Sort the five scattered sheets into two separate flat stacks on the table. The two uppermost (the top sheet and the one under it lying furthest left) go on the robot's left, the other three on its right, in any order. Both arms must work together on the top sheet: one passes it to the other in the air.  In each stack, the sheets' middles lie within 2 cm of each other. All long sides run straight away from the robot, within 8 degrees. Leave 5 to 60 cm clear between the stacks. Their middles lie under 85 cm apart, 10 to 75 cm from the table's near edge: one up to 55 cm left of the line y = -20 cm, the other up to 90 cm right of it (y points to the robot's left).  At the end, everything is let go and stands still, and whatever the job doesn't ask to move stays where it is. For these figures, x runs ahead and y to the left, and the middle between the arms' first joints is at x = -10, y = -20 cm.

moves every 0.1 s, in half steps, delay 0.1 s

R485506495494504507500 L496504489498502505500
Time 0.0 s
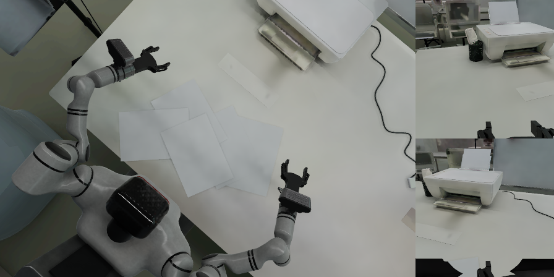C587 R581763243534556576591499460066e504727162 L457765345566558548557501418066e393727254

R468510489489508511500 L492510479495506510500
R437520482479512519493 L483520462493512520494
R419528474472516528493e489500489 L473524448491514527494e451484513
R402532469466518533488e506498493 L468530435490518534490e445480519
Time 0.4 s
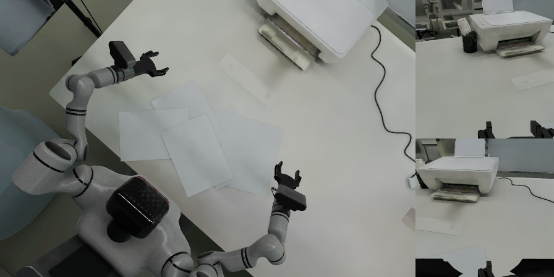C587 R572766240532567567588506452062e501728164 L456768339563566541553503415063e391726255

R401536455459520533492 L458534435489520539493
R396534459458522536489 L459534434487520539490
R389532468461522537493e528498545 L464532430487520539493
R390530470463520536489e533496541 L467530431489522537491
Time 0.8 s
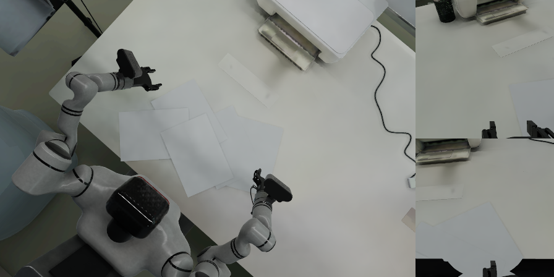C587 R551774232519590540575513435049e503728168 L449775324548584526539506408052e384723259

R395530461461518537492 L467530431487522537494e494488534
R393530462461520537489 L465530432487520537491e501490536
R387530469461522539493 L466528434489520539493
R385532470461522539489e513492534 L467530431489520537490
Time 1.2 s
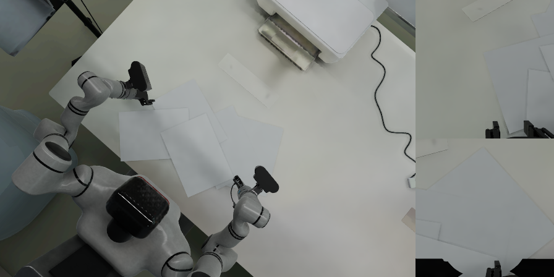C587 R531780224501599515561511422038e506727177 L443781311530594513525505403044e384721265

R386530467463520538492 L469528432488522535493
R403528467466516535490 L473532442488518530492
R412528472471516531494 L479536452490514525495
R447536486484510519500 L490538474495506515500
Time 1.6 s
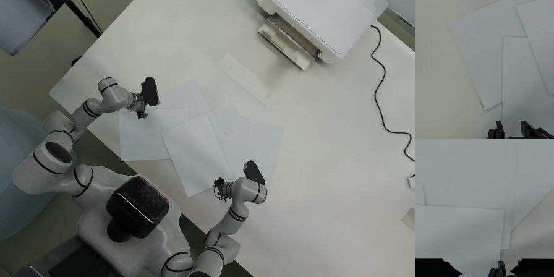C587 R507787217472595489544502410024e508726183 L435788297504600501509501400032e389721270

R477544496495502508500 L499536492
R493534498e519498484 L503526501e492498501
R497522499e527496481 L501516497e489496504
R506510498 L498506501
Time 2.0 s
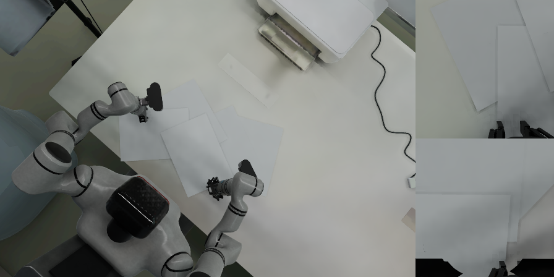C587 R501794216466593485541500409022e509726182 L435794294500600500508500400031e390722269

R504504499
hold
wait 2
R500502504 L501504504
R502506510 L504506509
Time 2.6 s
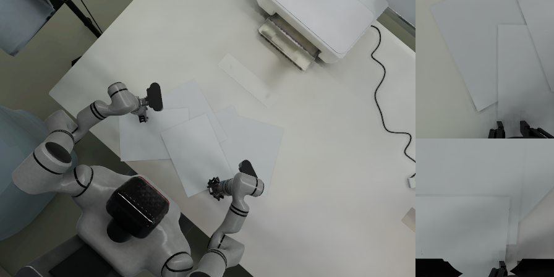C587 R502795216466593485541500409022e511725181 L435795294500600500508500400031e390721270

R501506514500502500500 L507506512
R502506516e529490502 L508504514
R502506516e537488501 L507504512502502499500
R507504508 L504504509
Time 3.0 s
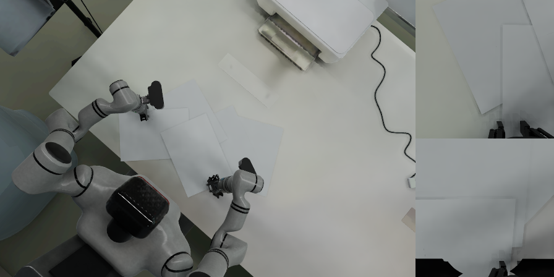C587 R502796218465592485540500408022e513724182 L436796296500600500508500400031e391721271

R505506502 L502508506
R501512502 L501512504
R501510502e528490494 L501510502
R500506500e533488491 L502506499
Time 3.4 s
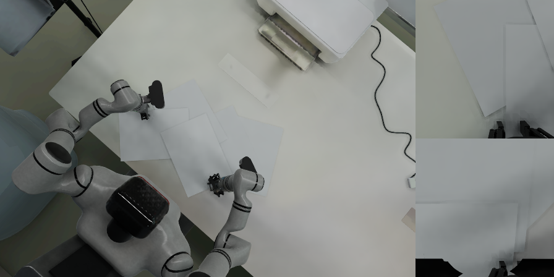C587 R502798219465593485540500408022e516723181 L436798297500600500507500400031e391721271

R506504500 L500506500e494496507
R504506500 L500508500e494496507
R501506502 L499506503
R501506502e519492499 L501506502
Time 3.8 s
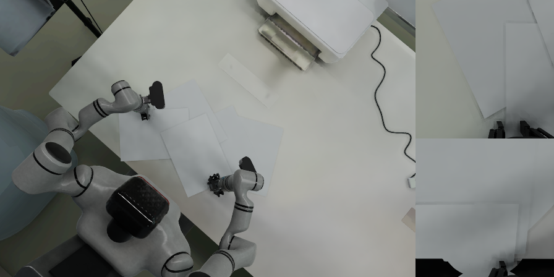C587 R502799219465593485540500408022e520722180 L436800297500600500507500400031e390721271

R501508502e523490498 L500506500
R504506500 L500506500
R504506500 L500506500
R500506500 L500506500
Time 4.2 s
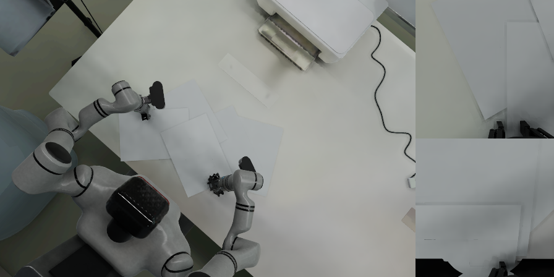C587 R502801219465593485540500408022e522721180 L436801297500600500507500400031e390721271

R500506500 L502508499
R500500500 L500500500
L500500500
hold
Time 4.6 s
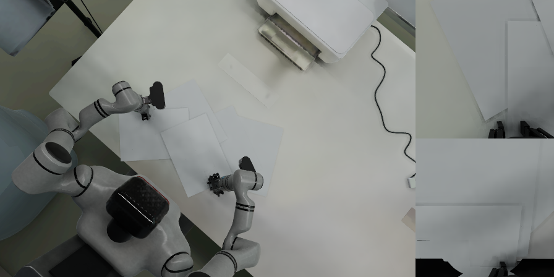C587 R502801219465593485540500408021e522721180 L436801297500600500507500400031e390721271

hold
R500496500 L500502500500500500486
R500494500 L500504500500500500486
R500498500500500500488 L500506500500500500484
R500504500500500500488 L500506500500500500491
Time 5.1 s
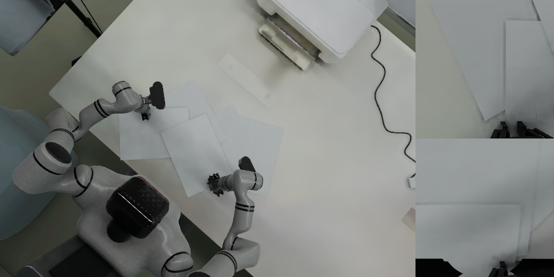C587 R502800219466593485540500409019e523721180 L436802298500600501507501400018e390721271

R500504500500500500483e518490497 L499504498500500500484
R500502500501500502490e521488498 L500502496498500501488
R505498502500500500493 L500502496498500501493
R504500500500500500493 L500502496498500501493
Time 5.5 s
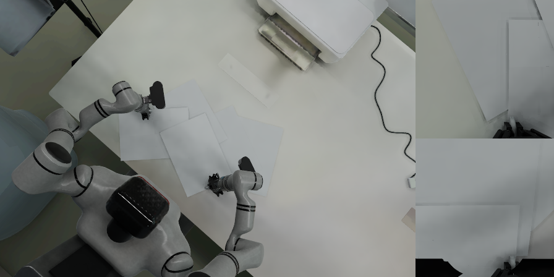C587 R502801219465592485540500408008e525720179 L436802298500600501507501400009e390721271

R501500502500500500493 L500502496500500500493
L500500496
L500500496
hold
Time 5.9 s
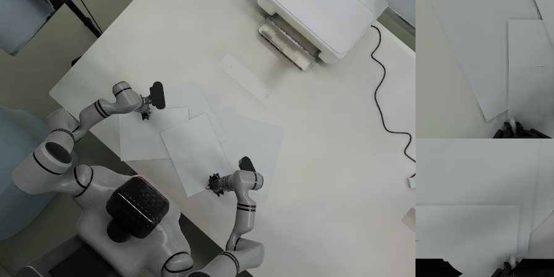C587 R502801219465593485540500408008e525719180 L436802298500600501507501400009e390721271

hold
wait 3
R498494501 L489492504498496501493
R498488501 L478482511498490501493
R500476500 L451484530500478500493
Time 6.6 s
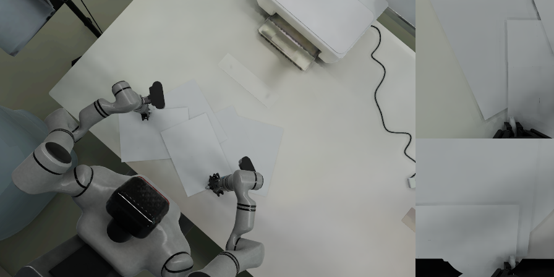C587 R502800219465593485540500408008e525719180 L435801298500600500509500400008e389721271

R503468501 L431492544502470499493
R502458510502502499493 L410498554503462501493
R500452517502506499493e523484508 L405498559500460500493
R499448526500510500493e524482517 L401498560500458500493
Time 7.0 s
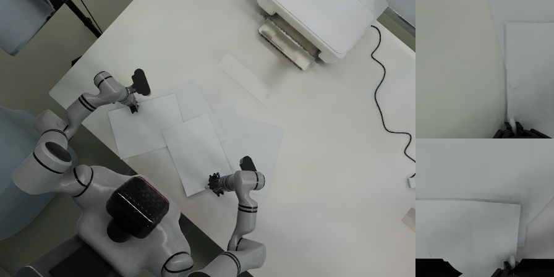C587 R502793220465593486538500407008e527718180 L421800306501600500531499405008e382718270

R502446532499510498493 L403498559501458502493
R501444536502510499493 L404498557501460502493
R499444535502510499493 L404498561503460501493
R498446533500512500493 L414496555503464501493
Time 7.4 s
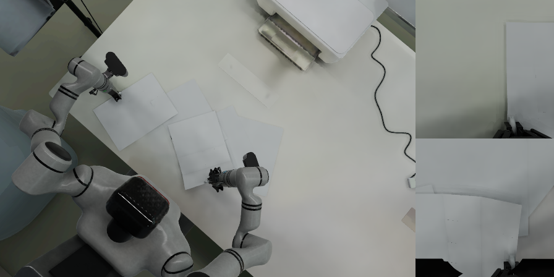C587 R502782227464593489529500404008e530715185 L402800317500600499558499419008e376715271

R497446536500512500493e522472530 L426496548502468499493
R499446535502512499493e526468528 L450500537502478499493
R503444535501510497493 L464504529503484501493
R503444535501512497493 L482506520502492499493
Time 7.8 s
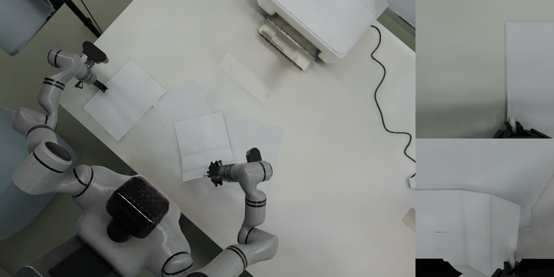C587 R501771234463593493519500402008e534710190 L388801324500600499574499432008e373711274

R503446535500512500493 L489504515
R505446535500512500493e524460527 L496498512502498499514
R506446536500514500493e527454524 L499492509503498501514
R510446537502514499493 L499474509503500501511
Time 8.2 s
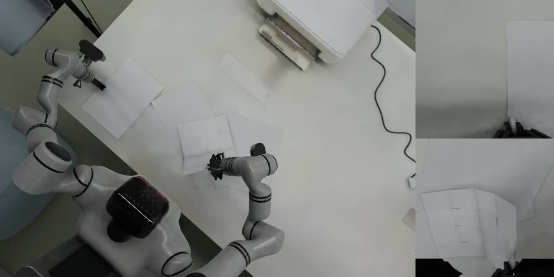C587 R501760241462592496509500400008e536704197 L386802326501600499576499435014e373711275

R510446537501514497493 L500458504
R509446535499516498493 L510430498502506499500
R509446535502516499493e519452521 L524412491501512497500
R511446534502516499493e522446517 L553408477502526493505
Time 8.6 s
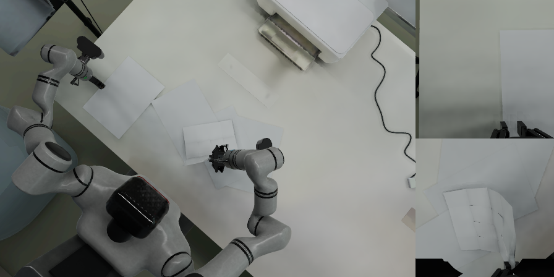C587 R502750248462593500498500400008e539697202 L388794325501600500575499433020e372709275

R514446537501516497493 L576412464503536492505
R514446537499516498493 L591414458503540490507
R514446537500516500493 L587414460503540490500
R514448535500516500493 L591412463505540490506
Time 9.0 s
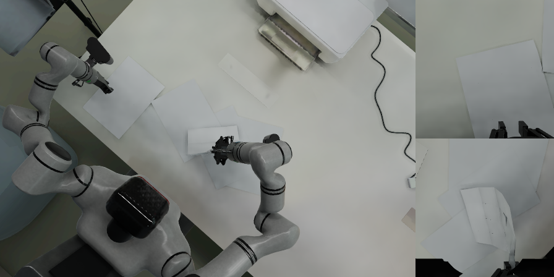C587 R504740255463593505486500401008e541688206 L402776318507600499558496418025e370707276

R514448535502518499493e510444513 L590412461505540490500
R512446536501518497493e509440512 L592412462505542490505
R516444537501518497493 L592412462505542490500e521450565
R513450534500514500493 L595412463505542490506e525438570
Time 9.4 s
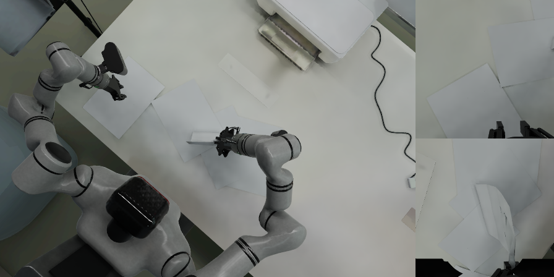C587 R507728264464593511471500404008e542677210 L424756307515599497529493404032e376703286

R512456530500512500493 L589410465506542489500
R508466521501510497493 L593410464506542489506
R507474517501508497493 L594410461506542489500e564428565
R506486510 L596410460506544487505e564414559
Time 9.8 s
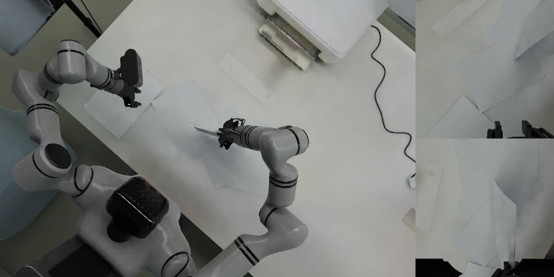C587 R509720269465593514463500407008e541670213 L442739298521597494500494400038e386692299

R505490507500504500493e505480496 L596408465506542487500
R503496501e508484493 L601414461506538489505
L606420457505536490500e587416526
L612438452503528492500e589420515
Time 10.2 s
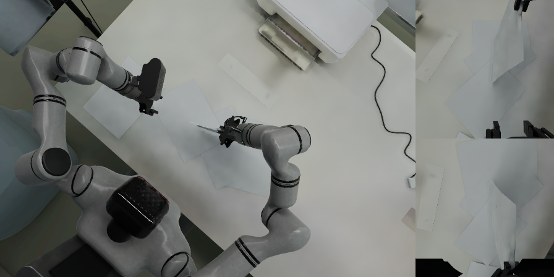C587 R509718270465593515461500408008e541667213 L462722290526596489471496404043e402678308

L620450455505516492500
L613470454504510494500
L603484456501504497500
L579492467
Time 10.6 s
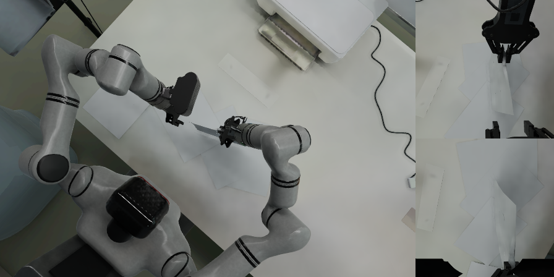C587 R509718270465593515461500408008e542666212 L484715281527595487462499408044e421666308

L563492473e547478484
Re505488496 L539494485e524482491
Re504488494 L526494490
L512496498
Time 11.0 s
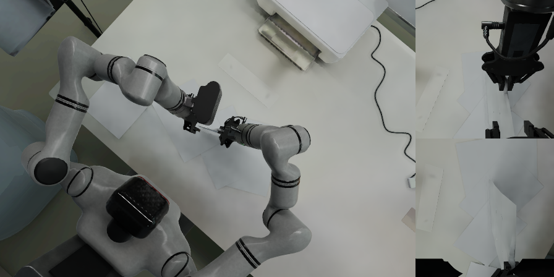C587 R509718270466593515461500408008e542666212 L494714276527595487461499408044e431663305

L506496500
L504498500
L503498501
L503498503
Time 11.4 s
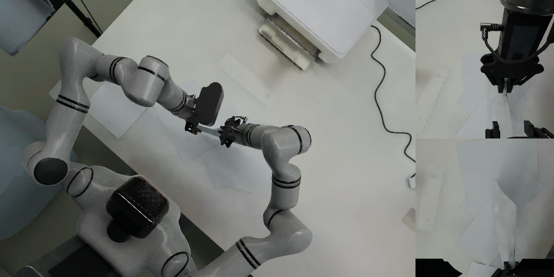C587 R509718270466593515461500408008e542665212 L495714276527595487461498408044e431663304

L503496503
L503498501
hold
L510506498
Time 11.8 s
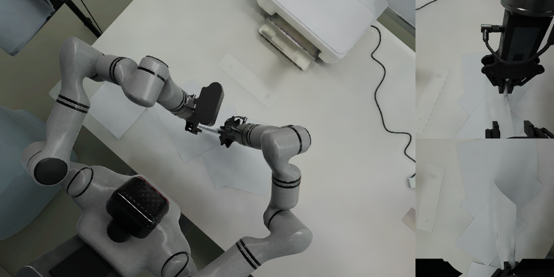C587 R509718270466593515461500408008e542665212 L495714276528595487461499408044e432663304

L519514493501500497500
L524526489
L525532488
L516530492
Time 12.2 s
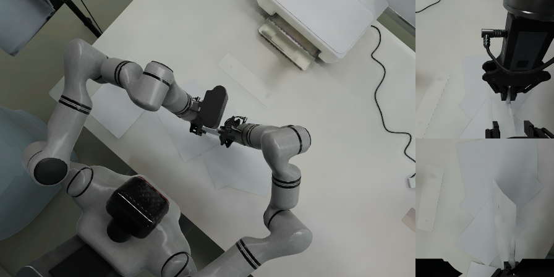C587 R509718270466593515461500408008e542665212 L499717275529595488462500408044e433665304

L505524496
L500518500
L500512500
L499506498500502500460
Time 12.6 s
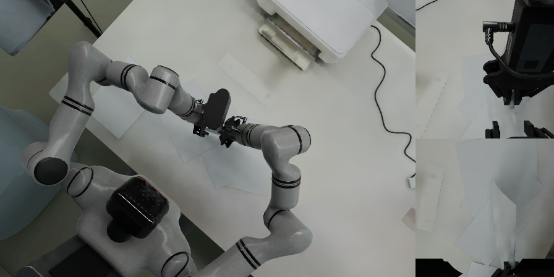C587 R509718270466593515461500408008e542665212 L501721274529595488462500408044e434667303

L499504498500502500460
L497502499500500500468
L497502499500500500488
L500502500500500500493
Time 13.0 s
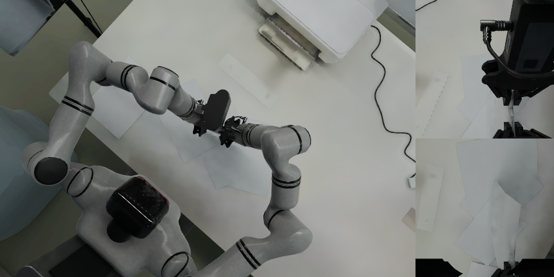C587 R509718270466593515461500408008e542665212 L500722274529595488461500408009e434668303

L500500500500500500493
L500500500500500500493
hold
hold
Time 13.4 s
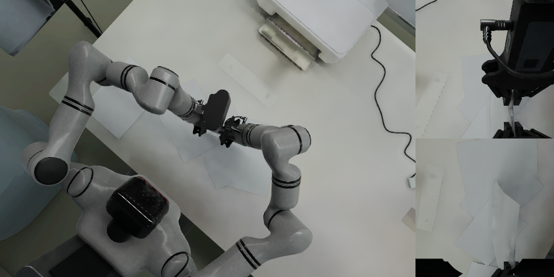C587 R509718270466593515461500408008e542665212 L500722274529595488461500408009e434668303

hold
hold
R500500500500500500516
R500500500500500500516
R500500500500500500513
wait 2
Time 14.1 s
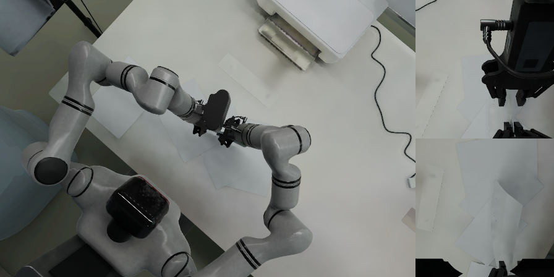C587 R509718270466593515461500408022e542665212 L500722274529595488461500408009e434668303

hold
hold
R507498497 L486500514
R513496495 L474500527502502499493
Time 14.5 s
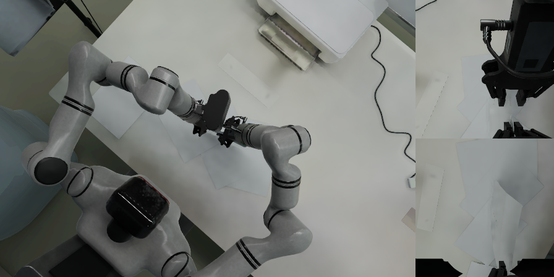C587 R509718270466593515461500408023e542665212 L500722274529595488461500408009e434668303

R526492490 L450500554506506498493
R535488484 L435498570507508497493
R543494479500498500500 L417500590507506497493
R544500474499496498500 L411500597507506497493
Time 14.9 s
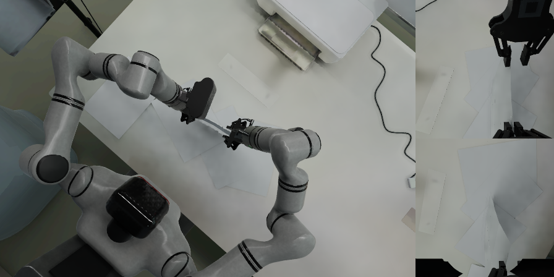C587 R515716268466593515462501407023e544664209 L490721285531595490455505411009e421669307

R534520472499492496500 L404502602507506497493
R521536472500488494500 L405500599507506497493
R513548473500486494500 L404500600506506498493
R510550475500486494500 L405500599506506498493
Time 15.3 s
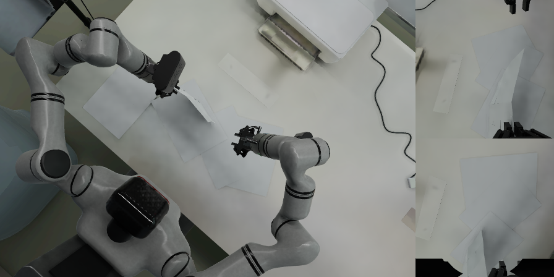C587 R521721262468594512469502405023e547666206 L472721305534594493449512415009e401670309

R510552475500486494500e513520478 L405500597506504498493
R508552476500486494500e511518479 L406500595507506497493
R508548476500486494500 L406500595507506497493
R510548475500486494500 L406500595506506498493
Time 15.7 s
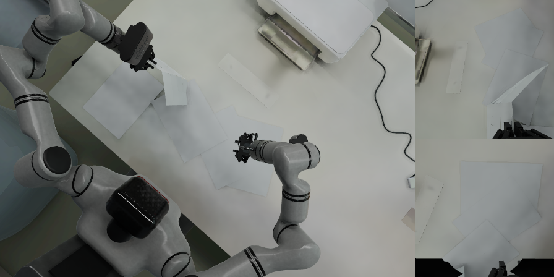C587 R523731257472596509479503402023e549670201 L454721325536593495443518420009e386669306

R508550476500486494500 L406500595507506497493
R508550476500486494500 L410498593507506495493
R508550476500484494500 L406512573510506492493
R508550476500486494500 L402524551513504490493
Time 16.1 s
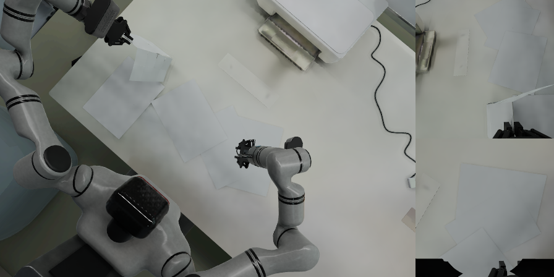C587 R525741253476597506490504401023e550675198 L436721344539592498438525426009e380667303

R508550476500486494500 L409550499516500487493
R508550476500486494500 L424566459518498485493
R508550476500486494500 L428584431514498486493
R505550474500486494500 L431588432511496489493
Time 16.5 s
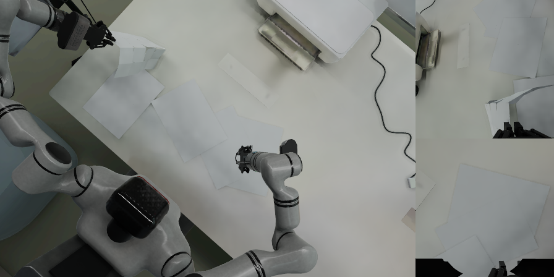C587 R527750248481598504501504400023e550680194 L420730343548587509439541432009e363676290

R505550474500486494500 L439588431507498491493
R506550476500484496500 L445588436505496492493
R508550476500484494500 L446588437504496494493
R508550476500486494500 L447588437502496495493
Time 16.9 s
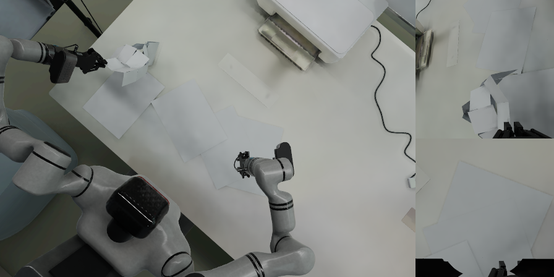C587 R528760243485599502512504401023e550685190 L408748330553583515442549435009e353690269

R506548476500486494505 L448586439502496495493e506554412
R508548476500486494505 L449584440504498494493e513548418
R506550476500486494500e491534478 L451586440503496492493
R506550476502486493500e491534476 L452584442503496492493
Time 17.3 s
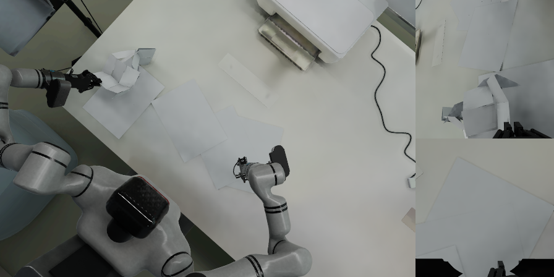C587 R530770238491600500523503403027e550689186 L398765318556581518443554437009e353700252

R503550475500486496500 L453582441502496495493
R505550474500486496500 L456578442504496494493
R508548476500486494500 L457576444504498494493
R505548474500484494500 L457574446503496492493
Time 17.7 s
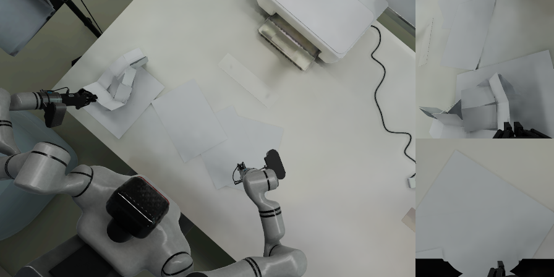C587 R532779234494600500532502405027e548694182 L389779308559578521445557439009e356704242

R505550479500486494500 L465560460504496494493
R505550479500488494500 L474550467502498495493
R503546486501492497500 L484534481
R501544491 L488526485
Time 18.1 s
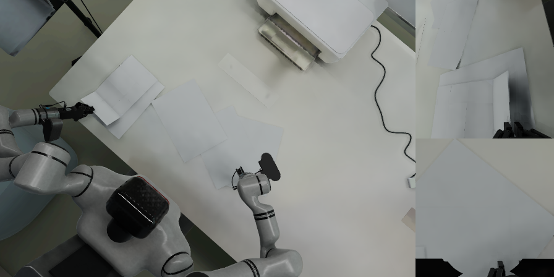C587 R533789229500600500542500409027e547698179 L381793297562575524448562441009e359707242

R499534496 L490516491
R497526499 L493514492
R498518501e489516500 L494508496
R497512499e489514500 L497506497
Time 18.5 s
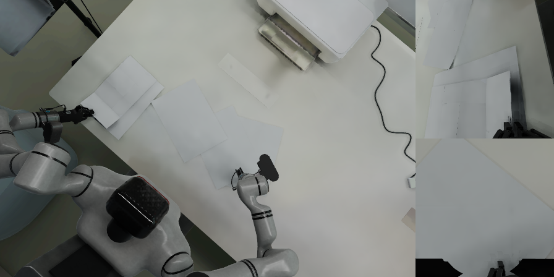C587 R533796228500600500543500410027e545701178 L379797296562575524449562440009e359708244

R497506499 L497502499
hold
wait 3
L491502505497500503492
L487504510496498506492
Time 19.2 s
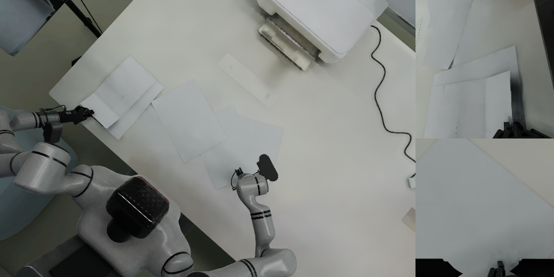C587 R533797228500600500543500410027e544703177 L379797295562575523448561440009e359708245

L481504516493500509492
L475506518491500510492
L476506520491500510492
L479506517493500509492
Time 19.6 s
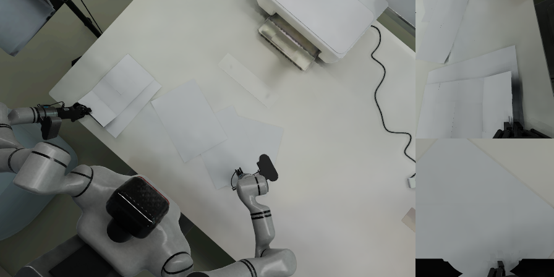C587 R533797228500600500543500410027e544703177 L375798298558579519446555436009e358706248

L484504513494500507492
L487502511496500506492
L494500507499500503514
L497498503501500502513
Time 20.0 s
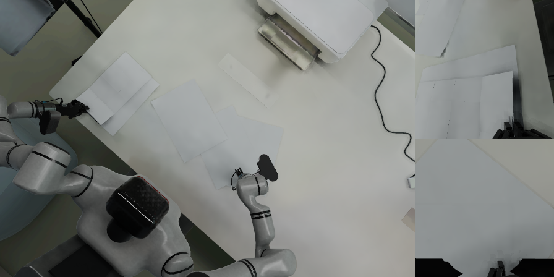C587 R533797228500600500543500410027e544703177 L373798300555582516444550434009e357705252

L497478499500500500511
L499460496
L503458507494484502500
L508464525489468504500
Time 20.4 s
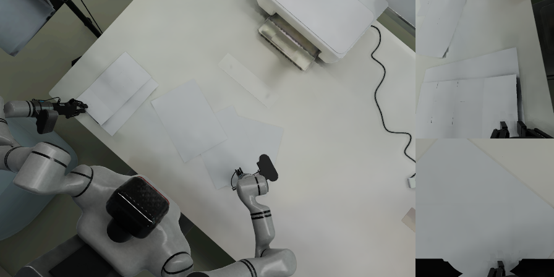C587 R533797228500600500543500410027e544703177 L372793300553583516445548432020e356704249

L514482535484456508500
L516496541481448512500
L522500545481448512500
L519500544481448512500
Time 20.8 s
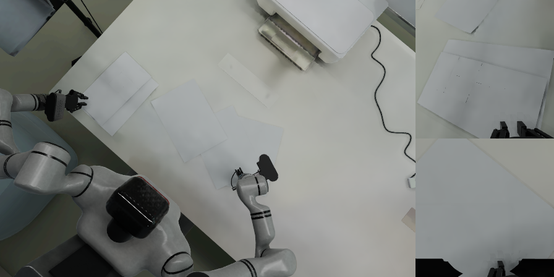C587 R533797228500600500543500410027e544703177 L374790307543588521466537413020e356703243

L521500548483448511500
L521500550483450511500
L523500549481450512500
L523498549481450512500
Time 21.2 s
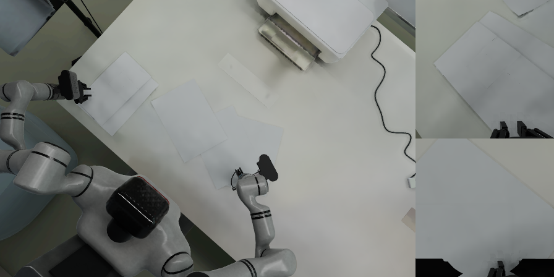C587 R533797228500600500543500410027e544703177 L377790317524595521508519402020e358706248

L526496550481450512500
L525496548478450511500
L526496550478450511500
L524496551480450510500
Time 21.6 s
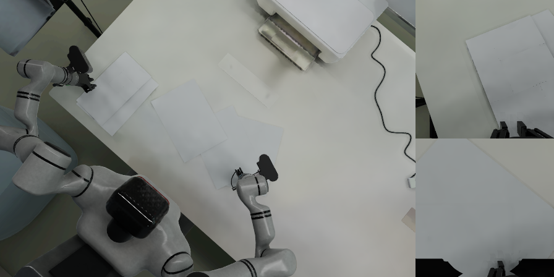C587 R533797228500600500543500410027e544703177 L381790327509599512546507412020e364707265

L524496546482456509505
L522498539484460508505
L518518525489476504500
L514538514494492502500
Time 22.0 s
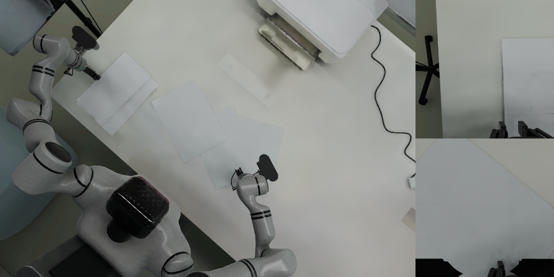C587 R533797228500600500543500410027e544703177 L384791335500600501572501430024e373706281

L508534503
L509522501
L506510500
L505504496
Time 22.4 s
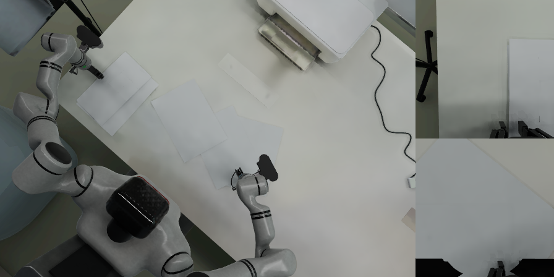C587 R533797228500600500543500410027e544703177 L385797336499600500573501432024e377706285

L506500498
L504500499
L504502499
L503502497
L504500499
hold
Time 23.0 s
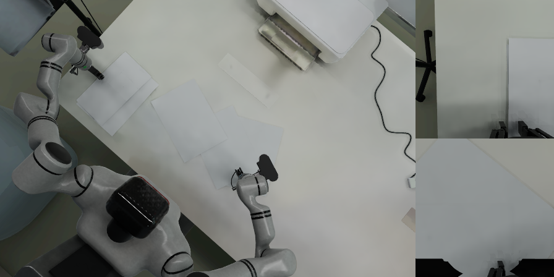C587 R533797228500600500543500410027e544703177 L385797336499600500573500432024e378706284

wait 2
L502504495
L503508490
L501510491
L499510496500500500500
L500508500
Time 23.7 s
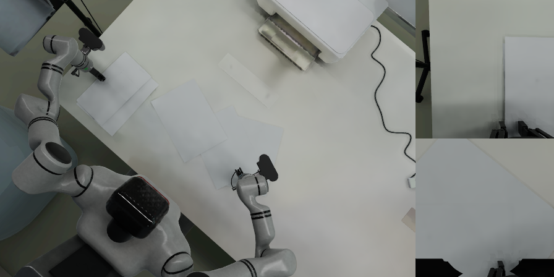C587 R533797228500600500543500410027e544703177 L386798335500600500573500432024e378707283

L499506498
L498504501500500500492
L496504501500500500492
L498506501502500499487
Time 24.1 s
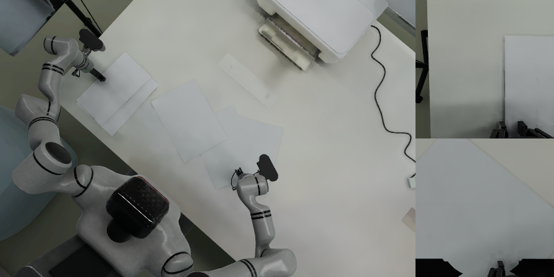C587 R533797228500600500543500410027e544703177 L386799334500600499573499431021e378708283

L501504502502500499492
L500504500500500500486
L499502503501500502490
L499500503501500502493
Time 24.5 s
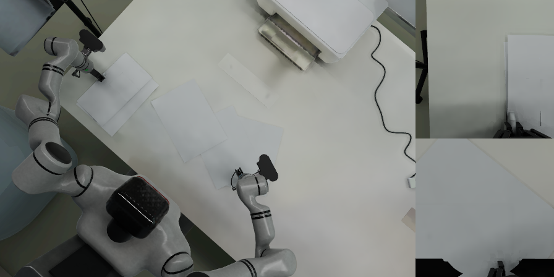C587 R533797228500600500543500410027e544703177 L386800334500600500573499431009e378708283

L500500500500500500493
L501500502500500500493
hold
hold
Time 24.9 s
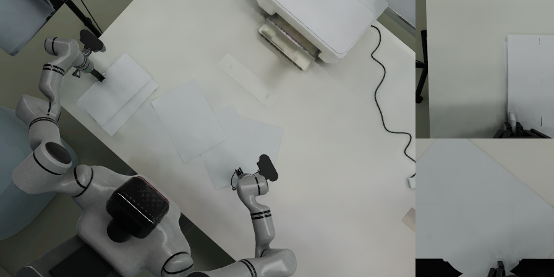C587 R533797228500600500543500410027e544703177 L386800334500600500573500431008e378708283

hold
hold
L499494498
L501486497
L502474495
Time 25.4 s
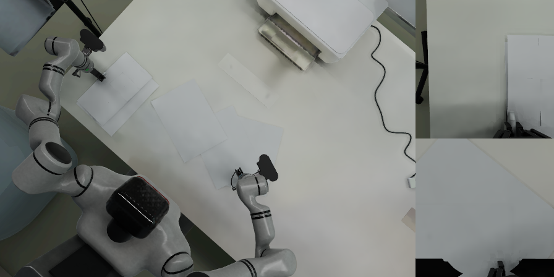C587 R533797228500600500543500410027e544703177 L386800335500600500573500431008e378708283

L504464494
L511450485493498492493
L517442478488498485493
L519440478485498484493
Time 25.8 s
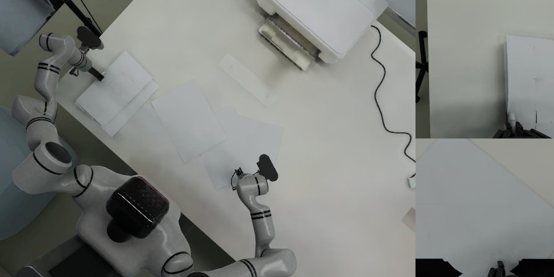C587 R533797228500600500543500410027e544703177 L388793333502600498573497432008e376707283

L523444476485498482493
L519458484488498485493
L513470489490498491493
L508484493494500496493
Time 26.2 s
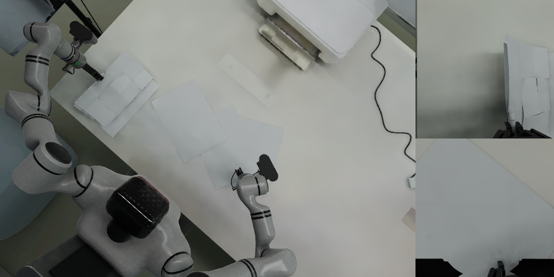C587 R533797228500600500543500410027e544703177 L392782329514598488573481434008e374702286

L504494499
hold
hold
hold
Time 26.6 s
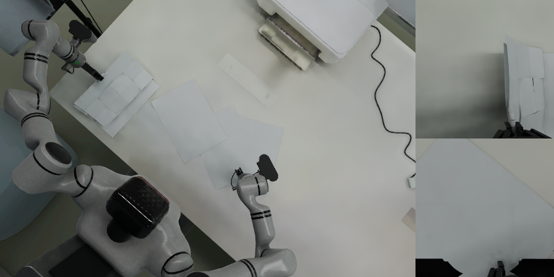C587 R533797228500600500543500410027e544703177 L392780328515598486573480435008e374701287

hold
L497508503503500501493
L492516507506500504493
L484532513511502511493
L479544517513502516493
L479552517513502516493
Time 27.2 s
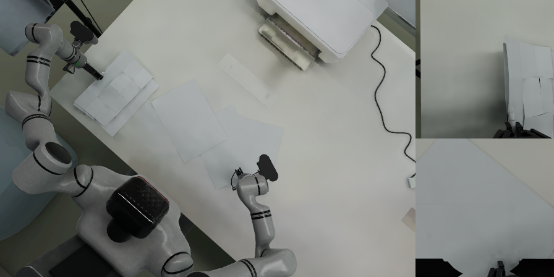C587 R533797228500600500543500410027e544703177 L390785331510599492573487433008e374703286

L479552519514502514493
L484546513510502509493
L488542507505500507493
L493534503
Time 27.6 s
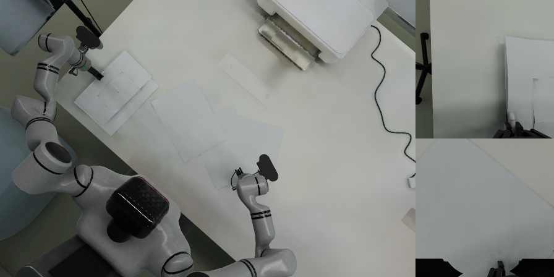C587 R533797228500600500543500410027e544703177 L387794334501600500573499431008e376707283

L499528503
L500518504
L499514503
L501504502500502500516
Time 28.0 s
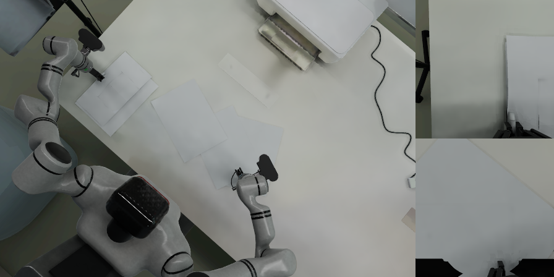C587 R533797228500600500543500410027e544703177 L386799335500600500573500432008e377708283

L500496500500502500516
L500496500500500500513
hold
hold
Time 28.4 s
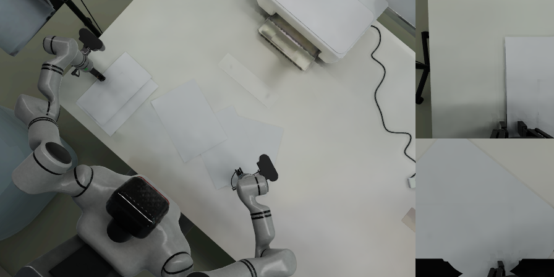C587 R533797228500600500543500410028e544703177 L386799335500600500572500431022e378707283

hold
L499502498500500500487
L499506498500500500487
L499506498500500500482
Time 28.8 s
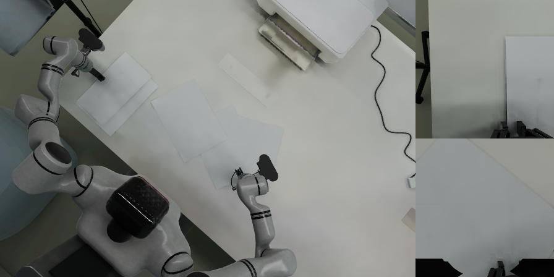C587 R533797228500600500543500410028e544703177 L386799335500600500573500431015e378707283

L500504500500500500489
hold
hold
hold
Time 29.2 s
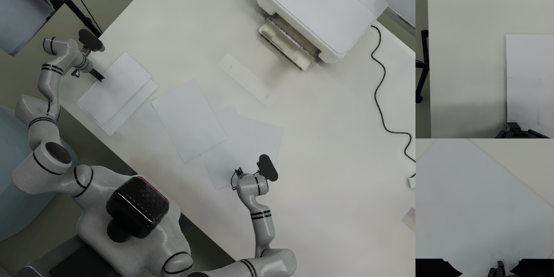C587 R533797228500600500543500410028e544703177 L386799334500600500573500431000e378708283

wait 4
L502498499500500500523
L503494501500500500523
L500496500500500500519
hold
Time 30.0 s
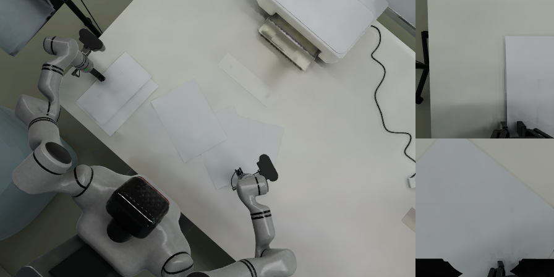C587 R533797228500600500543500410028e544703177 L386799335500600500573500431021e378708283

hold
hold
L500502500500500500487
L500506500500500500487
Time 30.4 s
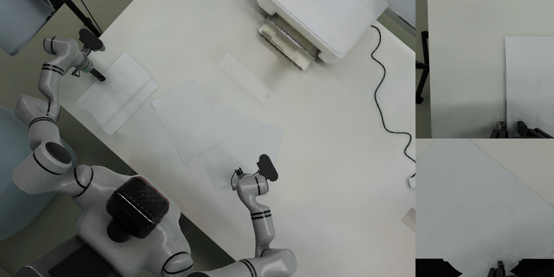C587 R533797228500600500543500410028e544703177 L386799335500600500573500431021e378708283

L500506500500500500481
L500504500500500500489
L500502500500500500494
L500502500500500500494
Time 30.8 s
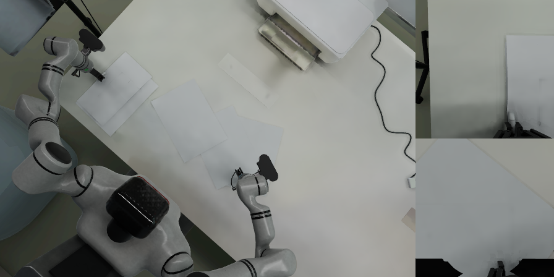C587 R533797228500600500543500410028e544703177 L386800335500600500573500431007e378708283

L502500499500500500494
L503500501
hold
hold
hold
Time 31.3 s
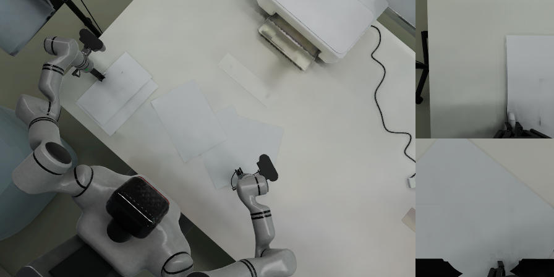C587 R533797228500600500543500410028e544703177 L386800335500600500573500431007e378708283

L499496498
L501490497
L501480497
L501472497
L506462493497500497494
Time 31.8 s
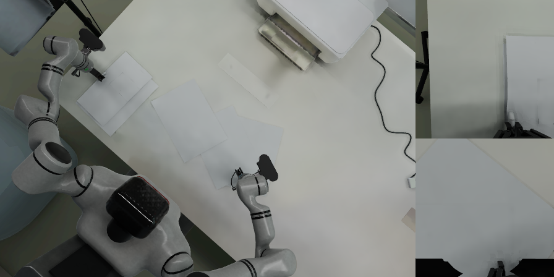C587 R533797228500600500543500410028e544703177 L386797334500600500573500431007e377707283

L510456487493498492494
L513458489489496487494
L513464489488498485494
L512472491491498488494
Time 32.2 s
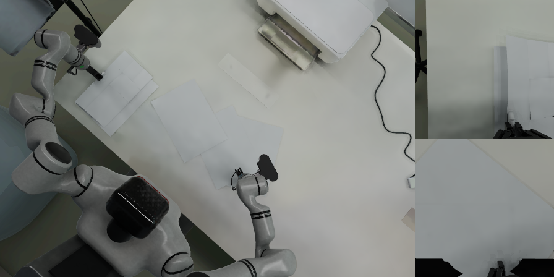C587 R533797228500600500543500410028e544703177 L388790332506600494573491432007e375705285

L510480494493498492494
L506490498496500495494
L504494500
hold
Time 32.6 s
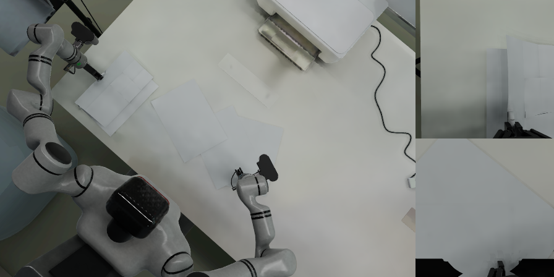C587 R533797228500600500543500410028e544703177 L390786331511599490573485433007e375702287

hold
hold
hold
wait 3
L503488497497500499494
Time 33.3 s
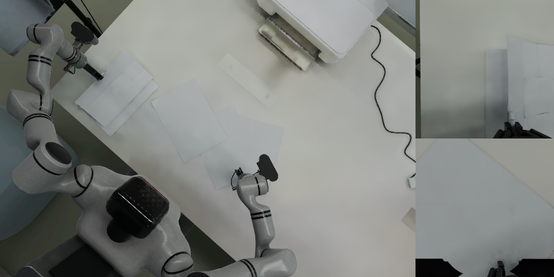C587 R533797228500600500543500410028e544703177 L390786331512599490573485433007e375702287

L505478492497500497494
L510458487495500491494
L513444478491500488494
L516432475489500489494
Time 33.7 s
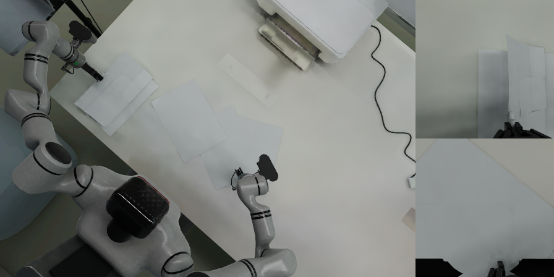C587 R533797228500600500543500410028e544703177 L392782328515598487572480434007e374701287

L521428470487500488494
L526428468489502487494
L533430468489502487494
L536432467489502487494
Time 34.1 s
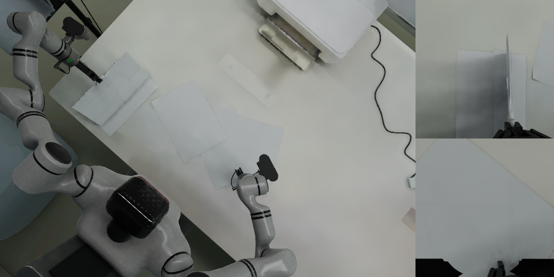C587 R533797228500600500543500410028e544703177 L397766321525594477570466437007e372697289

L536432467489500489494
L539432468491500488494e482474503
L536432467491502488494e477468502
L536440465492502490494
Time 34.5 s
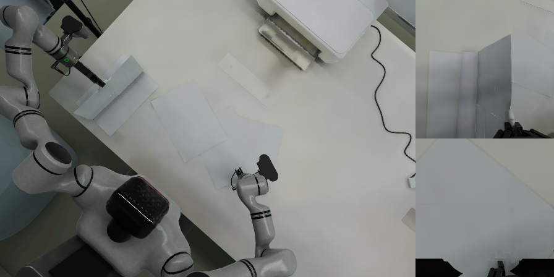C587 R533797228500600500543500410028e544703177 L405754315532590471567457440007e371694290

L539448461493502492494
L545468457495502493494
L551484454496502495494e485504484
L547496456e480498482
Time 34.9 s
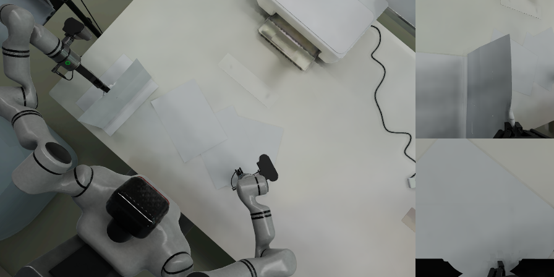C587 R533797228500600500543500410028e544703177 L414743306537586466564449442007e369693289

L538496466499500496494
L530498473
L527500476
L520500486e480480493
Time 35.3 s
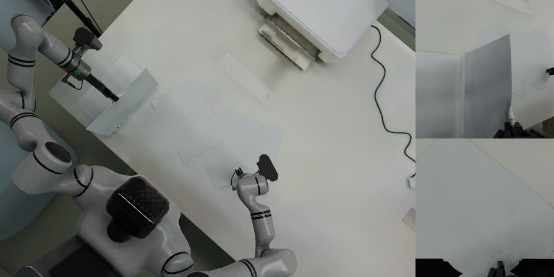C587 R533797228500600500543500410028e544703177 L421743299538585464563448443007e367694287

L513500490e473468496
hold
hold
hold
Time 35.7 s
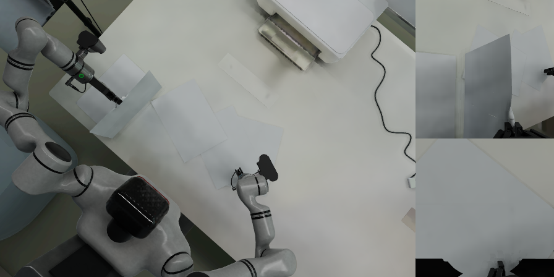C587 R533797228500600500543500410028e544703177 L424742297539585464563447443007e364691286

hold
hold
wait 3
L492508507
L484516513
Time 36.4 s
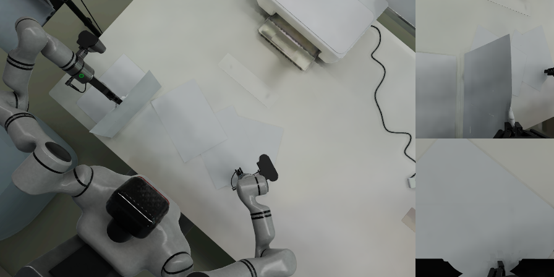C587 R533797228500600500543500410028e544703177 L424743297539585464563447442007e364691286

L472530526
L466538533e492484501
L458548540501498504495e493482503
L452552547504498505495
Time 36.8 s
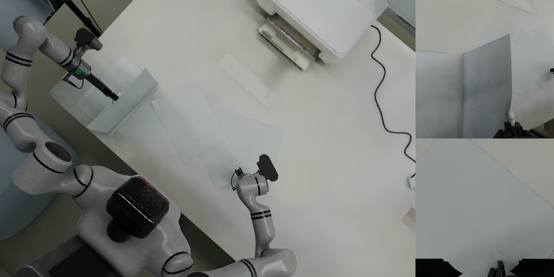C587 R533797228500600500543500410028e544703177 L418749302539585464562447442007e363690286

L448558548507498508495
L452560547508500510495
L452562547511500513495
L452564547512500515495
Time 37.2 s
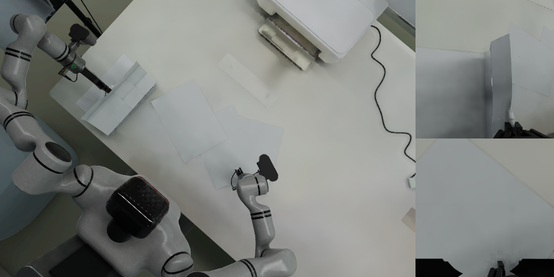C587 R533797228500600500543500410028e544703177 L408759310535588468565453440006e364689287

L454564546512500515495
L455566545514500514495
L458566542517500515495
L457566538515498518495
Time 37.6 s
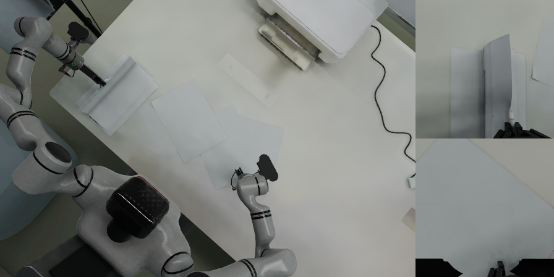C587 R533797228500600500543500410028e544703177 L397774321524595479569468436006e366691288

L460564535515500518495
L463564532515500518495
L472558526511500513495
L476552520509500512496
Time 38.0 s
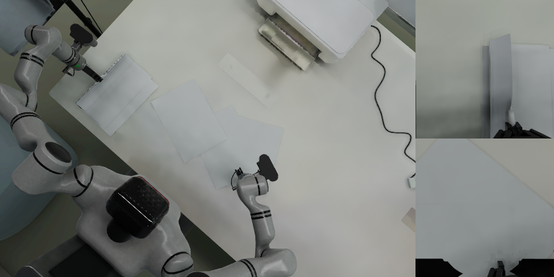C587 R533797228500600500543500410028e544703177 L389787329512599489573484433004e368695287

L483540517507500508500
L490534513506500504500
L490528508
L496524506501502504500
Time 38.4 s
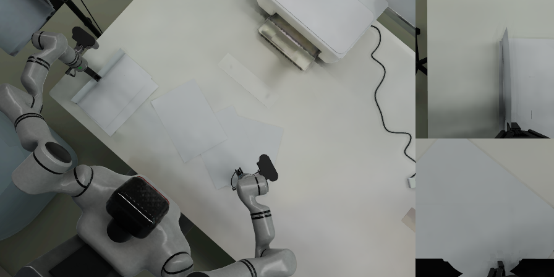C587 R533797228500600500543500410028e544703177 L385795332507600494574491433000e370697287

L499522503
L505524496
L512518487
L503506501
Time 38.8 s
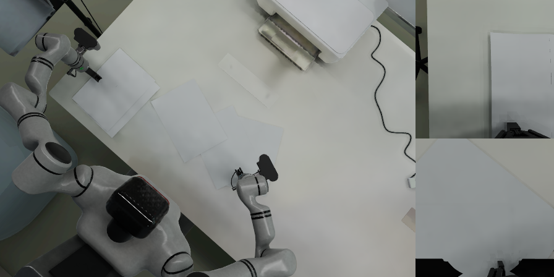C587 R533797228500600500543500410028e544703177 L384798333505600495573492432000e372698287

hold
hold
hold
hold
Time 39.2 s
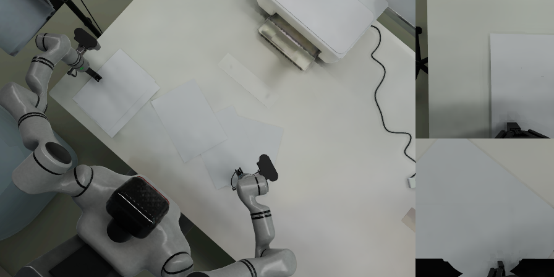C587 R533797228500600500543500410028e544703177 L384799333505600495573492432000e372699288

hold
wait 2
L492498507503498503514
L485496517507498506513
L479498519507498508524
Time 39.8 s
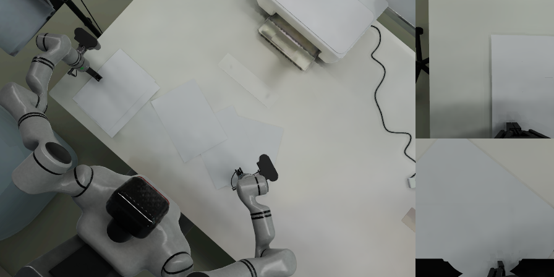C587 R533797228500600500543500410028e544703177 L384799334505600496574494433006e372699288

L476502520508498510515
L484506513505500507509
L491510505
L496510501
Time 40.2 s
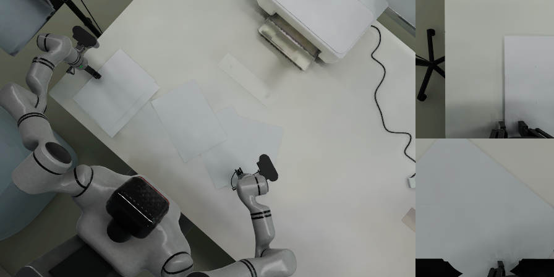C587 R533797228500600500543500410028e544703177 L381799337500600500575500433025e372699287

L498508501
L498506501500500500492
L500504500500500500492
L500504500500500500487
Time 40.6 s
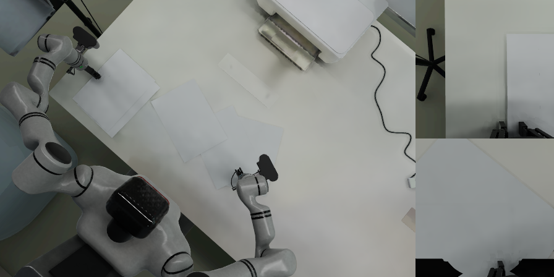C587 R533797228500600500543500410028e544703177 L380801337500600500574500433023e373699288

L500506500500500500491
L499504498500500500485
L502502499500500500489
L500500500500500500493
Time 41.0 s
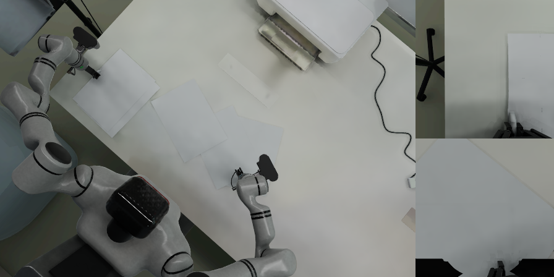C587 R533797228500600500543500410028e544703177 L380801338500600501575500433008e373699288

L499500498500500500493
L499500498500500500493
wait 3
L499494498
L501488497
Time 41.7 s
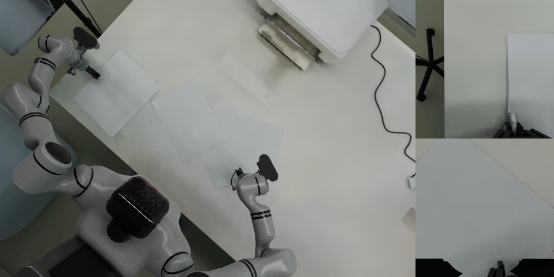C587 R533797228500600500543500410028e544703177 L380801337500600501574500433008e373699287

L507486491
L511486485
L514494480
L514498475498502501493
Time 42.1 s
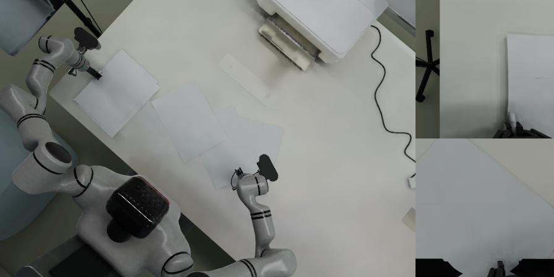C587 R533797228500600500543500410028e544703177 L383799336501600501575500433008e371699286

L516502475
L514502480
L507502484
L506500489
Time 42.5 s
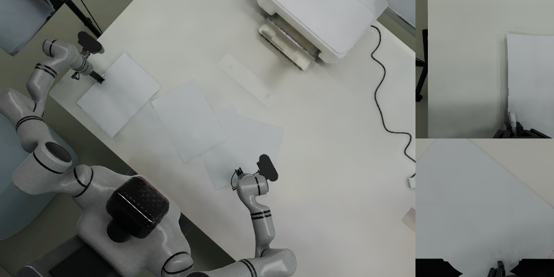C587 R533797228500600500543500410028e544703177 L386799332501600501574500433008e369700283

L502500493
hold
hold
hold
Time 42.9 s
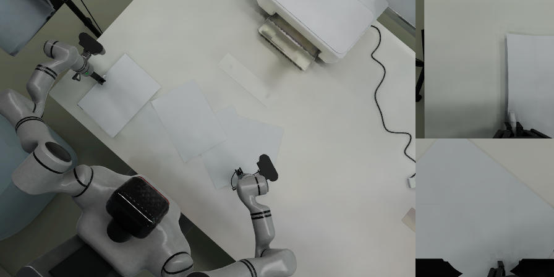C587 R533797228500600500543500410028e544703177 L387799331501600500574500433008e369700283

R500508500 L499500498498502501514
R500518500 L499498498500502500514
R500520500 L500476500500500500511
R498518501 L498458501
R500512500 L494424500500504494500
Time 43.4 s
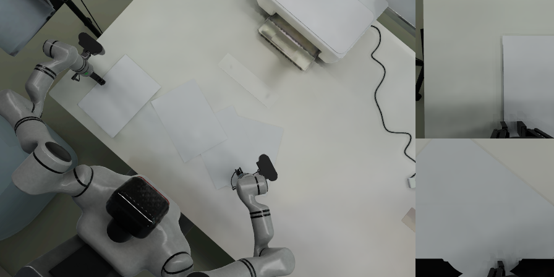C587 R533799228500600500543500410028e543704177 L387796330500600500574500433020e367699282

R499508498 L489400494498508488500
R500506500499498498489 L477392492499510486500
R500506500499498498489 L479396489498512484500
R500506500500500500486 L479418489498508488500
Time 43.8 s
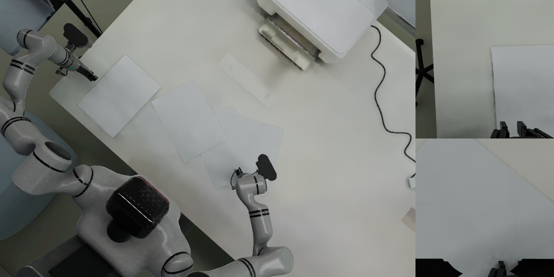C587 R533801228500600500543500410022e542704178 L385777329510599498569492428020e360690281

R500506500500500500491 L486436492498506490500
R500504500500500500485 L493460494497504493500
R500502500500500500489 L495476498
R500502500500500500493 L497488499
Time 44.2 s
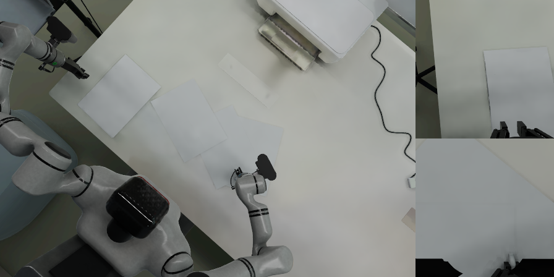C587 R533802228500600500543500410008e542705178 L383766328516599496566487426020e356684280

R500502500500500500493 L500494500
R500502500500500500493
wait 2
R500488496500506500493
R503476492500512500493
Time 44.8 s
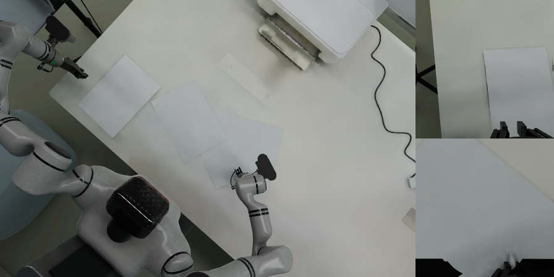C587 R533802228500600500542500409008e542705178 L383765328516599496566486426020e356683280

R509480486500524500493
R511492479500534500493
R513498472500542500493
R514498471499546498493
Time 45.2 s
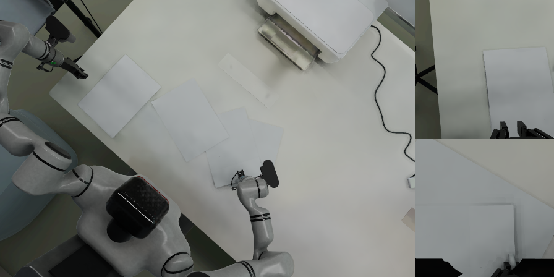C587 R534799226500600500528500404008e543705175 L383765328516599496566486426020e356683280

R516498470497546499493
R514498471500544500493
R513500473500540500493e486516469
R511500474500534500493e484516474
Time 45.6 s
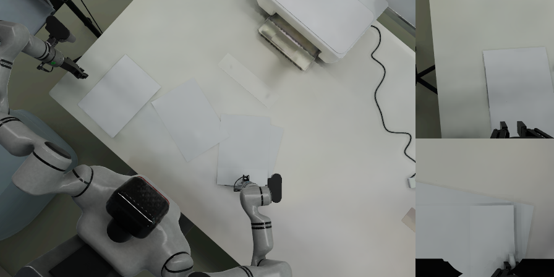C587 R537799220500600500491500400008e541706168 L383765328516599496566486426020e356683280

R504506483500526500493
R502510489500520500493
R502510495500512500493
R503508497500506500493
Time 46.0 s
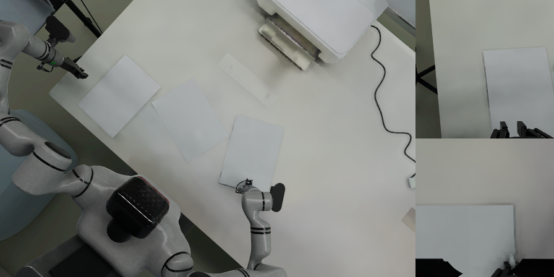C587 R538800217500600500475500403008e539709164 L383765328516599496566486426020e356683280

R502502499500504500514
R500498500500502500514
R500478500500502500511
R500460500
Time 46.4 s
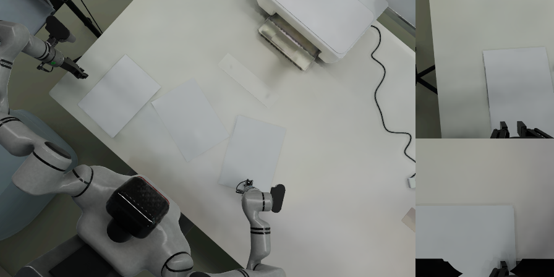C587 R538800216500600500473500404019e538709165 L383765328516599496566486426020e356683280

R480458527500486500500
R458462551500472500500
R429474581501456502500
R418484592500450500500
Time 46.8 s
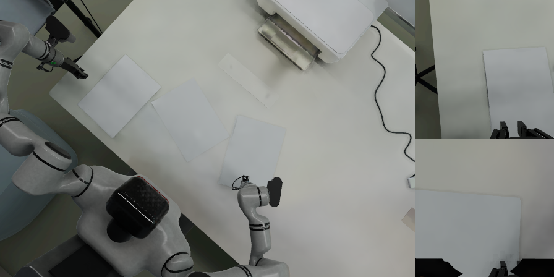C587 R533793222501600499485499401021e539708171 L383765328516599496566486426020e356683280

R411488601503448501505e466512610
R410490599503446501505e457508609
R409490598500448500506
R409490598500448500500
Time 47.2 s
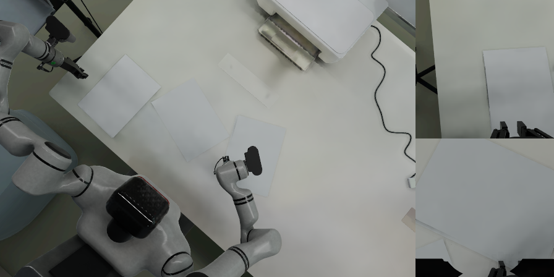C587 R516792241501600500522500403025e534709192 L383765328516599496566486426020e356683280

R416492588501454502500
R425494577501460502500
R452516547500476500500
R475534523500490500500
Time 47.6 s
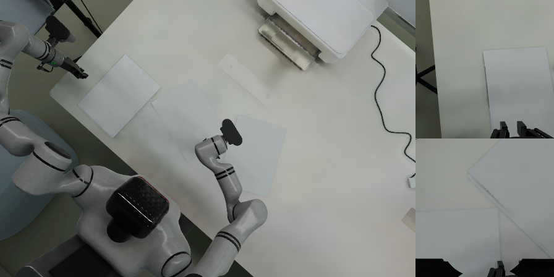C587 R502791257500600500551500414028e525705209 L383765328516599496566486426020e356683280

R495532504
R497518503e503492507
R498508501e508488505
hold
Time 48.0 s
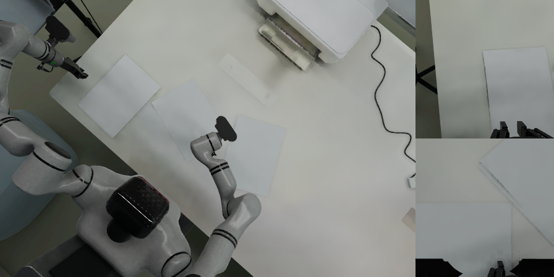C587 R499797259500600499553499415028e521705212 L383765328516599496566486426020e356683280

R503498503
hold
hold
hold
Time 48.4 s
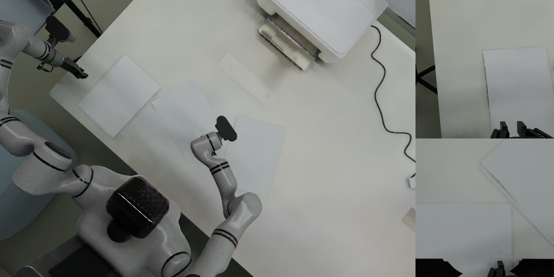C587 R500797259500600499553499415028e521704213 L383765328516599496566486426020e356683280

hold
R499508503
R497516503503504501500
R494518502
R497518499
R497512499e502490510
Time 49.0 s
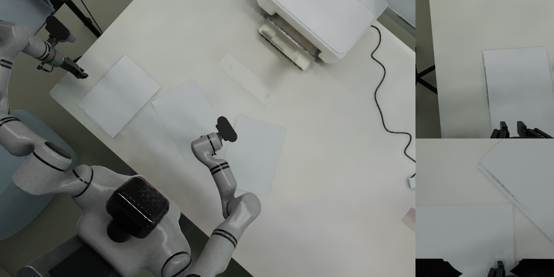C587 R500799260500600501551501414028e521705212 L383765328516599496566486426020e356683280

R499508498e504486511
R501502504500498500488
R503504501499500498489
R500506500500500500486
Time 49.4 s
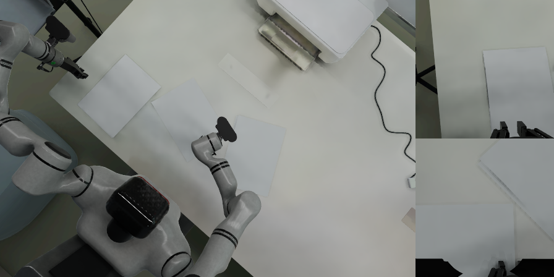C587 R500801260500600500551500414021e522703213 L383765328516599496566486426020e356683280

R498506501500498500492
R500504500500498500485e503488507
R497504499500500500489e505486509
R501500502500500500493
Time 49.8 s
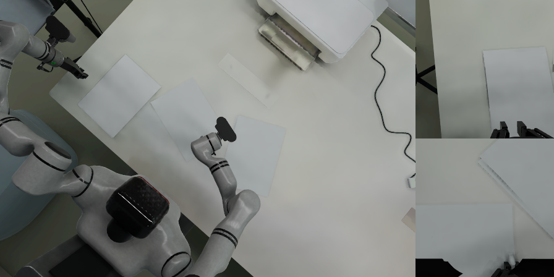C587 R499802259500600500552500414008e521703214 L383765328516599496566486426020e356683280

R501500502500500500493
R500500500500500500493
hold
hold
R505486496
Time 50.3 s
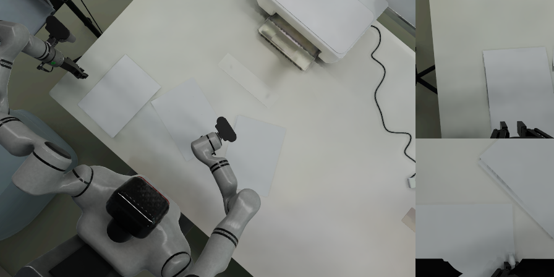C587 R499802260500600500552500414008e522701214 L383765328516599496566486426020e356683280

R507474491500504500493
R526470473500516500493
R541472456500524500493
R564484439499532498493
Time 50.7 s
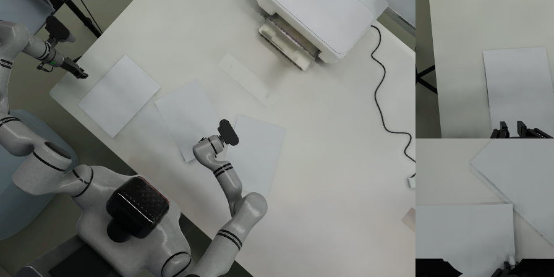C587 R502797256499600501545501411008e527701211 L383765328516599496566486426020e356683280

R571496428499536498493
R574502420497538499493
R572502420498540501493
R573502422500540500493
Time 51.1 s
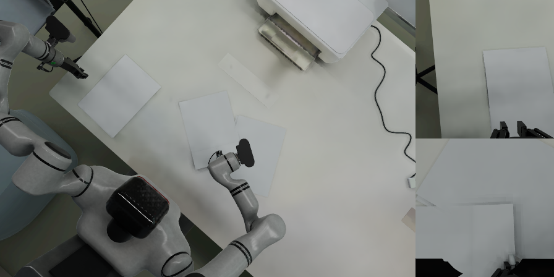C587 R514796242500600500521500402008e538701197 L383765328516599496566486426020e356683280

R573502422499540498493
R571502423497540499493
R569500424500540500493e513502407
R559504432500536500493e504504417
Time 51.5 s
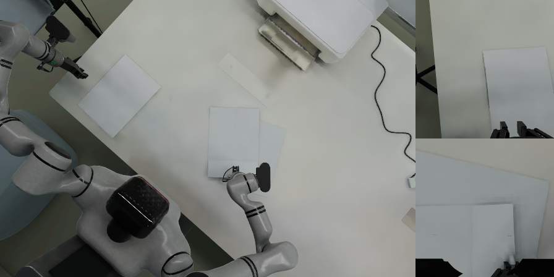C587 R526796229500600500497500400008e545701181 L383765328516599496566486426020e356683280

R550512435497530499493
R532518460498520501493
R521524477500512500493
R509520490
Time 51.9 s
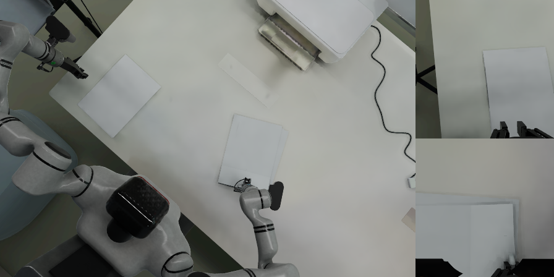C587 R537798218500600500475500403008e545701168 L383765328516599496566486426020e356683280

R504514494
R499506498500502500514
R499500498500502500514
R497480499500500500511
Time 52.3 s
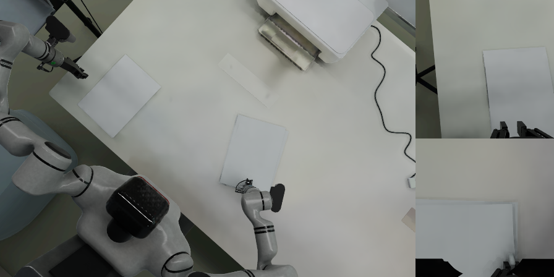C587 R538800217501600500473500404009e545702166 L383765328516599496566486426020e356683280

R497462499
R514460497495482498500
R529468493490466495500
R542482492486454492500e512482530
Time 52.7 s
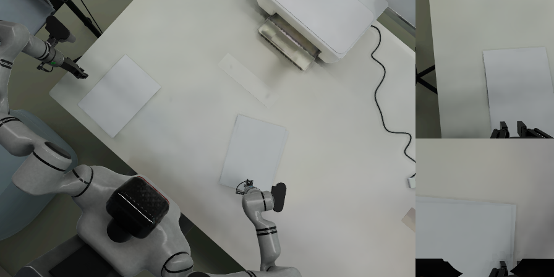C587 R539794216501600498482498402020e547699167 L383765328516599496566486426020e356683280

R548494490484448491500e507488534
R545498493484446491500
R543498496484446491500
R545498493483446489500
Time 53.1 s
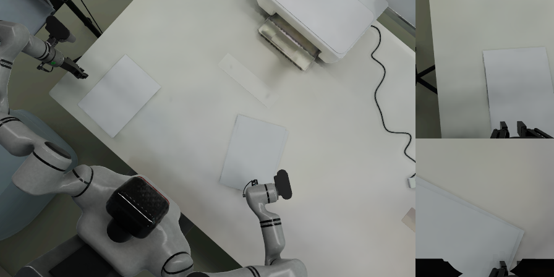C587 R548793214510599489520487403020e549695173 L383765328516599496566486426020e356683280

R548498492485444489500
R549498494486444491500
R551498493484446491500
R550498496483446489496
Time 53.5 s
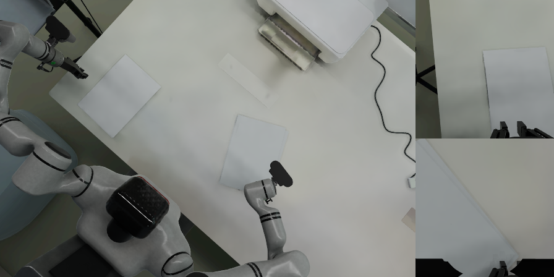C587 R556793212521597485552476418020e550692178 L383765328516599496566486426020e356683280

R550498496485444489500e501498502
R550498496486444491500e502498493
R546500491486446491500
R539504491486454492500
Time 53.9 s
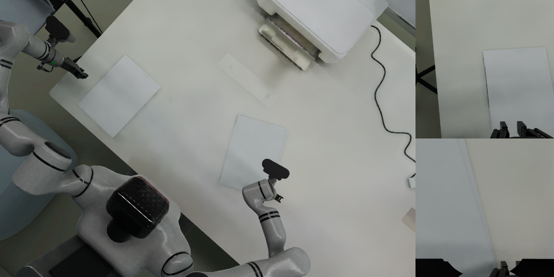C587 R568792211535592485580462454017e551691179 L383765328516599496566486426020e356683280

R534510493489460494500
R520526496494478496500
R509540496497492497500
R497536499
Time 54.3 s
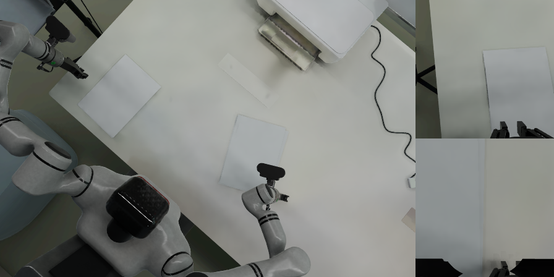C587 R574795210543590488586456475017e551691178 L383765328516599496566486426020e356683280

R494524500
R496510501
R497504499
hold
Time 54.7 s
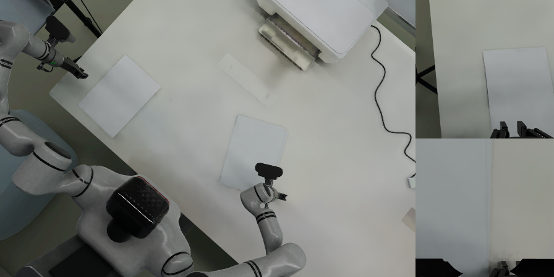C587 R574799210543590488586456476017e549693179 L383765328516599496566486426020e356683280

hold
R499504496501502502500
R499504496
R500504496500504500500
R500502496
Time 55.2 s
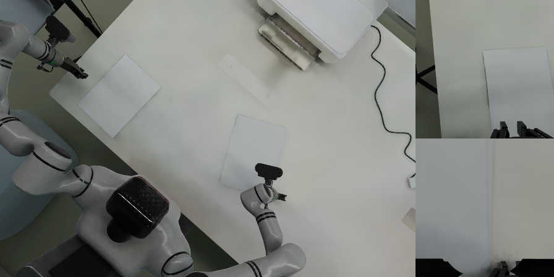C587 R574800210542590488586456475017e549694179 L383765328516599496566486426020e356683280

R499504498
R499504498
R498504501
R498506501
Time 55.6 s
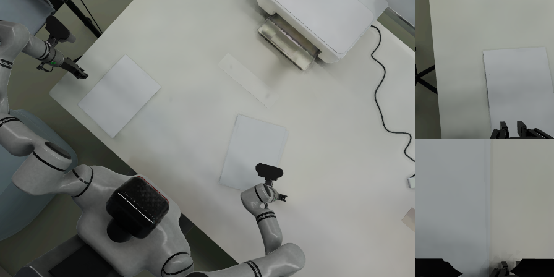C587 R574800209542590487586456474016e549694179 L383765328516599496566486426020e356683280

R500500500
hold
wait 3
R492500501
R486502503
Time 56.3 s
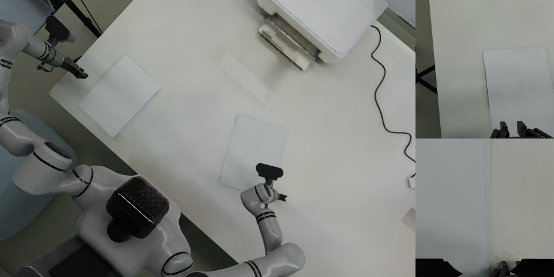C587 R574800209542590487586456474016e549694179 L383765328516599496566486426020e356683280

R484502504
R482502505
R475502508
R469502510
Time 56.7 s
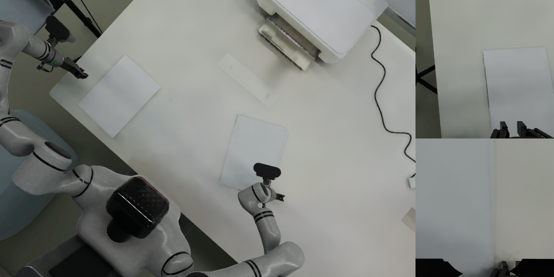C587 R571800210542590487586456474016e548695180 L383765328516599496566486426020e356683280

R461502511500504500500
R456502508500508500500
R449502507501510502500e481526512
R445502507501514502500e479528512
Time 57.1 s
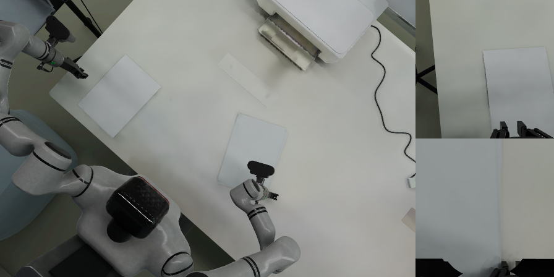C587 R564800211542589485584455470016e546697182 L383765328516599496566486426020e356683280

R443502503501516502500
R444502505501514502500
R443502509501514502500
R444502511500514500500
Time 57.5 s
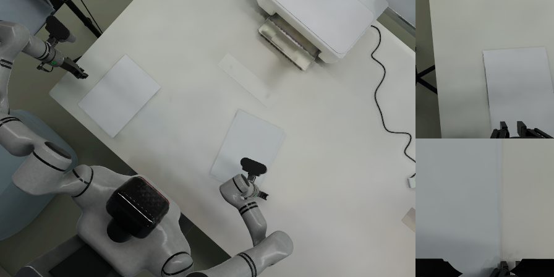C587 R554800211540590481581456461016e542702186 L383765328516599496566486426020e356683280

R445502513500516500500
R443502514501516502500
R443502514501516502500
R446502515499514503500
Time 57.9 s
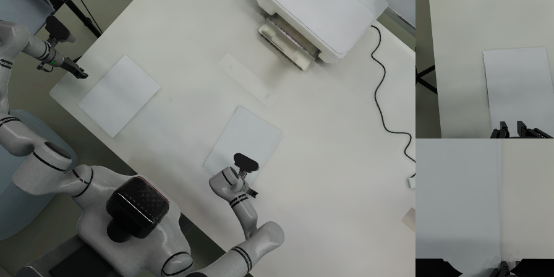C587 R544800213538589476575455451016e537706191 L383765328516599496566486426020e356683280

R448502516499514503500
R451502517501514502500
R460502513501510502500
R468500510501508502500
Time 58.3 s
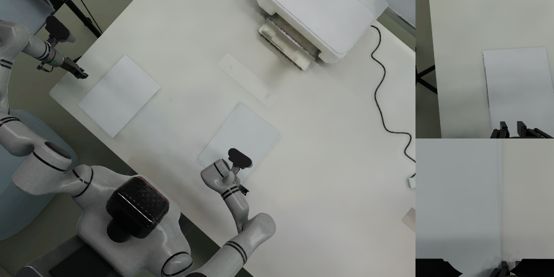C587 R536800216535589472570455444016e532708196 L383765328516599496566486426020e356683280

R475500508
R483500507
R498482501
R508464499
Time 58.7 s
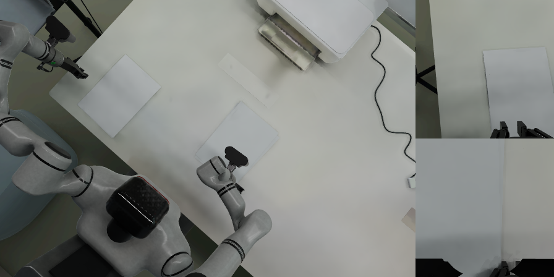C587 R531800217533590472569456442016e531709198 L383765328516599496566486426020e356683280

R524440495
R531424492
R537410490501502497508
R539404489501502497508
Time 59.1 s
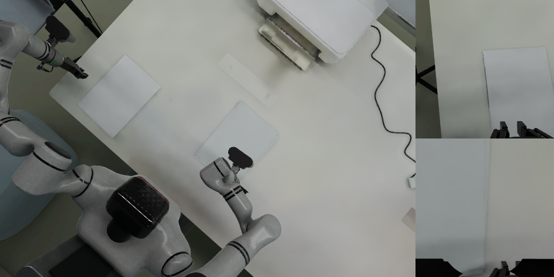C587 R534787216532590472569457442017e536704197 L383765328516599496566486426020e356683280

R537414490499502498509
R533426491499502496505
R524448495499500498505
R516464498e523456504
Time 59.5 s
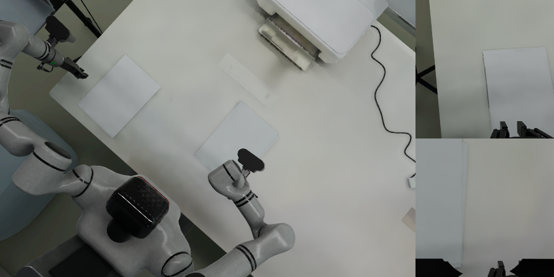C587 R540772214533590471569456442028e543697195 L383765328516599496566486426020e356683280

R508480499e517464506
R507490502
hold
hold
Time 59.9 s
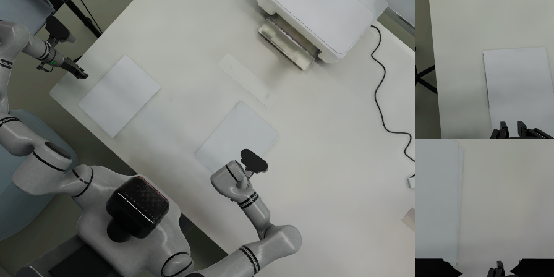C587 R542768213533590471569456442030e545692196 L383765328516599496566486426020e356683280

hold
hold
hold
hold
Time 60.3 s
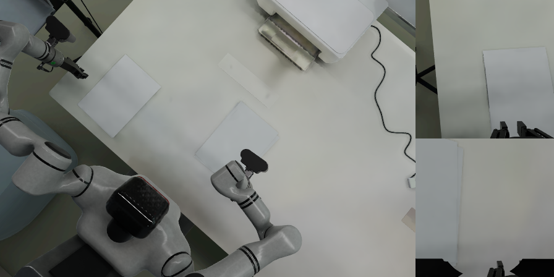C587 R542768213533590471569456442030e545692196 L383765328516599496566486426020e356683280

hold
hold
hold
hold
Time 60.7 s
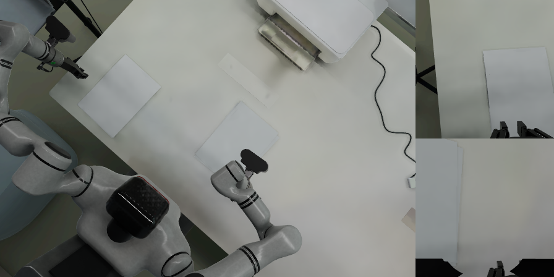C587 R542768213533590471568456442030e545692196 L383765328516599496566486426020e356683280

hold
hold
hold
hold
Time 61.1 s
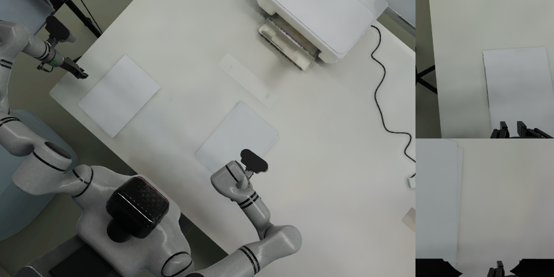C587 R542768213533590471568456442030e545692196 L383765328516599496566486426020e356683280

done
